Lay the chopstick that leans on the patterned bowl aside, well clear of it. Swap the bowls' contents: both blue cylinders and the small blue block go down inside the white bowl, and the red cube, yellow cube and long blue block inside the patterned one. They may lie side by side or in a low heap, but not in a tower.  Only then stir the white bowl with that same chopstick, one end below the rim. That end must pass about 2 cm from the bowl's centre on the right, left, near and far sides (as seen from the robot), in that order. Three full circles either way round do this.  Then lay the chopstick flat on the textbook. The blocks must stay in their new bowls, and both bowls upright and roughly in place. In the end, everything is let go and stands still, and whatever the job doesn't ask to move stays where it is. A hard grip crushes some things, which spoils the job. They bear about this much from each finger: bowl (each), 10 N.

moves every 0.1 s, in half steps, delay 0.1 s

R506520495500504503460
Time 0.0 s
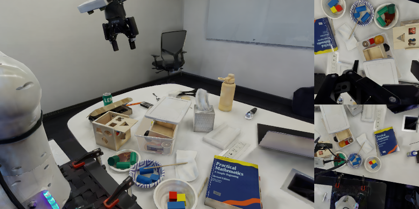C527 R471535429517598496421516559087e405448326

R515540490500506503460
R524566485500512506460
R531582481501514507460
R536590480501516507466
R537592479502518509476
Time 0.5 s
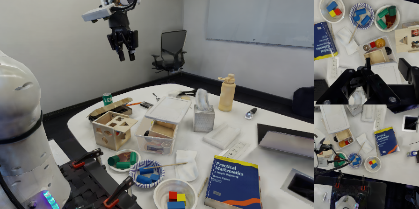C527 R473544427514599494423515562046e407448328

R536590480502518509486
R536590480501518510500
R527566488501514507500
R528568490501514507500
R528570490502516506500
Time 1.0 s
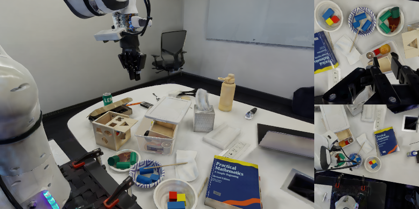C527 R479560422508599492428511569027e414447335

R532580486501516507500
R527566488502514506500
R528570487501514507500
R530574486501516507500
R534582482501516507500
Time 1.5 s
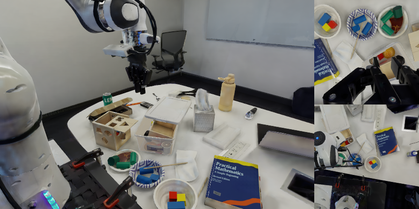C527 R483573419503600491433509574027e421447341

R528568487502514506500
R531572487501514507500
R531574487500516506500
R534582485501516507500
R529566488501514504500
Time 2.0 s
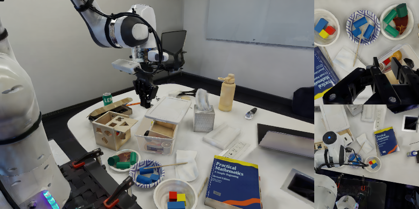C527 R488586415498600491439506579027e430448348

R532572489500514506500
R535574489500514506500
R539582488501516507500
R536566493500514506500
R539572493500514506500
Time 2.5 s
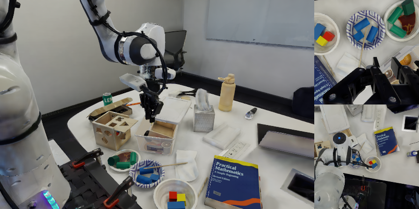C527 R492600411493599491446504584027e441452355

R540576495500514506500
R543584492501516507500
R536568496501514507500
R537572495501514507500
R537570498501514507500
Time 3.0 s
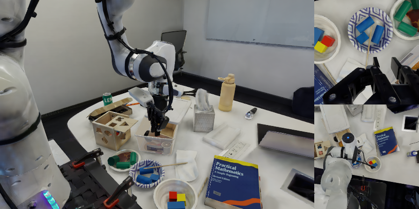C527 R497613408488599491453503588027e452458361

R537568498502512506500
R531554500501510504500
R528548500503508503500
R527540501503506503500
R525534502503506503500
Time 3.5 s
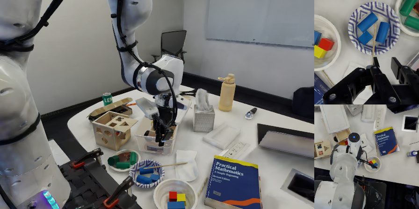C527 R500624405484598491459502591027e461464365

R523530502
R523526502503504503500
R518518503
R518516503
R518516503
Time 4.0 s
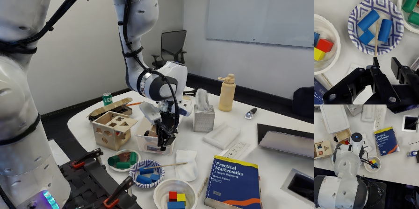C527 R502628405482598491461501592027e465468367

R518518503503502500500
R517518501
R517514501
R515508503
R514504504
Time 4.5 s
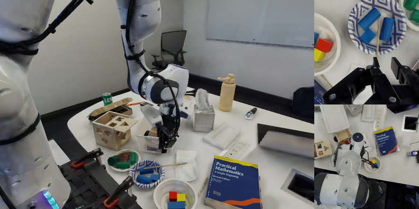C527 R503631404482598491462501593027e467470367

R512502505
R512500505
R511502504
R510502502
R507502502
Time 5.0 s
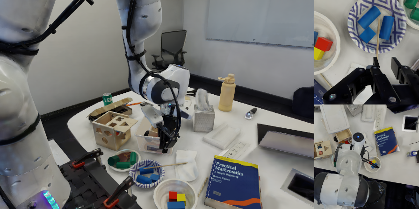C527 R504631405482598492462501593027e468470368

R504502502
hold
hold
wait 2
R519508507
R538518515
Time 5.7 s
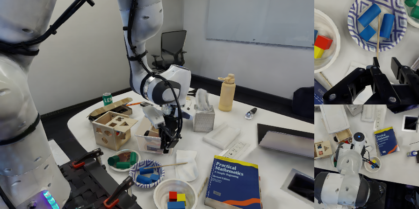C527 R505631405482598493462500593027e469471368

R540548513
R532576507
R517568501
R506572500
R499568498
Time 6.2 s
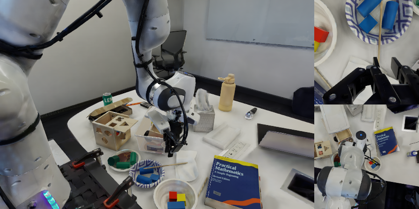C527 R510639406482598493463500593027e474477371

R497558500
R497550497
R499532498
R503518500
R506506500
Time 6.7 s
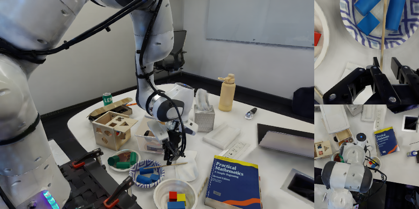C527 R508649406481598493463499593027e478484373

R506500500
R504498499
hold
R500508497
R497518497
R495524497
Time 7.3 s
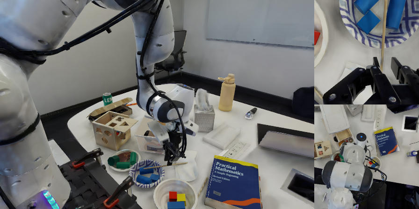C527 R509650406482598493463499593027e478486374

R495528497
R499522498
R500514500
R503508500499500498472
R503504500499500498472
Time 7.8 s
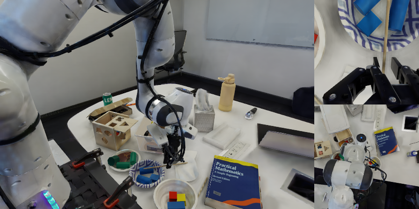C527 R508653406481598493463500593025e480488375

R501502502499500498476
R501502502499500498487
hold
hold
hold
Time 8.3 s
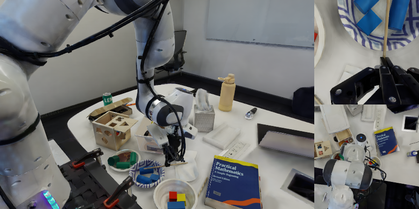C527 R508653406482598493463500593004e479488375

hold
hold
hold
hold
R492482494
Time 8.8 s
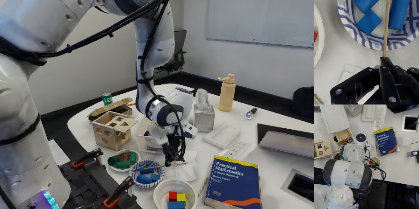C527 R508653406482598493463500593004e479488375

R485464489
R487424487
R487386487
R519368482502502499496
R548364473502504496496
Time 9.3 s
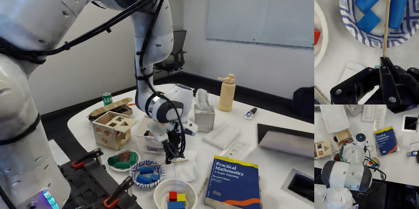C527 R510648406484598493463500593004e478484374

R570396465503506495496
R577430459502506496496
R575460458502504496496
R575480465502502499496
R581488472503502497496
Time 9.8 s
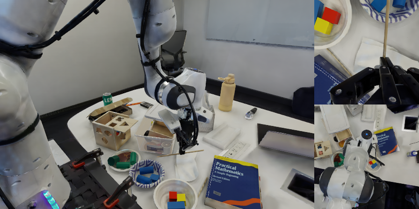C527 R525633402490599496468501595004e474476367

R586494478503500497496
R589498478503500497496
R591502478503500497496
R590502480502500499496
R587504482502500499496
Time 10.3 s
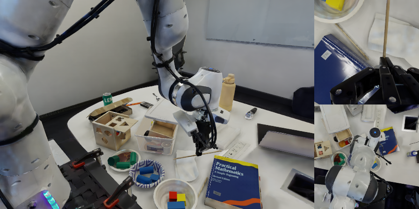C527 R541632398496600498472501596004e478478365

R578504484503500500496
R568504488503498500496
R548504491
R538508492503498503496
R529510494
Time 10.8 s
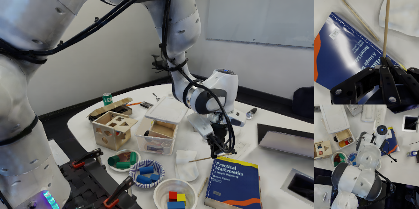C527 R555633395500600499474501597004e483483363

R525510495503498503496
R522508495
R519506495
R515508496
R512512495503496503496
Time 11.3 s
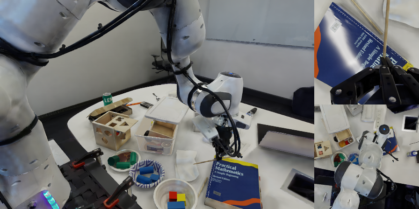C527 R560635394501600499475501597004e485487363

R509514495
R505510496
R506504498
R504500499
R504496499
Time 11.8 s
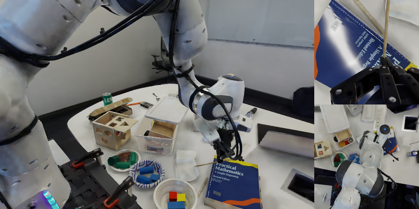C527 R561638394500600499476501597004e486489363

R502496499
R502496499
R502496499
hold
R495498504
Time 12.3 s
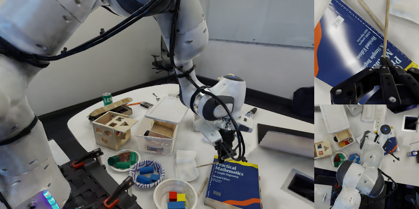C527 R562638393501600499474501596004e487489363

R494498505
R494498505
R495498504
hold
hold
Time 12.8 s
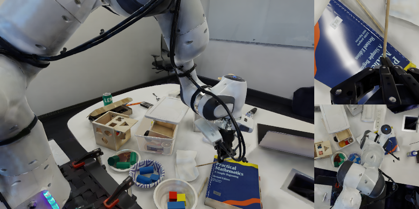C527 R561638394499600500474500596004e487489362

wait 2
R500518497
R500538497
R500556497
R504568499
R508566501
R513558503
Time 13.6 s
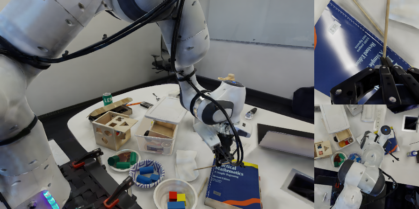C527 R559643393497600499474500596004e488492363

R514540504500500494496
R515524503502500493496
R515512503502500493496
R514506504502500493496
R513506503500500494496
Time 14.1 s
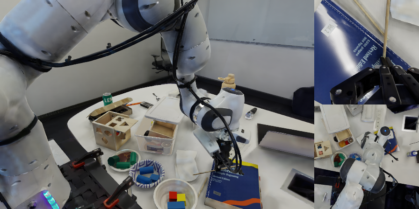C527 R559649393497600500474500597004e490497364

R510506502
R508506501500500494518
R506506500500500497518
R502504499499500498516
R502502499499500498506
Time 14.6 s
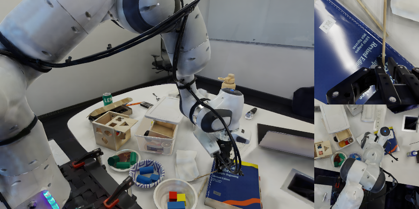C527 R561649394499600500474499597019e491497364

hold
hold
hold
hold
hold
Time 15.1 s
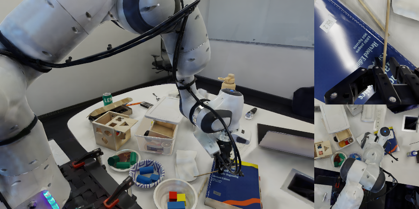C527 R561649394500600500474500596022e491498364

hold
hold
R491480495
R484460493
R478436490500512500500
R474414488500522503500
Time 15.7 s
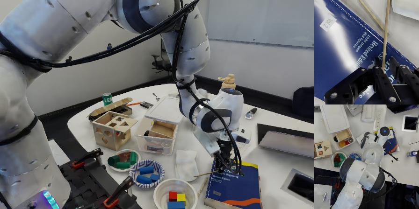C527 R561648394501600500474500596022e490497364

R457418476500536503500
R440430466498546504500
R426450458500552506540
R419464453500554506540
R419474453500556503540
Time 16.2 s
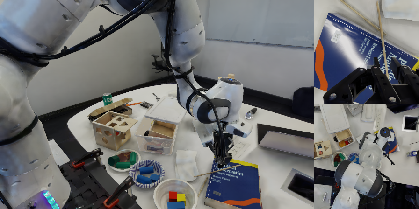C527 R558639390501600500497500600031e485488364

R420478452500556503534
R422480453501556502524
R423480455501556502515
R424480456501556502500
R424480456501556502500
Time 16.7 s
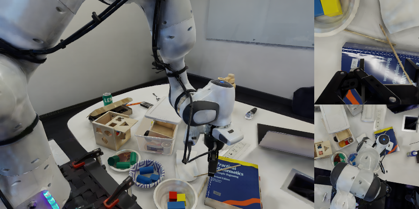C527 R548638382500600500531500595070e481482364

R426480458500556500500
R426480458500556500500
R426480458501556502500
R424480459501556502500
R426480458501556502500
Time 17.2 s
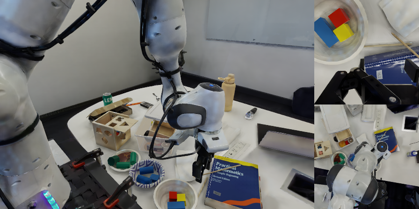C527 R538638375500600500562500579070e478478365

R426480458501556502500
R427482459501556502500
R427482459501556502500
R428482461501556502500
R427482462501556502500
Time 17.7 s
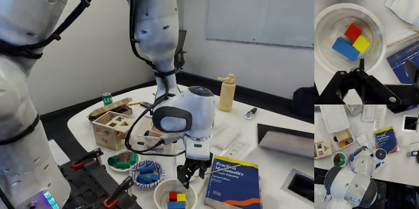C527 R529638367500600499585500552070e476475364

R426486465503554500500
R430488470503552500500
R442488478503540500500
R453494482503534500500
R460496487503530500500
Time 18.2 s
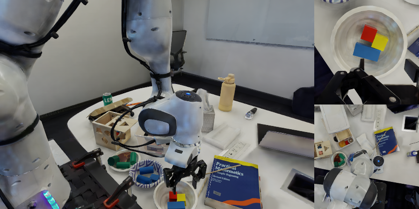C527 R520639360500600498597500524070e475474362

R464498488506528500500
R467500489504526502500
R471500490504520502500
R476504494503518500500
R477510498503518500500
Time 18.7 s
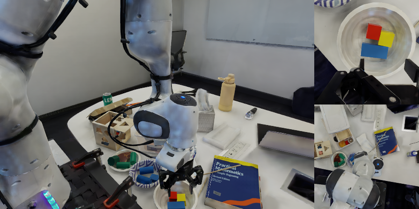C527 R516639358500600499600500509070e476474360

R479514500503520500500
R480516498501516502500
R483512499501512502500
R487506500501508502500
R490502503
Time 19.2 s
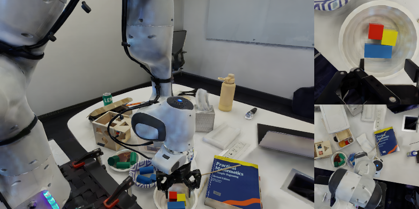C527 R514641357500600499600500501070e478475359

R493500504
R493500504
R494500502
R496500501
R496500498
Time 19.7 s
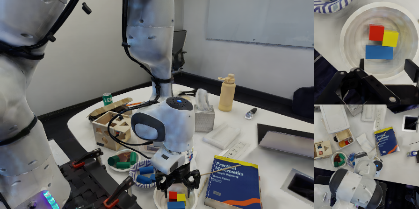C527 R514642358500600500600500499070e478475358

R496500498
R496500498
R497498500
R497498500
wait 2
R498516501
R500534503500502500500
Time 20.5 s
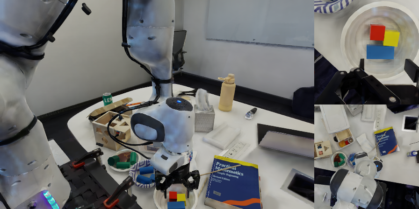C527 R513642357500600500600500499070e479476357

R500550503
R503562500
R507560499
R513556500
R514540501
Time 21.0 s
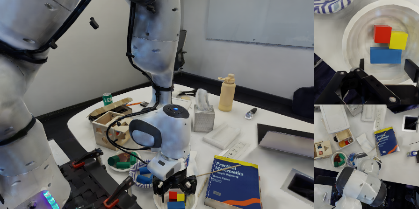C527 R511648357500600499600500497070e484481356

R515526503
R517516504
R514508504
R514506504
R510506502
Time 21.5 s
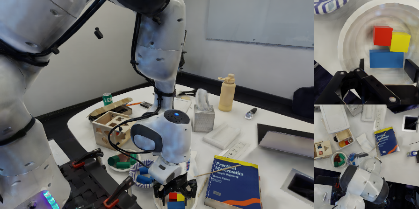C527 R512651358500600499600500496070e487485355

R506516500
R502524499
R500528500
R500528500
R500520500
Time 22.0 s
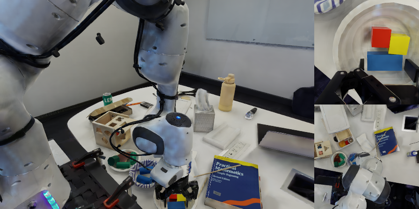C527 R513654358500600500600500497070e488487354

R500512500
R501506502500500500460
R501500502500500500460
R501498502500500500460
R500498500500500500460
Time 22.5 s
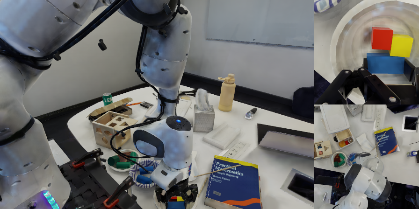C527 R513656358500600500600500497060e490489354

R500498500500500500460
R500498500500500500460
hold
hold
hold
hold
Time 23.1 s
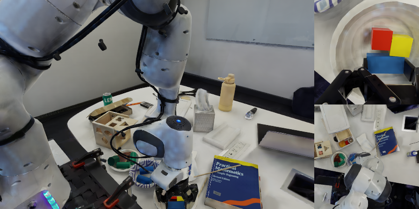C527 R513656358500600500600500498060e490489354

R492478496
R482458494
R482420494500496500490
R483386496500492500490
R493378501500476500490
R498380510501460502490
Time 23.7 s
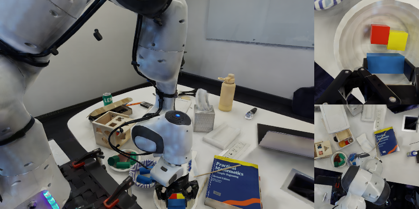C527 R514650357501600499600499500060e486483354

R511400519503450503490
R522422523501446504490
R536446524501444504490
R545462525500442503490
R556478529500442503490
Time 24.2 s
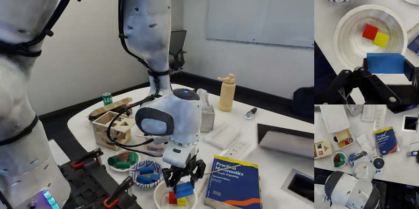C527 R520635360501600500595499530060e474471359

R564486530500442503490
R568492532501442504490
R570498530498442504490
R570504530498442504490
R573508531498442504490
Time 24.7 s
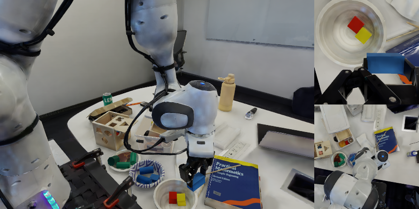C527 R532632365502600500579498562060e474471359

R571510532498444504490
R568510529498448504490
R555510522498458504490
R545510517501464504490
R538510515501468504490
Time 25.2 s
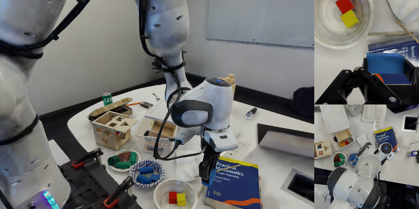C527 R544632370502600500556499583060e477475360

R534510516501472504490
R530508517501476504490
R524508519501478504490
R521510519501480504490
R518510519501480504490
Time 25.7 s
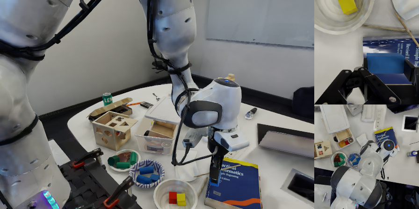C527 R549633371502600499543500590060e480478360

R518512519501482504490
R516512516501484504490
R509510514501488504490
R505506512501492504490
R502504512501494504490
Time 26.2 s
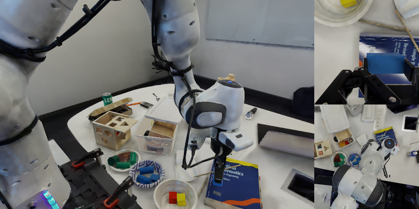C527 R552635372502600499536500593060e481480360

R502502512501496504490
R501502510502496506490
R501502510
R500502506
R500502503
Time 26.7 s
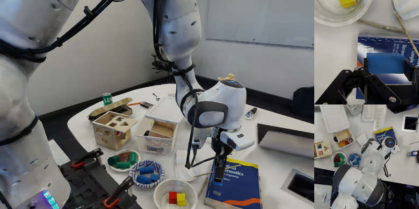C527 R552635373500600499534501594060e482480360

hold
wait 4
R500516500
R498536501
R500550500
R503560500
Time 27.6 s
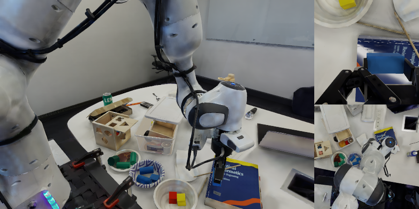C527 R551637373498600500534501594060e483482360

R508556501
R511548501500500494490
R513532503500500494490
R513518503502500493490
R513506503502500493490
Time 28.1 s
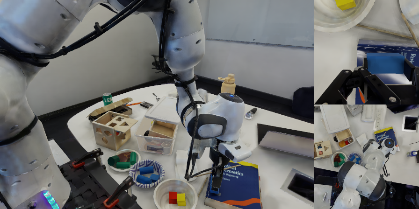C527 R551646373497600500534501594060e487488361

R510500502500500494490
R508498501
R508500501
R506500500499500496514
R502502499500500497512
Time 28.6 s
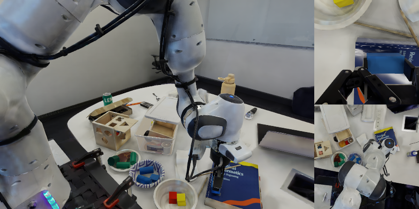C527 R552646373499600500534500594060e487488361

R499502498500500497512
R497502500499500498505
R494500500
R494500500
R494498500
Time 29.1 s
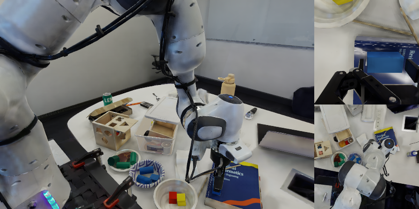C527 R553646373500600500534500594072e487489361

R496498498
R497498497
R497498497
R499496496
R491476495
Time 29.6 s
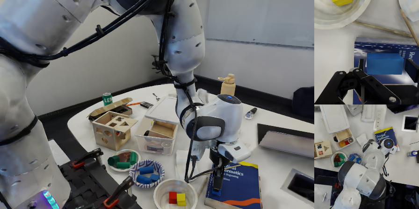C527 R552647374500600500534500594072e487488361

R484456493
R459428503
R435406513501504502500
R411418522
R396438525
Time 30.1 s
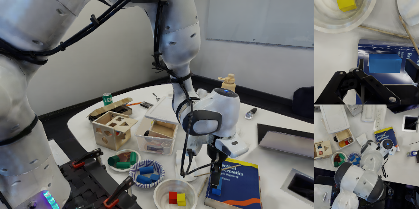C527 R548640374500600499534500594072e483483361

R387462524501506502500
R411478515
R413486515500504500461
R415486519500504500461
R407486526503506500465
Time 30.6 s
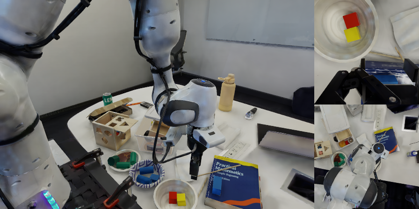C527 R531635377500600499535501594062e475474363

R422484526503504500475
R420484526503504500486
R420484526
R409484529503506500500
R425484526
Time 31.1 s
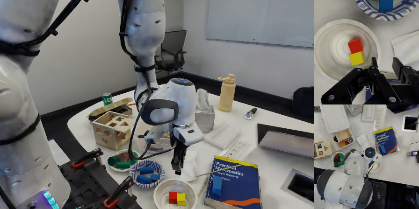C527 R517635381500600499536501593032e470471366

R422484526
R421484527
R411486530502504499500
R425486526
R422490529503504500500
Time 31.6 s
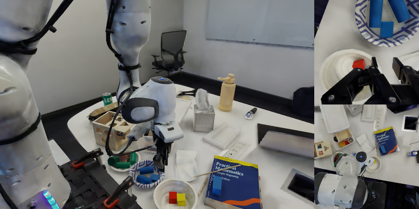C527 R502635385500600499538501593032e466469369

R427492528
R430494525503506500500
R446494519
R457502520
R467510520
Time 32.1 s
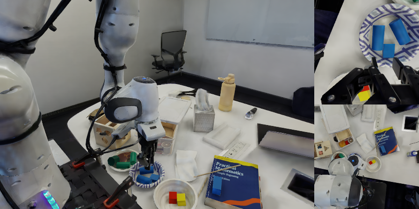C527 R489636388500600499539501592032e463469372

R473516517
R477520516
R480522514
R487518513
R490520513
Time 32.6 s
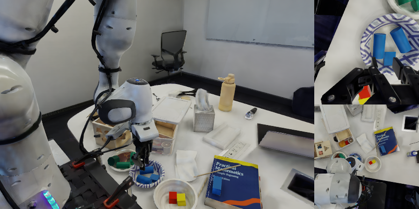C527 R485638389501600499539501592032e463470374

R495520512
R496524514
R497524515
R501520517
R503516519504504502500
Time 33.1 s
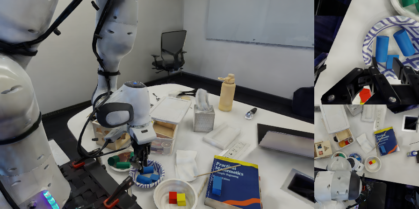C527 R483640388501600498539501592032e464472375

R504512520504504502500
R504510520504504502500
R504508520504504502500
R504508520504504502500
R503508516
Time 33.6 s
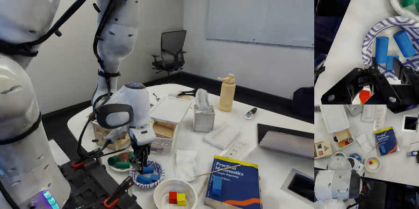C527 R483641389501600499540501592032e465473376

R503506510
R501504504
hold
hold
hold
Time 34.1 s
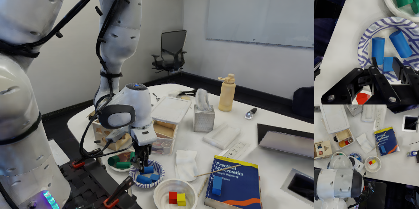C527 R484642391500600500541500591032e467475376

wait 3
R499516498
R499532498
R499548498
R502558499
R503558500
R504552502
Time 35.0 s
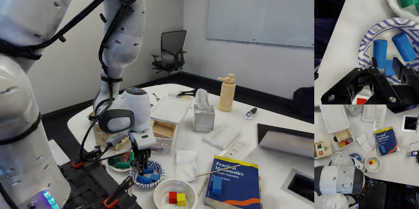C527 R483647390500600500541500591032e470479377

R504536502
R504522505
R504510505
R503504503
R503502503
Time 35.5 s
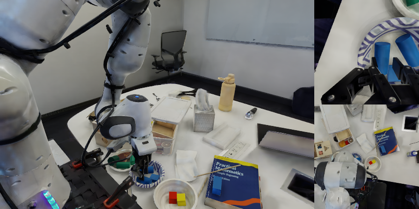C527 R483652390500600500541500591032e474485379

hold
R503512500
R502520499
R502528499
R499532498
R500532500
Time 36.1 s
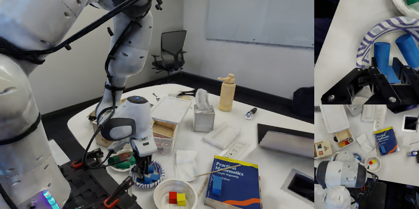C527 R484654391500600500541500591032e475487379

R500528500
R501520502
R501512502
R501506502500500500467
R501502502500500500467
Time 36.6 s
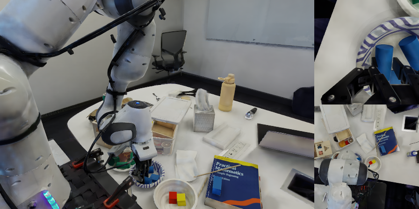C527 R484658391500600500541500591030e477490380

R500502500500500500471
R500502500498500501471
R500502500498500501471
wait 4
R492482494
R487464487
R487424487
R487382487
R504356471500514500490
R518340453500526500490
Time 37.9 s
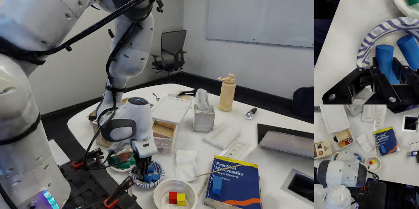C527 R484652391499600500541500591028e475485378

R535370429499532498490
R542404413500532500490
R545438405500532500490
R547464403498532501490
R548478405498530501490
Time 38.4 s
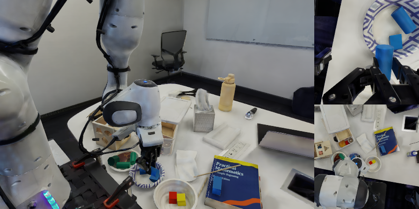C527 R493636380500600500557500582028e467469366

R549482412500528500490
R549486422501524502490
R550488432501522502490
R545490441501518502490
R533490459501510502490
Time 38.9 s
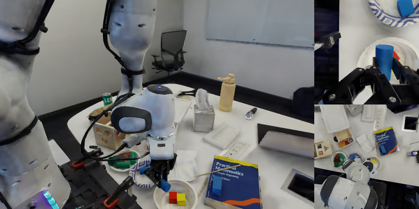C527 R502635365500600499572501570028e471468357

R524498469501508502490
R518504475500506500490
R515508477500506500490
R513512478
R512512480500504500490
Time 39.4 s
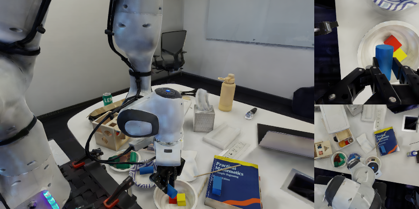C527 R507635360500600500576500565028e473468354

R510516484500504500490
R508518488502504499490
R504518492502504499490
R503516495
R505510496
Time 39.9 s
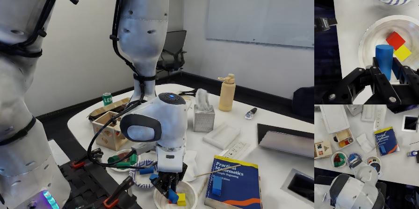C527 R507638358498600500579501562028e476471353

R506504498
R506500500
R504498499
R504496499
R503498497
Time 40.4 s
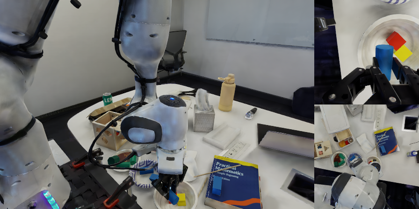C527 R508639358499600500579501562028e477472352

R499498496
R497498497
R495498497
R495498497
R496498498
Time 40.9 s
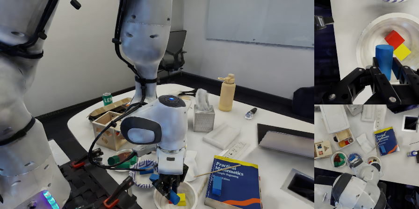C527 R509639358500600500579500562028e477472352

R496498498
hold
hold
hold
hold
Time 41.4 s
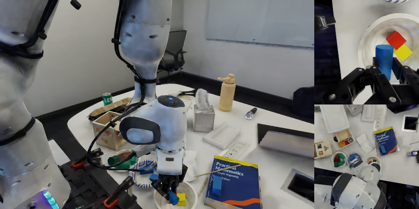C527 R508640357500600500579500562028e478473352

hold
R501518502
R500540503
R498552501
R500562500
R506552500
R510538502
R514524504
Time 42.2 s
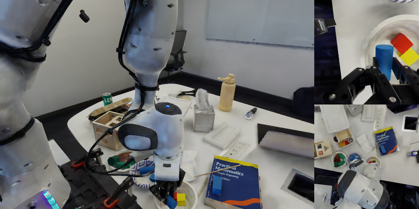C527 R506645357500600500579500562028e482477352

R512516505
R512512505
R509510505
R508520504
R504528502
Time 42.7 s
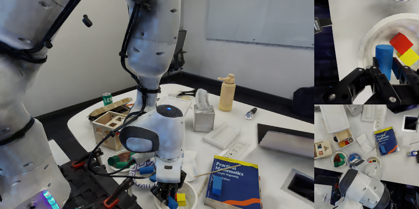C527 R507647357500600500579500561028e484479352

R503532500
R500534500
R500532500
R501530502
R501526502
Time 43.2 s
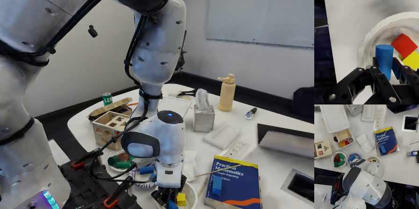C527 R507652357500600500579500561028e487484352

R504522502
R503514500
R503508500
R501504502500500500514
R501502502500500500505
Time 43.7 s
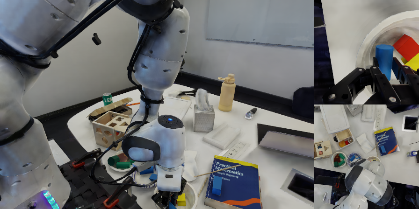C527 R508655357500600500579500561028e489487352

R501500502500500500505
hold
hold
hold
hold
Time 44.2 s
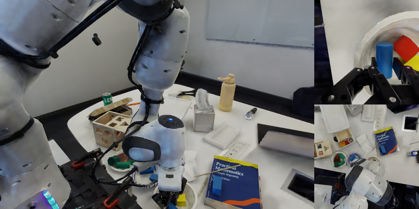C527 R508655358500600500579500562033e489487352

hold
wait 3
R489480496
R482462494
R482430494500494500500
R485400497500488500500
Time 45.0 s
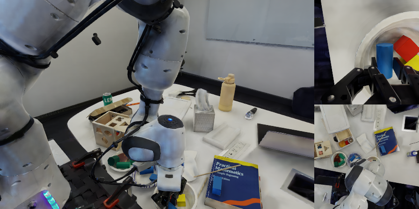C527 R507654357500600500579500561033e488486352

R493394501500472500500
R495396504498458501500
R503414510500448503506
R508430516500444503506
R518450521500442503500
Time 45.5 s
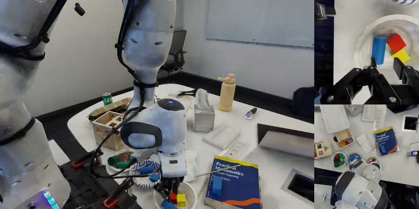C527 R509641358501600500567499575038e480474352

R524464522500442503500
R531478524497442503500
R536490524498444501500
R531494521498456501500
R524502519500462503500
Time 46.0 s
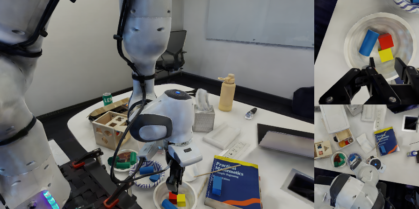C527 R515637363501600500538499592040e476471353

R519512513498466504500
R517516511498468504500
R516520510498470504500
R512516508500478503500
R509516505500478503500
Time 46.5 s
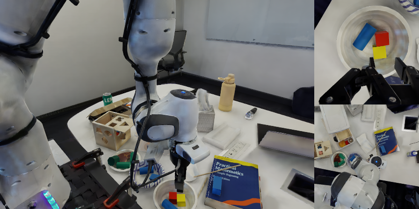C527 R518638365501600500521499598040e477472354

R508518504498478501500
R507518502498476501500
R508516501498480501500
R508512501500484500500
R510508502500490500500
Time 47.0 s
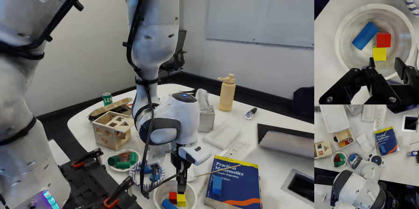C527 R518641365500600500511500599040e479475354

R510504502500492500500
R508502501500494500500
R507500502
R506500500
R506500500
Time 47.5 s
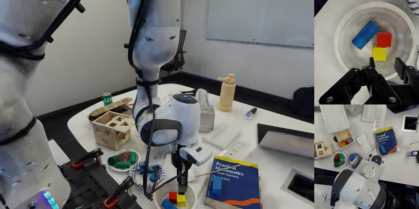C527 R519642365500600500509500600040e480475354

hold
hold
hold
hold
hold
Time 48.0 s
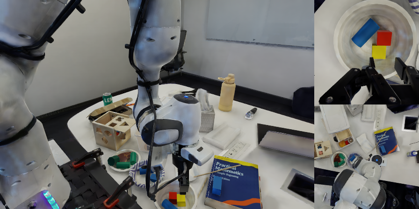C527 R519642366500600500507500600040e480476354

R499522498
R499544496
R500556494
R503562497
R507546499
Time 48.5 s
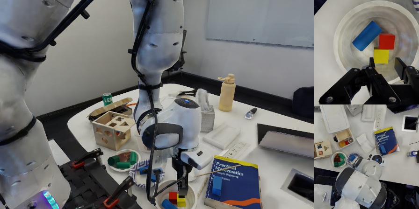C527 R518646365498600499507501600040e482479355

R508528504
R509512505
R509502505
R507498505
R505498503
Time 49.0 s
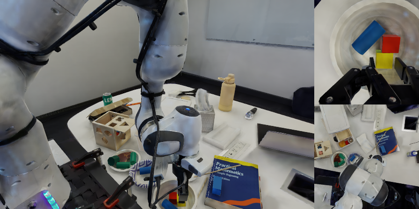C527 R519651364498600499507501600040e486484356

R503508503
R500516503
R497524503
R497526503
R500526503
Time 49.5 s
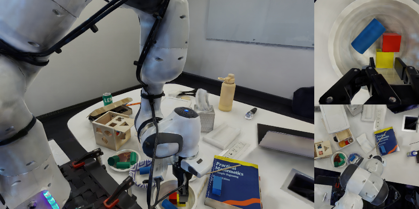C527 R519652364499600499507501600040e487485356

R501524504
R502516506
R502510506
R502506506502500499460
R503502503502500499460
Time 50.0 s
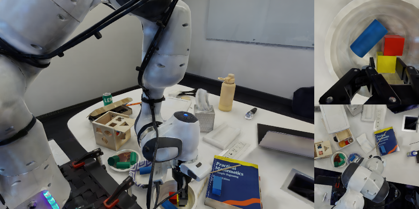C527 R519656364499600499507501600037e488488356

R501502504502500499464
R500502503502500499470
R500502503500500500470
R498502501500500500470
hold
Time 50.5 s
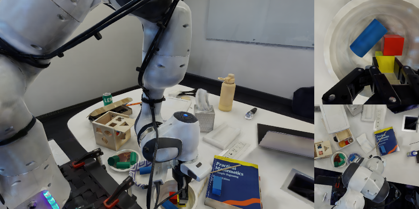C527 R519656365500600500507500600030e488487356

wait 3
R492480499
R482460497
R482416497500508500490
R482374497500514500490
R459358516500530500490
R429356536500544503490
R402390554500548506490
R388424563500546506490
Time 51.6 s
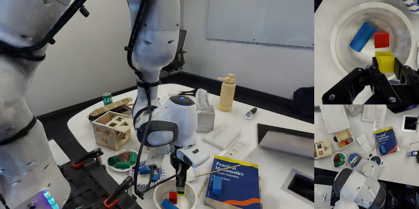C527 R517641368502600501521499598030e479476356

R391452557500542506490
R398468549498542504490
R408476546497544503490
R417478544497544500490
R418478548499544498490
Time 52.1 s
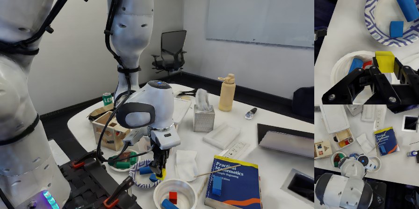C527 R500636380499600500544500590030e468469365

R422480547499540498490
R430480541500536500490
R449480527500528500490
R461486519500526497490
R469490513500524497490
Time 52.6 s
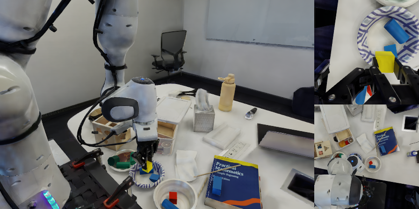C527 R487636389499600500561501579030e463469372

R471494512499522498490
R471500509499518498490
R475502508499516498490
R480502504499512498490
R487504500499512498490
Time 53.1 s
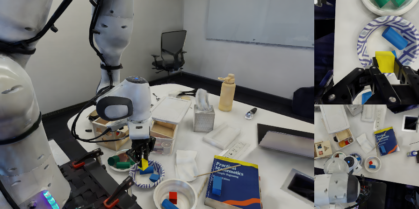C527 R483637392500600500569500573030e461469374

R492508499500512500490
R493510498500512500490
R494512500500512500490
R500508500500510500490
R503504500500510500490
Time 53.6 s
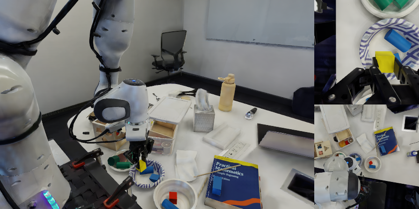C527 R481639392500600500571500570030e463471376

R504500502500508500490
R504498502500508500490
R503496500500506500490
R501496502
R501496502
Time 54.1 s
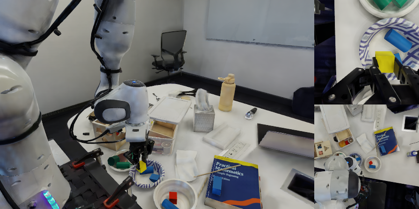C527 R481640392500600500573500569030e463472376

R500496500
hold
hold
hold
hold
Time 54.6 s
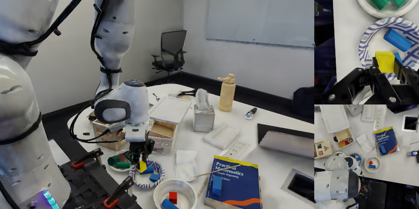C527 R482640392500600500574500567030e463472376

hold
hold
R498496501
R498496501
hold
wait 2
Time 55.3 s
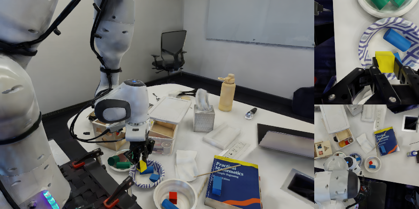C527 R482639392500600500574500568030e463472376

hold
hold
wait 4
R496522498500504500490
R494544500500508500490
R494556500502508499490
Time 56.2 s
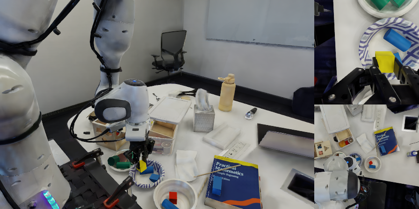C527 R481639392499600499574501567030e463472376

R500564503502506499490
R505556506
R509544511
R509530514
R510520515
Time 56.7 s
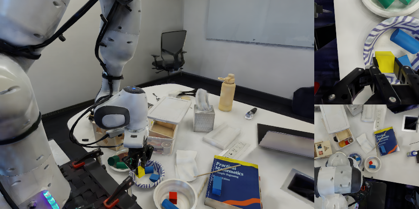C527 R480645390498600498576502564030e468478378

R509516514
R506514510
R504522505
R501528502
R500530500
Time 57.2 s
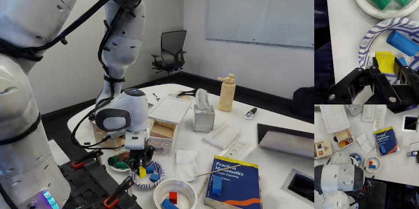C527 R481648392500600500576500565030e471481379

R500532500
R500530500
R500528500
R500524500
R500520500
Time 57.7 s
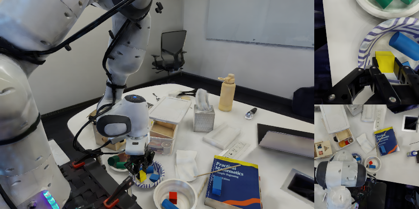C527 R481653392500600500576500564030e475487380

R500512500
R500506500
R500500500500500500514
R500498500500500500510
R500496500500500500510
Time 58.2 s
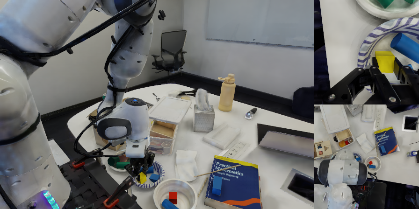C527 R481656392499600500577500564033e477489380

hold
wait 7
R494478492
R487460487
R487428487499490498500
R488402489500482500500
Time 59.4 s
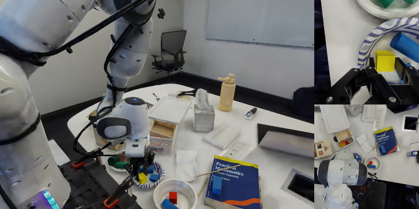C527 R480654392500600500576500564040e475487379

R506388495500468500500
R520386499498456501500
R544412502498452501500
R551440504497454503500
R551466504497460503500
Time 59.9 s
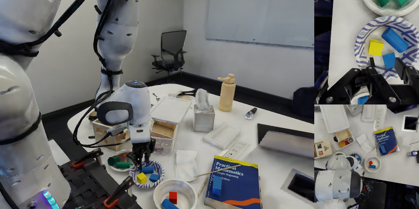C527 R485639393501600501563499578040e465473375

R534486500497472503500
R528506502497476503500
R524516506497478503500
R522522508498478504500
R522526508498480504500
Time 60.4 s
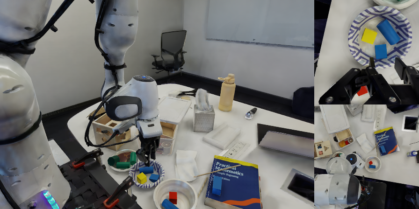C527 R491636393501600501550499587040e462469373

R521528506498482504500
R518530503497484503500
R516532500497486503500
R514532498497486503500
R513528500498488501500
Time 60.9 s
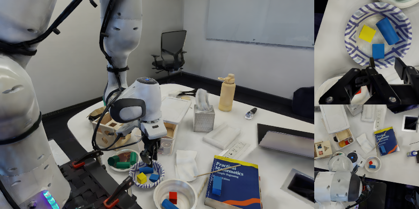C527 R493639394501600500543499590040e464472375

R513522500498490501500
R513518500498492501500
R513514500
R512512498
R512512498
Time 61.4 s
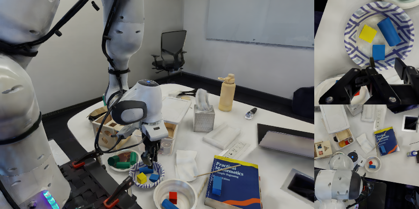C527 R493640394500600500540500592040e466473375

R509510498
R504508499
R502504499
hold
hold
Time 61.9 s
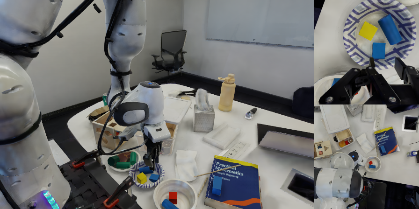C527 R495642394500600500538500592040e467475376

hold
hold
hold
hold
hold
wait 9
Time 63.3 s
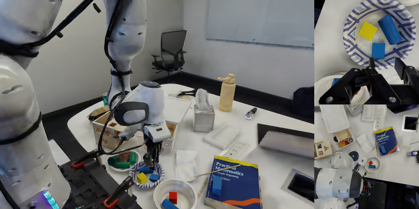C527 R495642394500600500538500592040e467475376

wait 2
R497518500500502500495
R496536498500502500495
R496550498
R497564503
R504564507
R506562510
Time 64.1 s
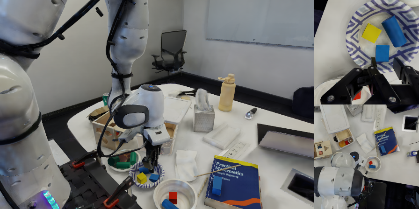C527 R493645393498600499539502592034e469477377

R507548512
R507536512
R507526512
R507520512
R506518510
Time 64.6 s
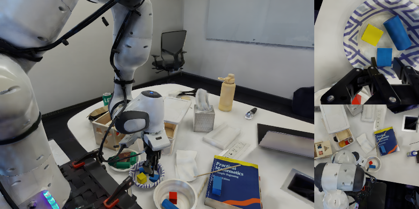C527 R493650393498600498539502592034e472482378

R506516510
R504524507
R501530504
R501532502
R501532502
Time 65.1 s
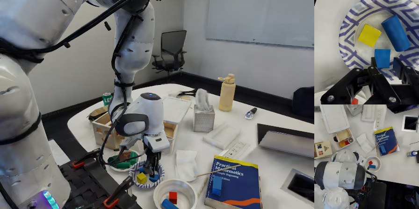C527 R494653394500600499539501592034e474485379

R501530502
R503528503
R503524503
R503520503
R501512502
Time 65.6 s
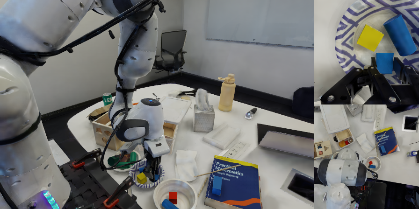C527 R494658394500600499539501592034e476490380

R503506500
R503502500502500499465
R501500502502500499465
R501500502500500500469
R500500500500500500470
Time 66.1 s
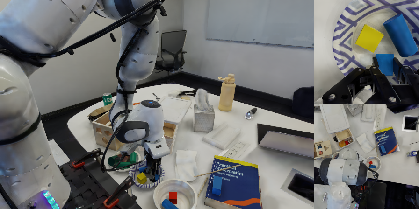C527 R494659394500600500539500592029e477490380

R500500500500500500470
R500500500500500500470
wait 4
R493480495
R487462490
R485420489
R488380489
R504352473500492500490
R514338457498484501490
R527368433497480503490
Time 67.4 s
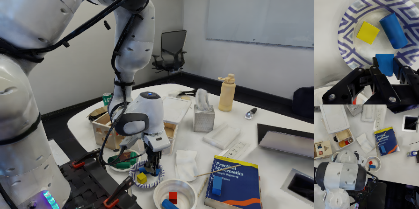C527 R496648394501600501537498593029e473482376

R534404419497478503490
R538440411497480505490
R522466430497486505490
R526480431497486505490
R530486433498484504490
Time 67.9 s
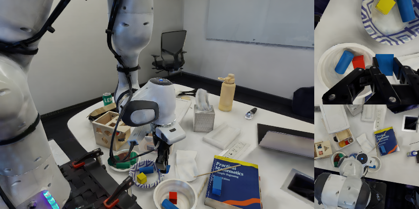C527 R505635382502600500526499597029e468469365

R539486428498482504490
R532486445500486506490
R537488445500488506490
R537490451500486503490
R537492454500486503490
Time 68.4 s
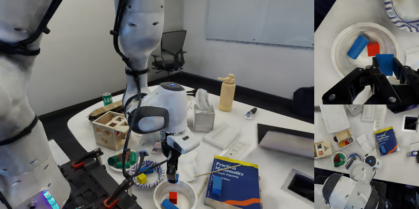C527 R512635370501600500517500599029e472469357

R527494464498490504490
R521502469498492504490
R518508477498492504490
R515514480498492504490
R513516481500492506490
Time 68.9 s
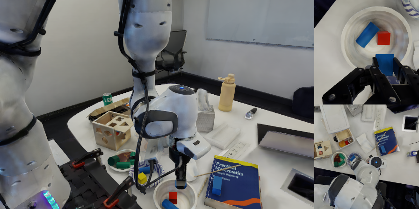C527 R518635364502600500511499599029e474469353

R511516483500494506490
R508510488
R503512495
R498514501500496503490
R497516503
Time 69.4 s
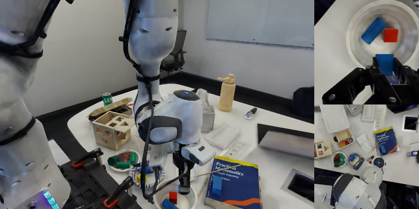C527 R520637361501600500508500600029e477472351

R498514504
R501510502
R504506502
R504502502
R504500502
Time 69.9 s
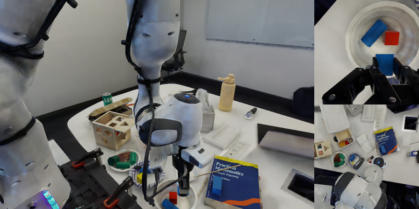C527 R519639361500600500507500600029e479473351

R504500502
hold
hold
hold
hold
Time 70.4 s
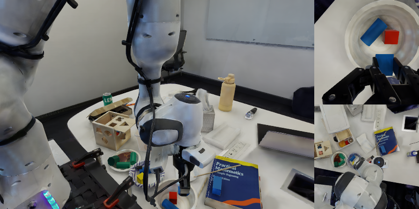C527 R519639361500600500507500600029e479474351

hold
R500516500
R500534503
R500548503
R501558502
R501554502
R503548500
R504530499
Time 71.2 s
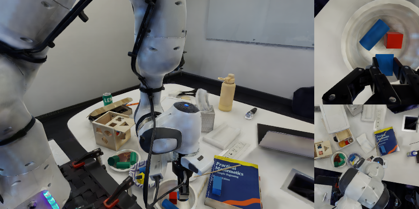C527 R519647361500600500507500600029e484479352

R506516500
R506506500
hold
hold
hold
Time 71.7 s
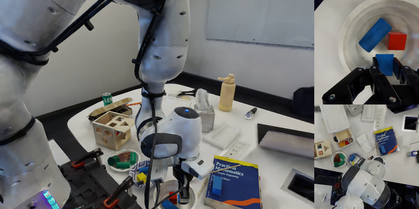C527 R519650362500600500507500600029e486483353

R499508498
R499518498
R500526500
R500530500
R500530500
R501528502
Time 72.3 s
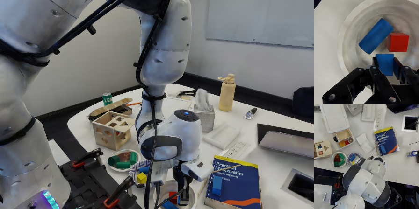C527 R519653361500600500507500600029e487485353

R503520500
R503512500
R503506500500498500514
hold
hold
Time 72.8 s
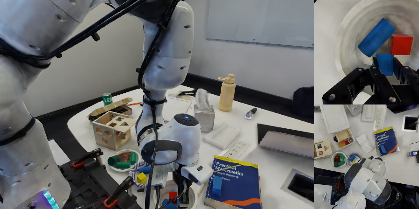C527 R519656362500600500506500600033e489488354

R500500500500500500496
R500500500500500500490
R499500498500500500494
hold
hold
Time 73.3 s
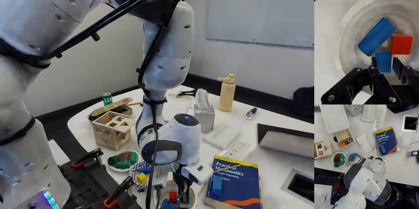C527 R519656362500600500506500600033e489487353

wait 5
R492478499
R483456496
R483428496500492500500
R483400496500486500500
R486402496498470501500
R482416494498458504500
R481434493498450504507
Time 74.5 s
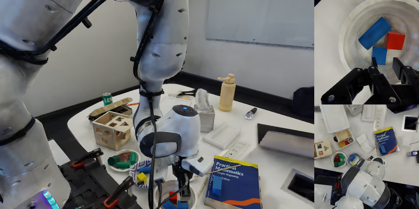C527 R520647362502600501496499600033e485481352

R479448491497446505507
R478456492495446504500
R478458495495444504500
R479460500495444504500
R477462501495444504500
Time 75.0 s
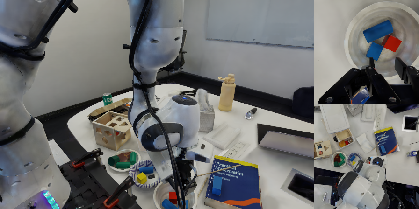C527 R518641364501600501462499593040e480475349

R477466504497444503500
R475470505497444503500
R474476506497444503500
R474480509495444504500
R475486511495444504500
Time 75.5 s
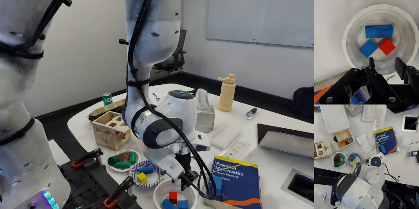C527 R516638366501600502431500573040e478472349

R476488512495442504500
R479494512497442503500
R482500510496444501500
R485500504496460501500
R489506499496464501500
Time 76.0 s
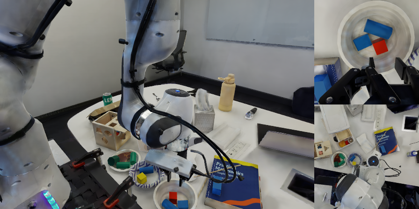C527 R513638370500600502410500544040e478472349

R490510498496462501500
R495512497496464501500
R499516496496462501500
R503518497497460500500
R507518496496466498500
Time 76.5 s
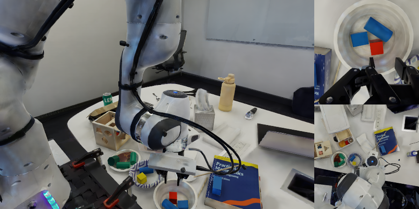C527 R511640370499600501402499521040e479473349

R509514495496478498500
R510510497496488498500
R510504499499494498500
R508502501
R508500501
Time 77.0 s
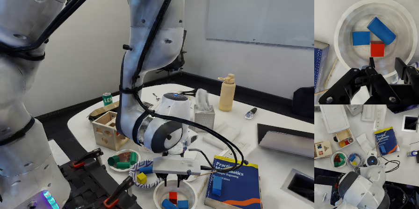C527 R511642370499600501400499509040e481475349

R507500499
R507500499
R504502499
hold
hold
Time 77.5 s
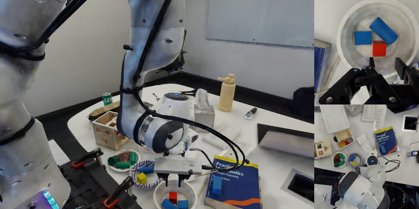C527 R512642370499600501400499509040e481475349

hold
hold
hold
hold
R500516500
R500532500500500500500
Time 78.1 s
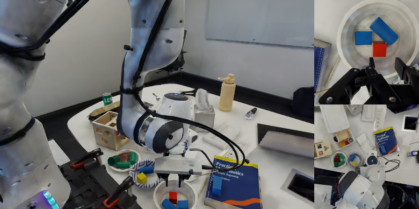C527 R512642370500600500400500508040e481476350

R500546500
R500554500498498501500
R501550502
R503544503
R503528503
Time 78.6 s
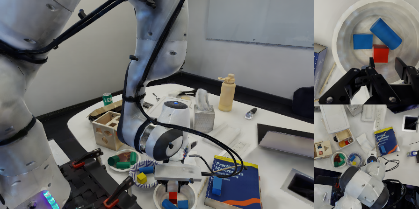C527 R511649369499600500400499507040e485481353

R504516502
R504506502
R504500502
hold
hold
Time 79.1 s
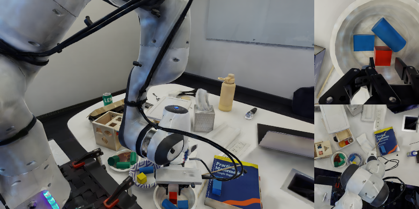C527 R512652369499600500400499506040e486484355

R498510501
R498520501
R498526501
R500530503
R501524502
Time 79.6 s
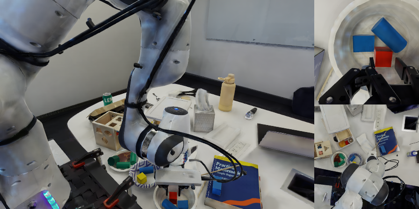C527 R512653369499600500400499507040e487486356

R501516502
R503510500502502499460
R503504500500502497460
R501502502499502498464
R498502501500502500471
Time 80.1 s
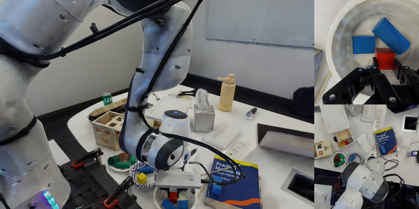C527 R512656369500600500400500507029e488488357

R498502501500502500471
R498502501500502500471
hold
hold
hold
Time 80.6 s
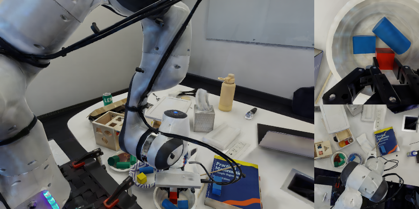C527 R512656370500600500400500508029e488488358

hold
R489484496
R482466494
R482426494500502500490
R484386493500504500490
R473362517500520500490
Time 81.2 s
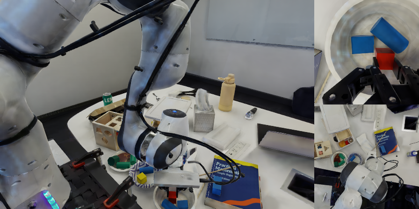C527 R511654370500600500400500508029e486486358

R456354537498534501490
R437382553497538503490
R426416562495536504490
R424446561495534504490
R428470560495532504490
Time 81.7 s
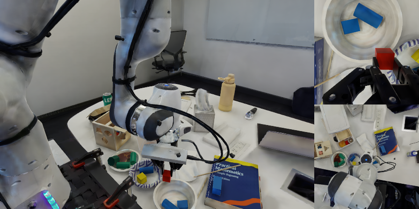C527 R506637380501600502404501528028e475471357

R437482553495528504490
R449486542497524503490
R464486525497518503490
R473492515497516503490
R479498510498514501490
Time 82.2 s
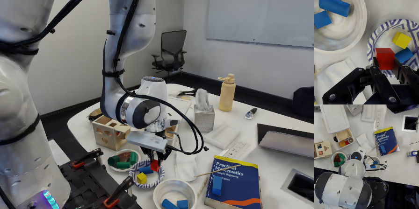C527 R496636391500600501410500543028e469469365

R481502508498512501490
R481504508498510501490
R484506508498508501490
R490510503498508501490
R496512501499506498490
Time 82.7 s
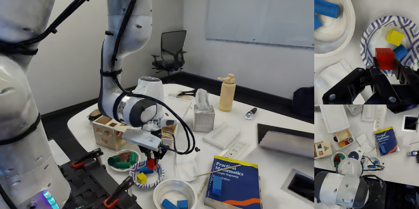C527 R493637394499600500413499549028e468470368

R500516497499506498490
R503514497
R504508499
R506504500
R506500500
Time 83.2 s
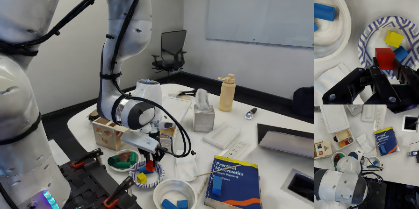C527 R492639394500600500414500552028e468472371

R504498499
R504496499
R503496500
R502498499
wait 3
R500518500500502500490
R502540499
R502552499
R502560499
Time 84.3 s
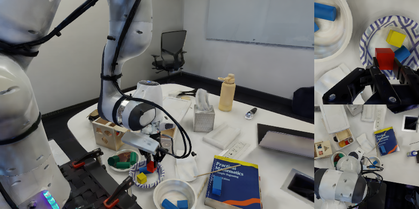C527 R493641394500600500415500552028e469473372

R501548502
R503532503
R504518505
R504508505
R503504503
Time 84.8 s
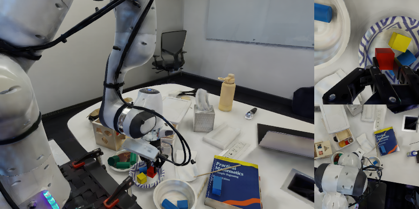C527 R493647393500600499415500552028e472479375

R501504502
R500514500
R500522500
R500530500
R500534500
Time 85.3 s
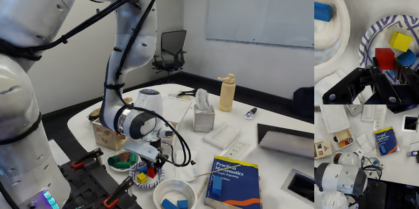C527 R493648394500600500415500553028e473481376

R500534500
R501532502
R501528502
R501524502
R501516502
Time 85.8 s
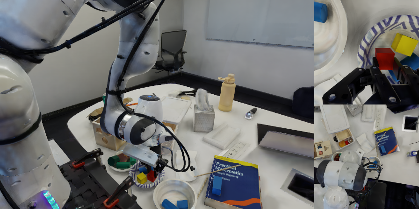C527 R493654394500600500415500553028e475485379

R501510502
R501506502500502500514
R501502502500502500509
R500500500500502500509
hold
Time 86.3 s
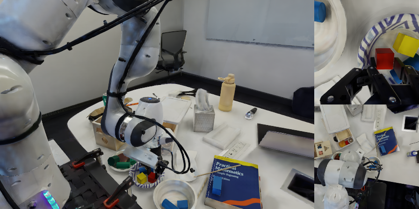C527 R493655394500600500415500553037e475487380

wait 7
R492480494
R485462489
R485436489500490500500
R488412492500478500500
R491400495500462500500
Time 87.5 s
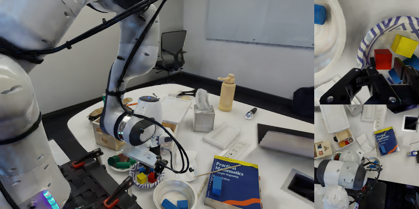C527 R492653393500600500415500553037e474485379

R489400493498450501500
R486410499497444503530
R481420505497442503530
R476442518497442503526
R471460524497444503516
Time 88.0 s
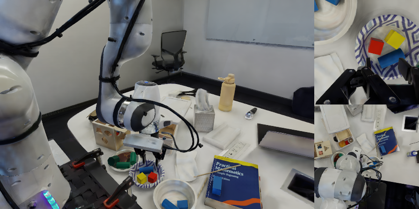C527 R491640397501600501404501527056e468474373

R476474518497456503506
R479490512496460501500
R485500507496464501500
R490506506496466501500
R494510505497470500500
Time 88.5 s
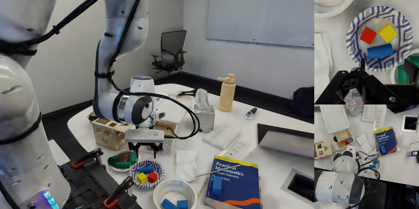C527 R486638402500600501400500504068e466471373

R500512503497474500500
R504516502497476500500
R508518501497476500500
R510520499497476500500
R512518498499478498500
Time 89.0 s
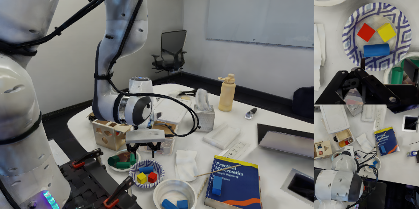C527 R484640403499600501400499492068e466473374

R510514497499482498500
R510508499499486498500
R508504501499490498500
R508502501500492497500
R510500499502492499500
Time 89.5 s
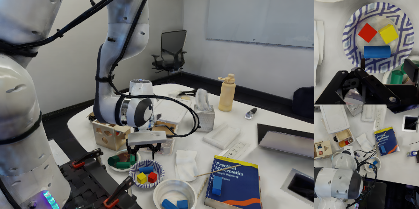C527 R485642403499600500401499487068e466474376

R507500499500494500500
R504500499
R504500499
R502500496
hold
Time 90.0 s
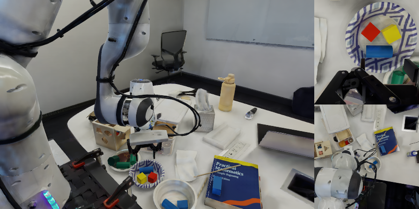C527 R486642403500600500401500484068e466475376

hold
hold
R496500501
hold
hold
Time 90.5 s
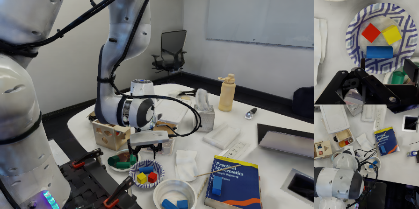C527 R486642403500600500401500484068e467475376

hold
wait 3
R501518502
R501536502
R501554502
R501564502
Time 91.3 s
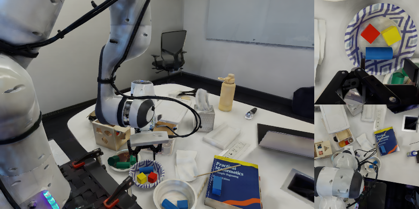C527 R485643402499600499401499484068e468476377

R501562504
R502556506
R504538507
R506522508503502495500
R506510508503504495500
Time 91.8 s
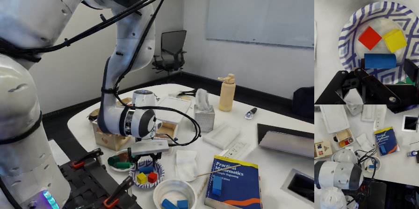C527 R485652402498600498402497482068e471484382

R506504508503504495500
R505502506502504496500
R505500506502504496500
R502512506
R500522503
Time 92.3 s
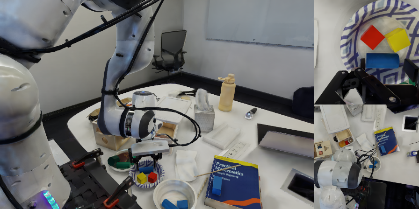C527 R486653403499600499401499483068e470485384

R498530501
R500532500
R502524499
R503516500
R503508500500502500460
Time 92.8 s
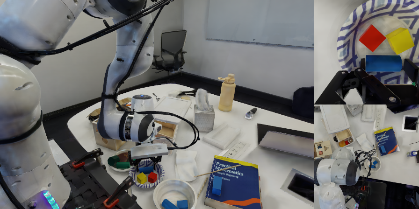C527 R485657403500600499401500484068e470489387

R503502500502502499460
R501500502502500499460
R500500500500500500460
R499502498500500500460
R499500498500500500460
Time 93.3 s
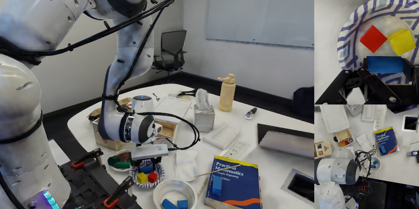C527 R486657403500600500401500484060e470490387

R499500498
R499500498
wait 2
R492482494
R487462487
R487420487
R489380491500502500490
R511356473500506500490
R530346449498512501490
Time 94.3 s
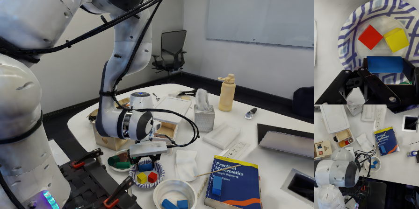C527 R485651403501600501401501485060e469485384

R546376425497512503490
R558410407497510503490
R558444401497506503490
R536468428
R533480436497500503490
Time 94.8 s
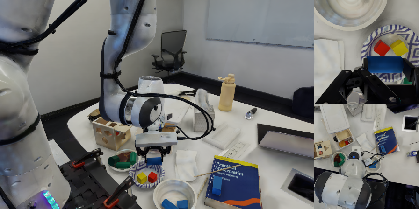C527 R496636392501600501400501496060e469470364

R537484438497502503490
R547484429497502503490
R541482443
R548484442497500500490
R547486447497500500490
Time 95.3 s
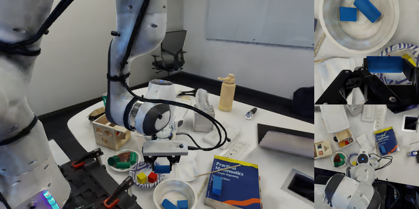C527 R503635381500600501400500501060e473469355

R546488449497500500490
R538490458
R532498463497498503490
R525504471
R523508475497496503490
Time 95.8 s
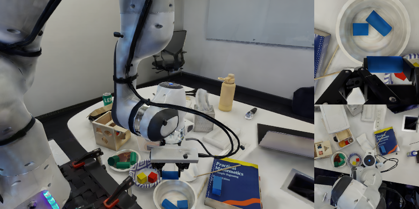C527 R510635373501600501400501505060e475469350

R520512478
R517512480497496503490
R514514483
R511516485498496501490
R510518487
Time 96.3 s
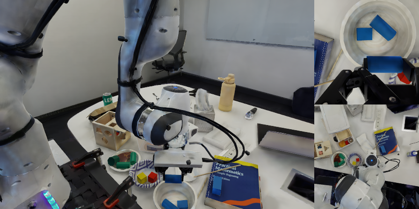C527 R512637371500600500400500507060e477471348

R509516489
R510510494
R510504497
R510500497
R510498497
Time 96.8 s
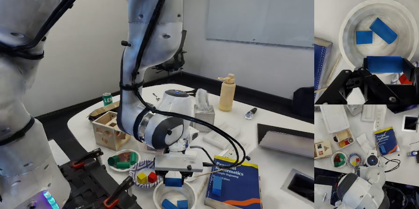C527 R512640370499600500400499508060e479473349

R510498497
R507498496
R505498496
hold
hold
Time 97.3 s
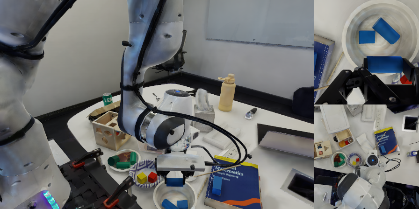C527 R513639370500600500400500505060e479473348

hold
hold
R500522497500502500490
R502546499
R500558500
R500564506500502500490
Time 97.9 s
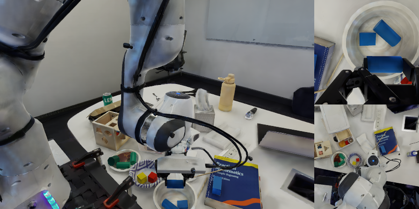C527 R513641368500600500400500505060e481475349

R499550508
R502532509
R505514509
R506504508
R504500507
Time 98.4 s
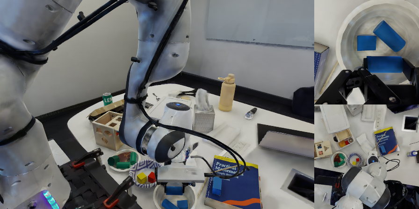C527 R513649368499600500400499504060e485481352

R501500507
R498508504
R498518501
R499526498
R499530498
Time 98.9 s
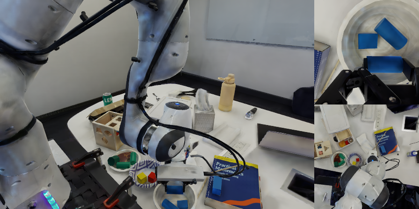C527 R513649369500600500400500505060e485482354

R500532500
R500530500
R503528500
R503524500
R502516499
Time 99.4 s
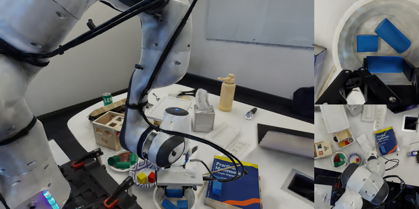C527 R513654369500600500400500505060e487486356

R502510499
R502506499500502500514
R502504499500502500508
R500502500500502500508
hold
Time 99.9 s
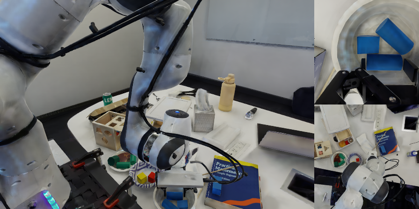C527 R513655369500600500400500505067e488488357

hold
hold
hold
hold
hold
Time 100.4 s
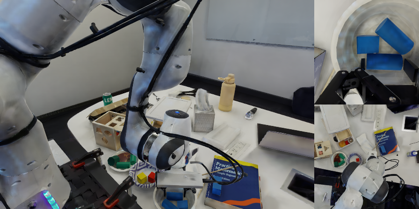C527 R513655369500600500400500506067e488487356

hold
R492482496
R485464494
R484426493500502500500
R485386494
R509360495498510501500
R529346494497516503500
R555372491497518503475
R568406488497518503476
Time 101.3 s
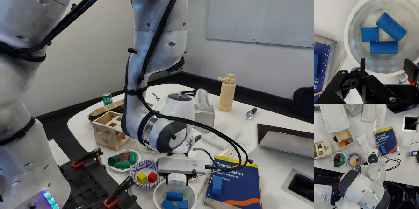C527 R517640372501600501401501512065e482476349

R569442489497514503480
R576472497498514504490
R583490503497514505500
R589498506497514505500
R589504506498512504500
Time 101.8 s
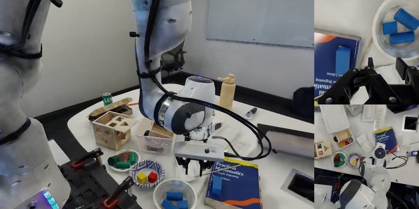C527 R532630372502600500403502523043e478470342

R582508507500510506500
R571510503500510506500
R551508502500506506500
R543508501500506506500
R534508500500504506500
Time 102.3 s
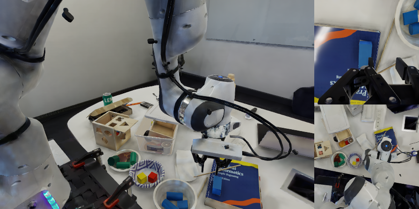C527 R545631373502600500405502530043e482475342

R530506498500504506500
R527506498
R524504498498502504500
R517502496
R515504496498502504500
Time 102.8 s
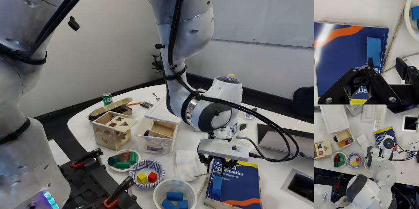C527 R550632374502600500405501533043e485478342

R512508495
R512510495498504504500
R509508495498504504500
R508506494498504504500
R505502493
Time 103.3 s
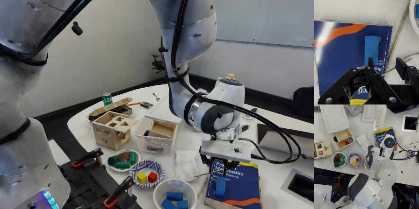C527 R552634375502600501406501533043e486480342

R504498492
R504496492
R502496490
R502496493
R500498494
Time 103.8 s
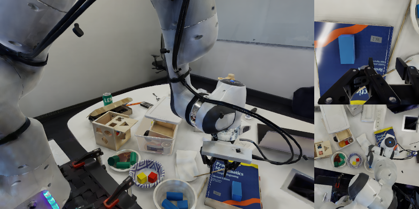C527 R552634374501600500406501534043e486480342

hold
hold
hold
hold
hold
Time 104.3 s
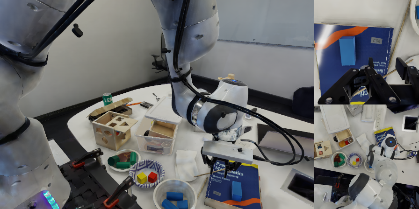C527 R552634374500600500406500535043e487481341

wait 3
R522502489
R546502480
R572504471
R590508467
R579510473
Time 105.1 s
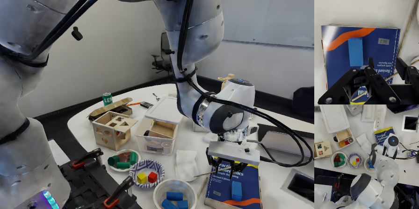C527 R558633371500600499407500536043e488482340

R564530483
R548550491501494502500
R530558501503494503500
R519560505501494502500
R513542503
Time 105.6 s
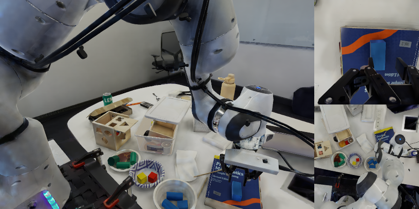C527 R567638367499600499407500536043e492489337

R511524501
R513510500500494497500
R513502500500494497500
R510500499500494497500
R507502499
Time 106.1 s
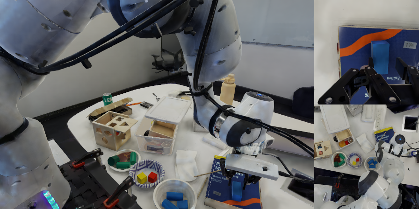C527 R568642367499600500407499536043e494493337

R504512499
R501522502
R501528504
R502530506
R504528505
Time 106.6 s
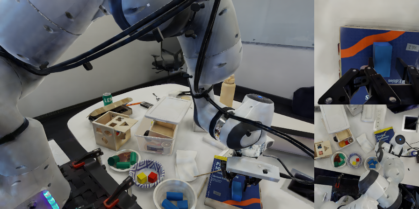C527 R568644366499600499406499534043e495494338

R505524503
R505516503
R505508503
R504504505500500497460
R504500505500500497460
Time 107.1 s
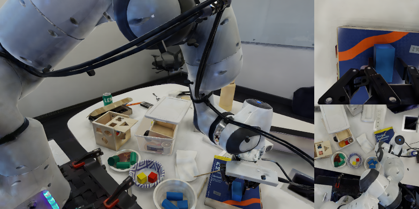C527 R568648367499600500406499534041e496497338

R503500503500500497461
R500500503500502500470
R498500501500502500470
R497500500500502500470
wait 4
R489480499
R481460495
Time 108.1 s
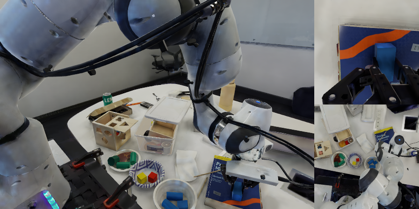C527 R569648367500600500406500534029e496497339

R464426504500512500490
R448392510500524500490
R426398520498530501490
R405416530498530501490
R388442534500530503490
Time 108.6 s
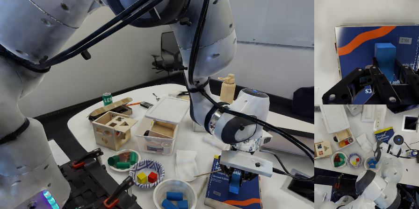C527 R565638369501600500410500544029e492489340

R404466523500522503490
R406476519498522501490
R408480517498524501490
R401480523497528500490
R417478520497522500490
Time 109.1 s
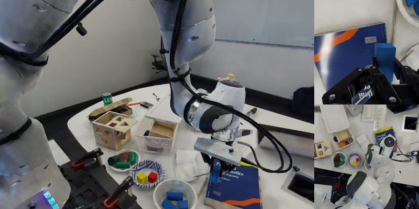C527 R550635376500600501418499557029e486480345

R416476521497522500490
R413476524498524501490
R404476526498526501490
R420478520498520501490
R419478521497522500490
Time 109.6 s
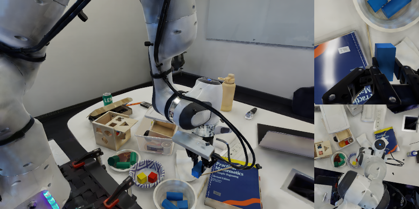C527 R536635383499600500428499569029e481476351

R414478522499524498490
R405478527499528498490
R420480520500520500490
R416478521498522501490
R416478521498524501490
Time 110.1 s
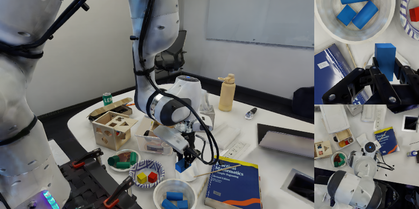C527 R522635389500600500438500579029e476473358

R407480526498528501490
R423480520500520500490
R417480523500520500490
R416480521500524500490
R407482526498526501490
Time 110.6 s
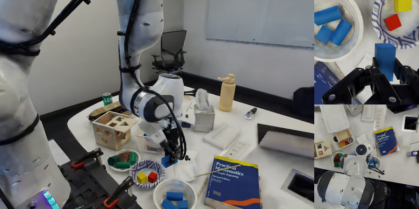C527 R509635395500600500451500587029e470471365

R423482520498520501490
R421484521498520501490
R425486519500522500490
R428488516500522500490
R439488512498516501490
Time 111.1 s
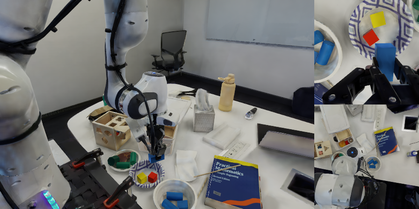C527 R496635400500600500464500593029e464469371

R450494508498514501490
R460500505498512501490
R466504503500512500490
R467506501498510501490
R469510500498508501490
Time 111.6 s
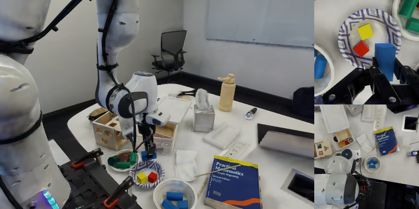C527 R489635403501600500472500596029e460469375

R476514499498506501490
R482518497500506503490
R488522495500506503490
R489520496
R492514499
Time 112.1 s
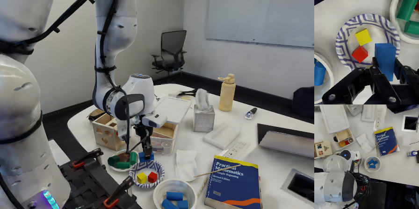C527 R486638403501600500476500597029e460471378

R493510501
R494506502
R495504504
R495504504
R495502504
R494502502
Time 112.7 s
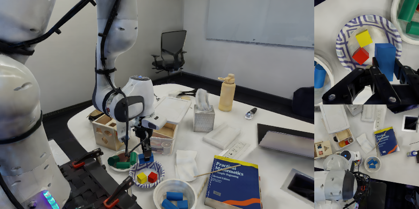C527 R486639403501600500477500597029e461472378

R494502502
R496500501
hold
hold
hold
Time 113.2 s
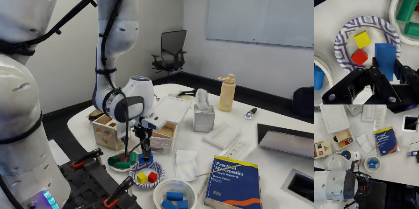C527 R486639403500600500477500597029e462473378

hold
R500522500498510501490
R503546500500520500490
R503558500500518500490
R504564502499514498490
R505550503500508497490
R507532505502504496490
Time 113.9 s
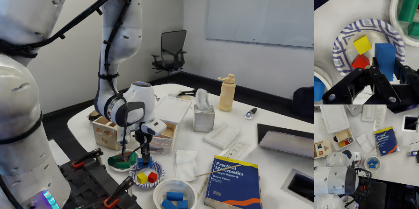C527 R485646403498600499485501599029e464477381

R505516506
R505504506
R505500503
R505498503
R503510500
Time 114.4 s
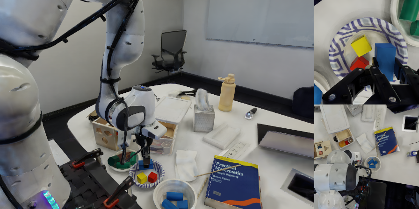C527 R486649403499600499486501599029e466481383

R500522500
R497532497
R499536498
R500536500
R503532503
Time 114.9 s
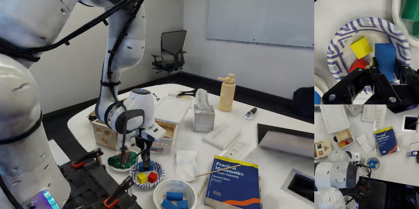C527 R485652403500600500487500599029e468484385

R503522503
R503514503
R503506503500500500514
R503502503500500500506
R501502502500500500506
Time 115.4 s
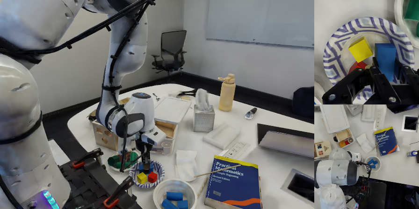C527 R485655403500600500487500599033e469487386

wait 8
R495480494
R490460488
R490418488
R491378486500496500500
R525362479500494500500
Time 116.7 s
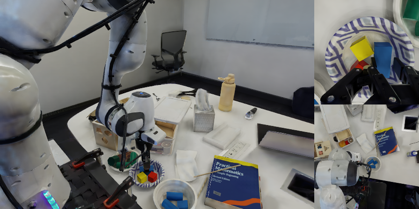C527 R486653404500600500488500599035e468484385

R557360468498490501500
R580392459497490503493
R589428451497490503493
R591458450497490503495
R563480463497492503500
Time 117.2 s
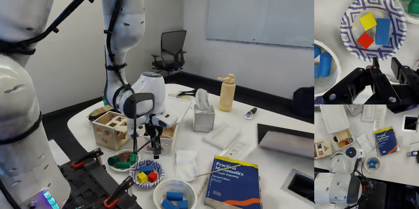C527 R498635401501600501484499599028e463470373

R564492470497492503500
R568494475497492503500
R583496475497490503500
R567500478497492503500
R573502475497492503500
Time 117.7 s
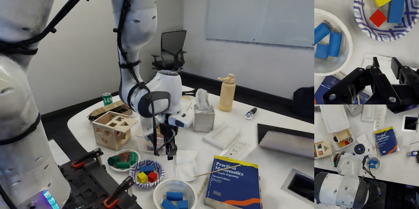C527 R512633397501600501482499598028e468470367

R576504475497490503500
R586504475497490503500
R566504479497492503500
R567506480497492503500
R563506481497490505500
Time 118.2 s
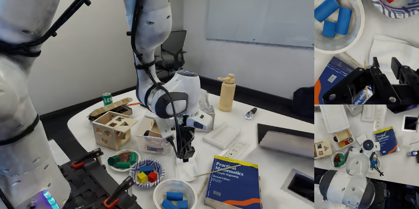C527 R526633393502600501480499598028e473472364

R563506481497490505500
R551504483497492503500
R544506484497492503500
R535508486497492503500
R531508487497494503500
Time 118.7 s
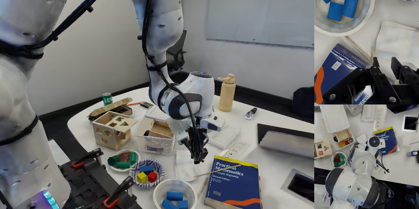C527 R535633391501600501478499597028e477475362

R529508488497494503500
R525508487497494503500
R519506489497494503500
R517508489497494503500
R514510488497494503500
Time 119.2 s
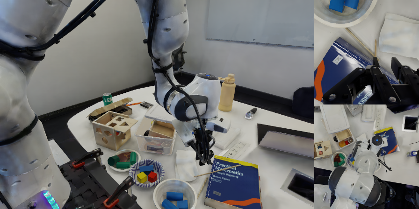C527 R540634390501600501477499597028e479477361

R514512488497494503500
R511510488497494503500
R508506491497494503500
R505502491497494503500
R504500492497494503500
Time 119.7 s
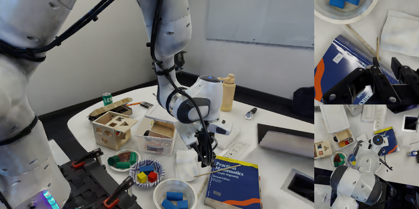C527 R542636390501600501476499597028e480479361

R502498490497496503500
R502498490497496503500
R502498490
R500498494
hold
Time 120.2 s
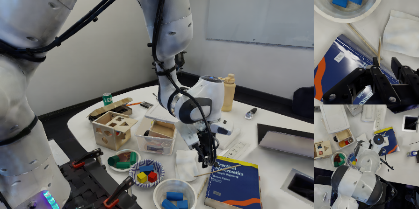C527 R542636389500600500474500597028e481479361

hold
hold
hold
hold
hold
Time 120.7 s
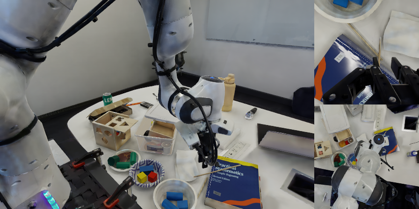C527 R542636389500600500474500597028e481480360

hold
R498518501
R498534501500498500500
R498550501
R503562503
R507558505
R511552507
R511536507
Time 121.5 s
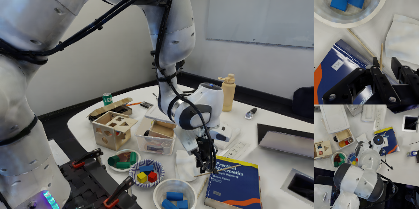C527 R540643388498600499473500596028e484484361

R512522505
R512512505
R512506505
R509506505
R508506504
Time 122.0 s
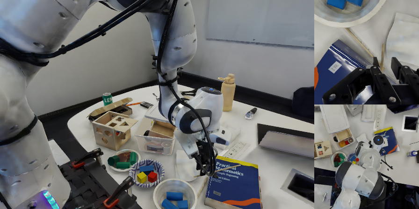C527 R541646389498600499473500596028e485487362

R505516503
R503526500
R503530500
R503530500
R503522500
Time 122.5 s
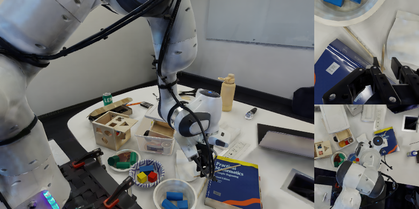C527 R541649389500600500473500596028e487489363

R504512499
R506504500500498500471
R506500500500498500472
R504498499500498500476
R502500499500498500486
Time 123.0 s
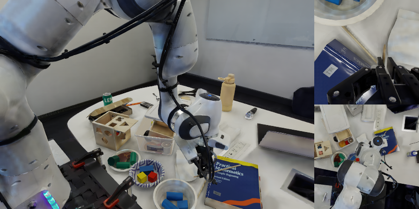C527 R542651389500600500473500596009e488491363

hold
hold
hold
hold
hold
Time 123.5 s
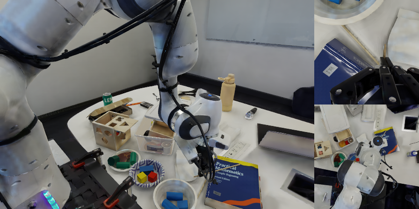C527 R542651389500600500473500596004e488491363

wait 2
R496478495
R493456495
R478414487496500511496
R462376480493500519496
R430354460490500532496
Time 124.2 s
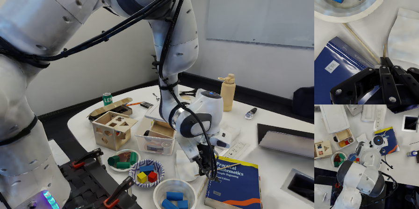C527 R542648389498600499472500596004e486488362

R433380467493502526496
R412384454493502532496
R394396445491502542496
R378394435489502549496
R378390435490502553496
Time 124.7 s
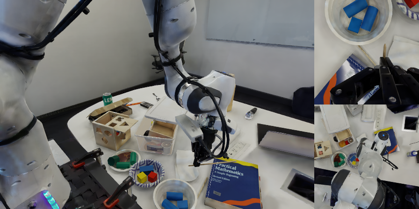C527 R532629380478597491471502596004e478474356

R382386437490504553496
R389388442490504553496
R397394445490504553496
R408400449490504553496
R418406452488504554496
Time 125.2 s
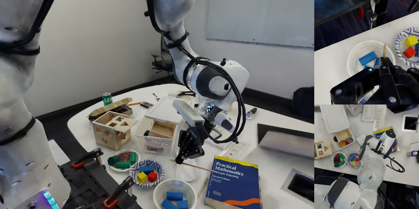C527 R513611366447583482471502596004e472467350

R426414452488504554496
R433420454488504554496
R443446457488504554496
R451472457485504554496
R474512472489502546496
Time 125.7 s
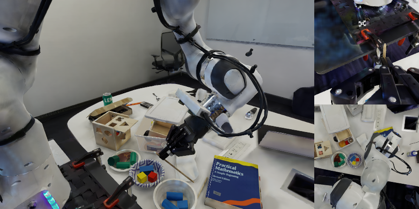C527 R499596356422559477472500596004e474468349

R493540485490500535496
R506552498492500528496
R510536502494500518496
R509526505496500511496
R508518504497500505496
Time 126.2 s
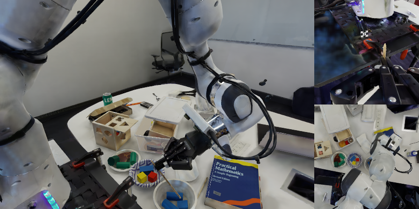C527 R497603352413543476473500596004e485480350

R507512505
R505510503
R503510503
R503512503
R503514503
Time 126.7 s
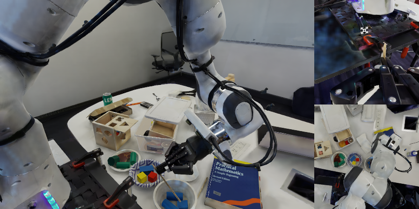C527 R497607353412541476473500596004e487484351

R503516503
R503512503
R504508502
R504504502
R505502503
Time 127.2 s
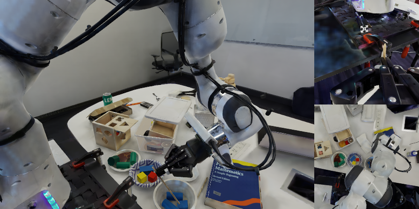C527 R497609353412540475473500596004e488486351

R505500503
R503500503
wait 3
R507500520
R515500537
R507500552
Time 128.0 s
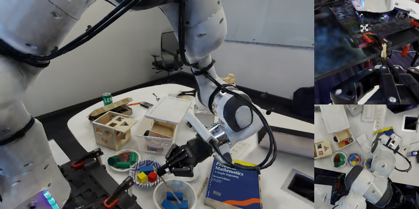C527 R498609353412541475472500596004e488486352

R492500562
R468498558
R452496548500504506496
R442494525500504506496
R433494504500506503496
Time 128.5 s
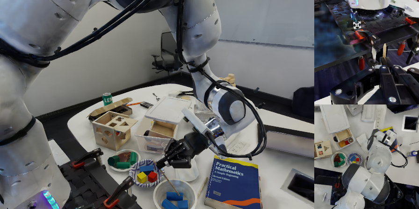C527 R497610361413541472470500595004e488487355

R438494482500506500496
R445488465500508500496
R467482455502508499496
R486480446503506497496
R511482451503504497496
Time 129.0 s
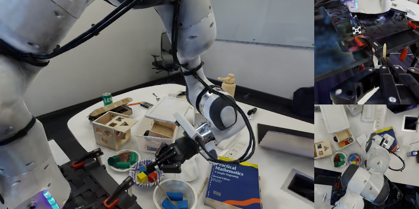C527 R490611357412539473471501596004e487485355

R528484458
R540488482
R548488501
R543488527
R533490540
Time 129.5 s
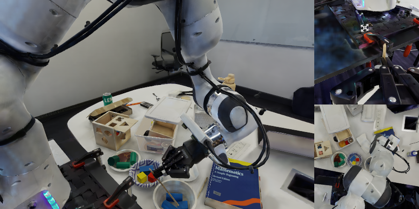C527 R496610353413542474472502596004e487485353

R512494552502500506496
R492496562501502507496
R467496557501504507496
R452492548500504506496
R440490525500504506496
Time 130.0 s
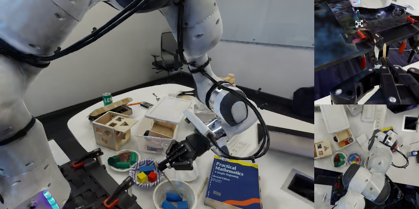C527 R498611360414542473470500595004e488487355

R431490505498506504496
R438488482500508503496
R445486465500508500496
R467484455502508499496
R485484448503506497496
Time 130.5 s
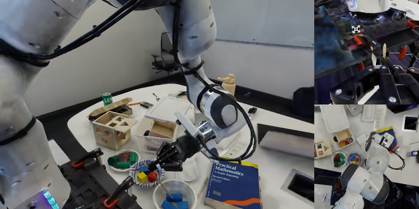C527 R490611359412539472470501595004e487486356

R510482453503504497496
R528484458
R540486482
R549486503
R543488527
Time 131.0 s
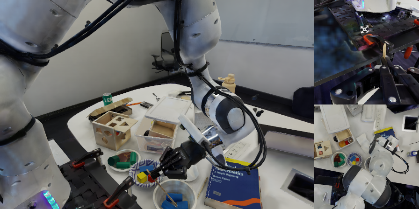C527 R494611352413541474472502596003e487485353

R535490541
R511494553502500506496
R492496562502502506496
R467496557501504507496
R450492547501504507496
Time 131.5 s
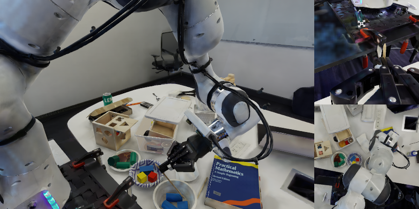C527 R499610358414543473470501596003e488487354

R440490525500504506496
R431488505500506506496
R438488482500508503496
R445486465500508500496
R467484455502508499496
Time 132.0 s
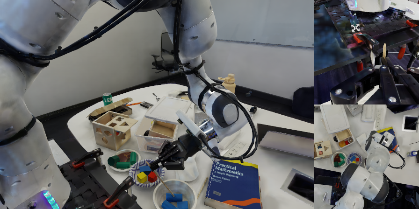C527 R492611360413539472469501595004e487486356

R485482448503506497496
R508482454503504497496
R519484463
R522486476
R517488486
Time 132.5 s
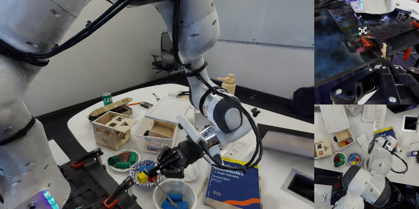C527 R492611352412540474472502596004e487484353

R516488497
R514488501
R515488503
R517488504
R515490506
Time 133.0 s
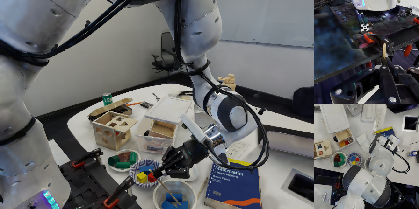C527 R495610352413542474472502596003e487484353

R515490506502500506496
R508492504502500506496
R503492503502500506496
R498492501502500506496
R496490501504500507496
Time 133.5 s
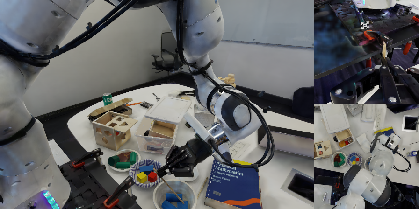C527 R498610353413543474472502596003e488485353

R496490501504500507496
R498492501502500506496
R498496501
hold
hold
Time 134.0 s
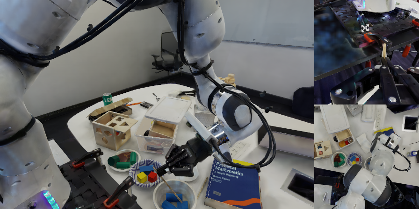C527 R498609353412541474472500596003e488486353

R500478500
R500454500
R497428500504500486496
R494406500508498472496
R512426508514496457496
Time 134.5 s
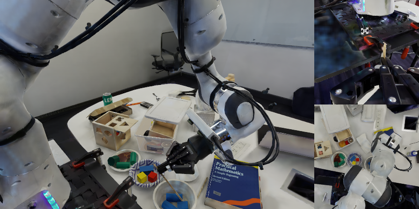C527 R499605353412541475472500596003e487484352

R530454517519496448496
R542498522519494445496
R547530525518494446496
R534538519514496457496
R537546519512496461496
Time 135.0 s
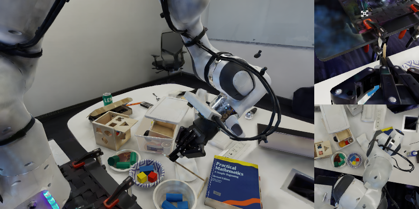C527 R509600358428566478470498595003e476470349

R544550521513494460496
R544544521513494463496
R549544521513494463496
R555544522512496461496
R555544522512496461496
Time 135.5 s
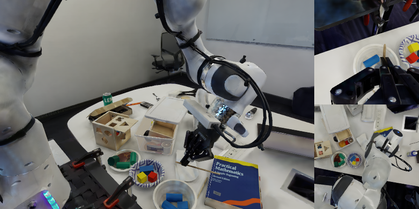C527 R519610362445581483467498595003e476470349

R559548524512496461496
R560552525512494461496
R564558527512494461496
R567560527512494464496
R570562527510494465496
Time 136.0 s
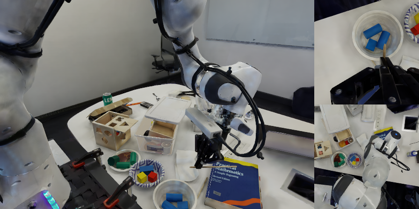C527 R532619367465593489465498594003e477471350

R573562528510496465496
R556546521508496472496
R556550521507496474496
R562554524508496472496
R569562526508496470496
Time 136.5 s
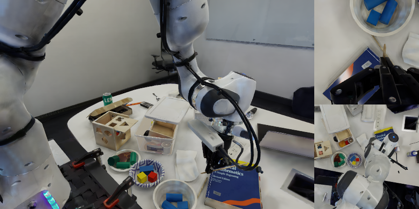C527 R543629371482598495464498593003e482477351

R565574524510496471496
R559584521508496472496
R544582515506496479496
R533578511503496485496
R524562506501496489496
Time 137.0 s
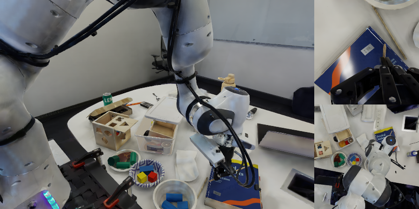C527 R552642375495600499462499593003e488486353

R519546505501496492496
R518526503499498493496
R517510501499498493496
R514500501499498493496
R511496501499498493496
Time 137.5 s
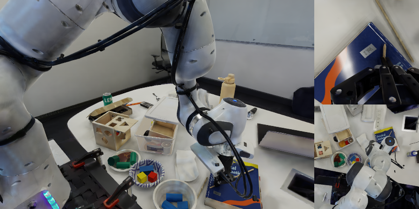C527 R554650376497600500462499592003e492493354

R507496499499498493496
R507496499499498493496
R503498497499498496518
R499498496499498496518
R496500495499498498516
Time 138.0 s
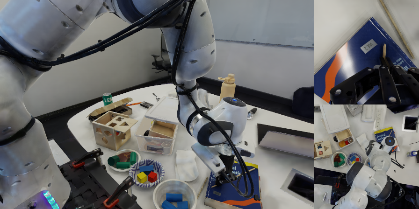C527 R556650376499600500461499592010e492493354

R495500497499500498506
R495498497
R496498498
R497496500
R499496498
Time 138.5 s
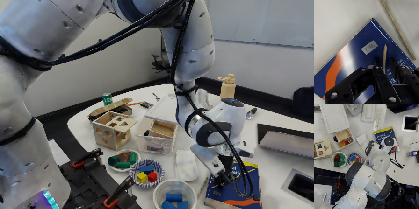C527 R555650376500600500461500592022e491492355

R500496500
R500496500
R500496500
R492478499
R483460496
R483420496
R485386497
R487358497
R485342497
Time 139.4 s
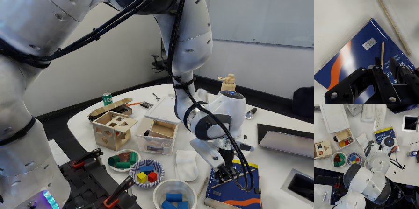C527 R555641376502600500461501592022e487486354

R479336497500500506540
R477336498500500506540
R476340499500500506540
R476342499501500507540
R476344499502502506540
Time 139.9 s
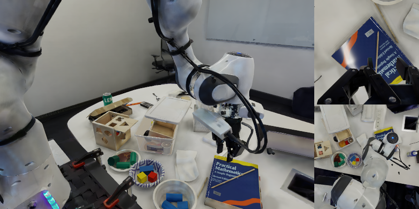C527 R556613375502600499461502592050e473468350

R477346501502502506532
R480356501502502506522
R481364503504500505513
R483388504
R485410504
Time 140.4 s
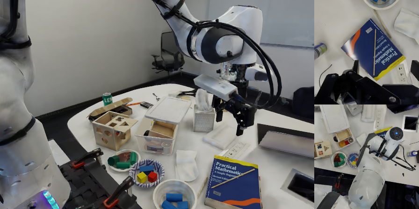C527 R555585375502600498461502592087e459457346

R485446504502498506500
R488474505502498506500
R492492506502498506500
R494500505502498506500
R495500507502498506500
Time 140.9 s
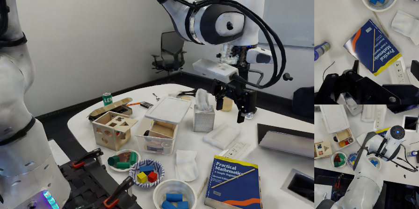C527 R554576374502600498462502592087e453454344

R495500507502498506500
R498498507
R503498503
R507496502
R507498502
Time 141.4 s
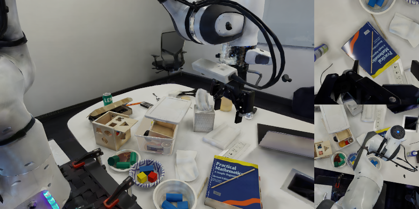C527 R552577375500600499461501592087e453454344

R507500502
R504502502
R503504503
R501504502
hold
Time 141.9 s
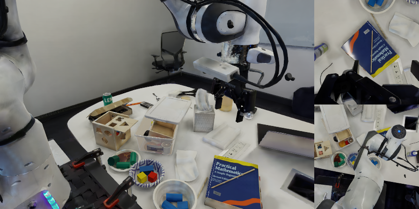C527 R553576375500600499461500592087e453454344

hold
hold
hold
hold
hold
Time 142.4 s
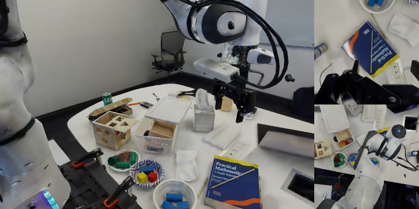C527 R553577375499600499461500592087e453454344

hold
hold
hold
hold
hold
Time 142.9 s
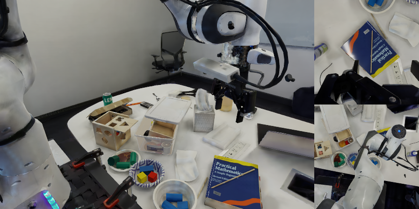C527 R553577375499600499461500592087e453454344

hold
hold
hold
hold
hold
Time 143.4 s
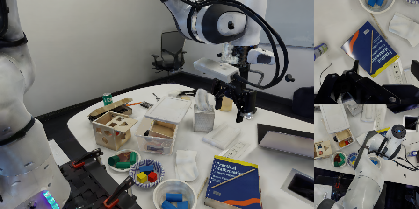C527 R553577375499600499461500592087e453454344

done
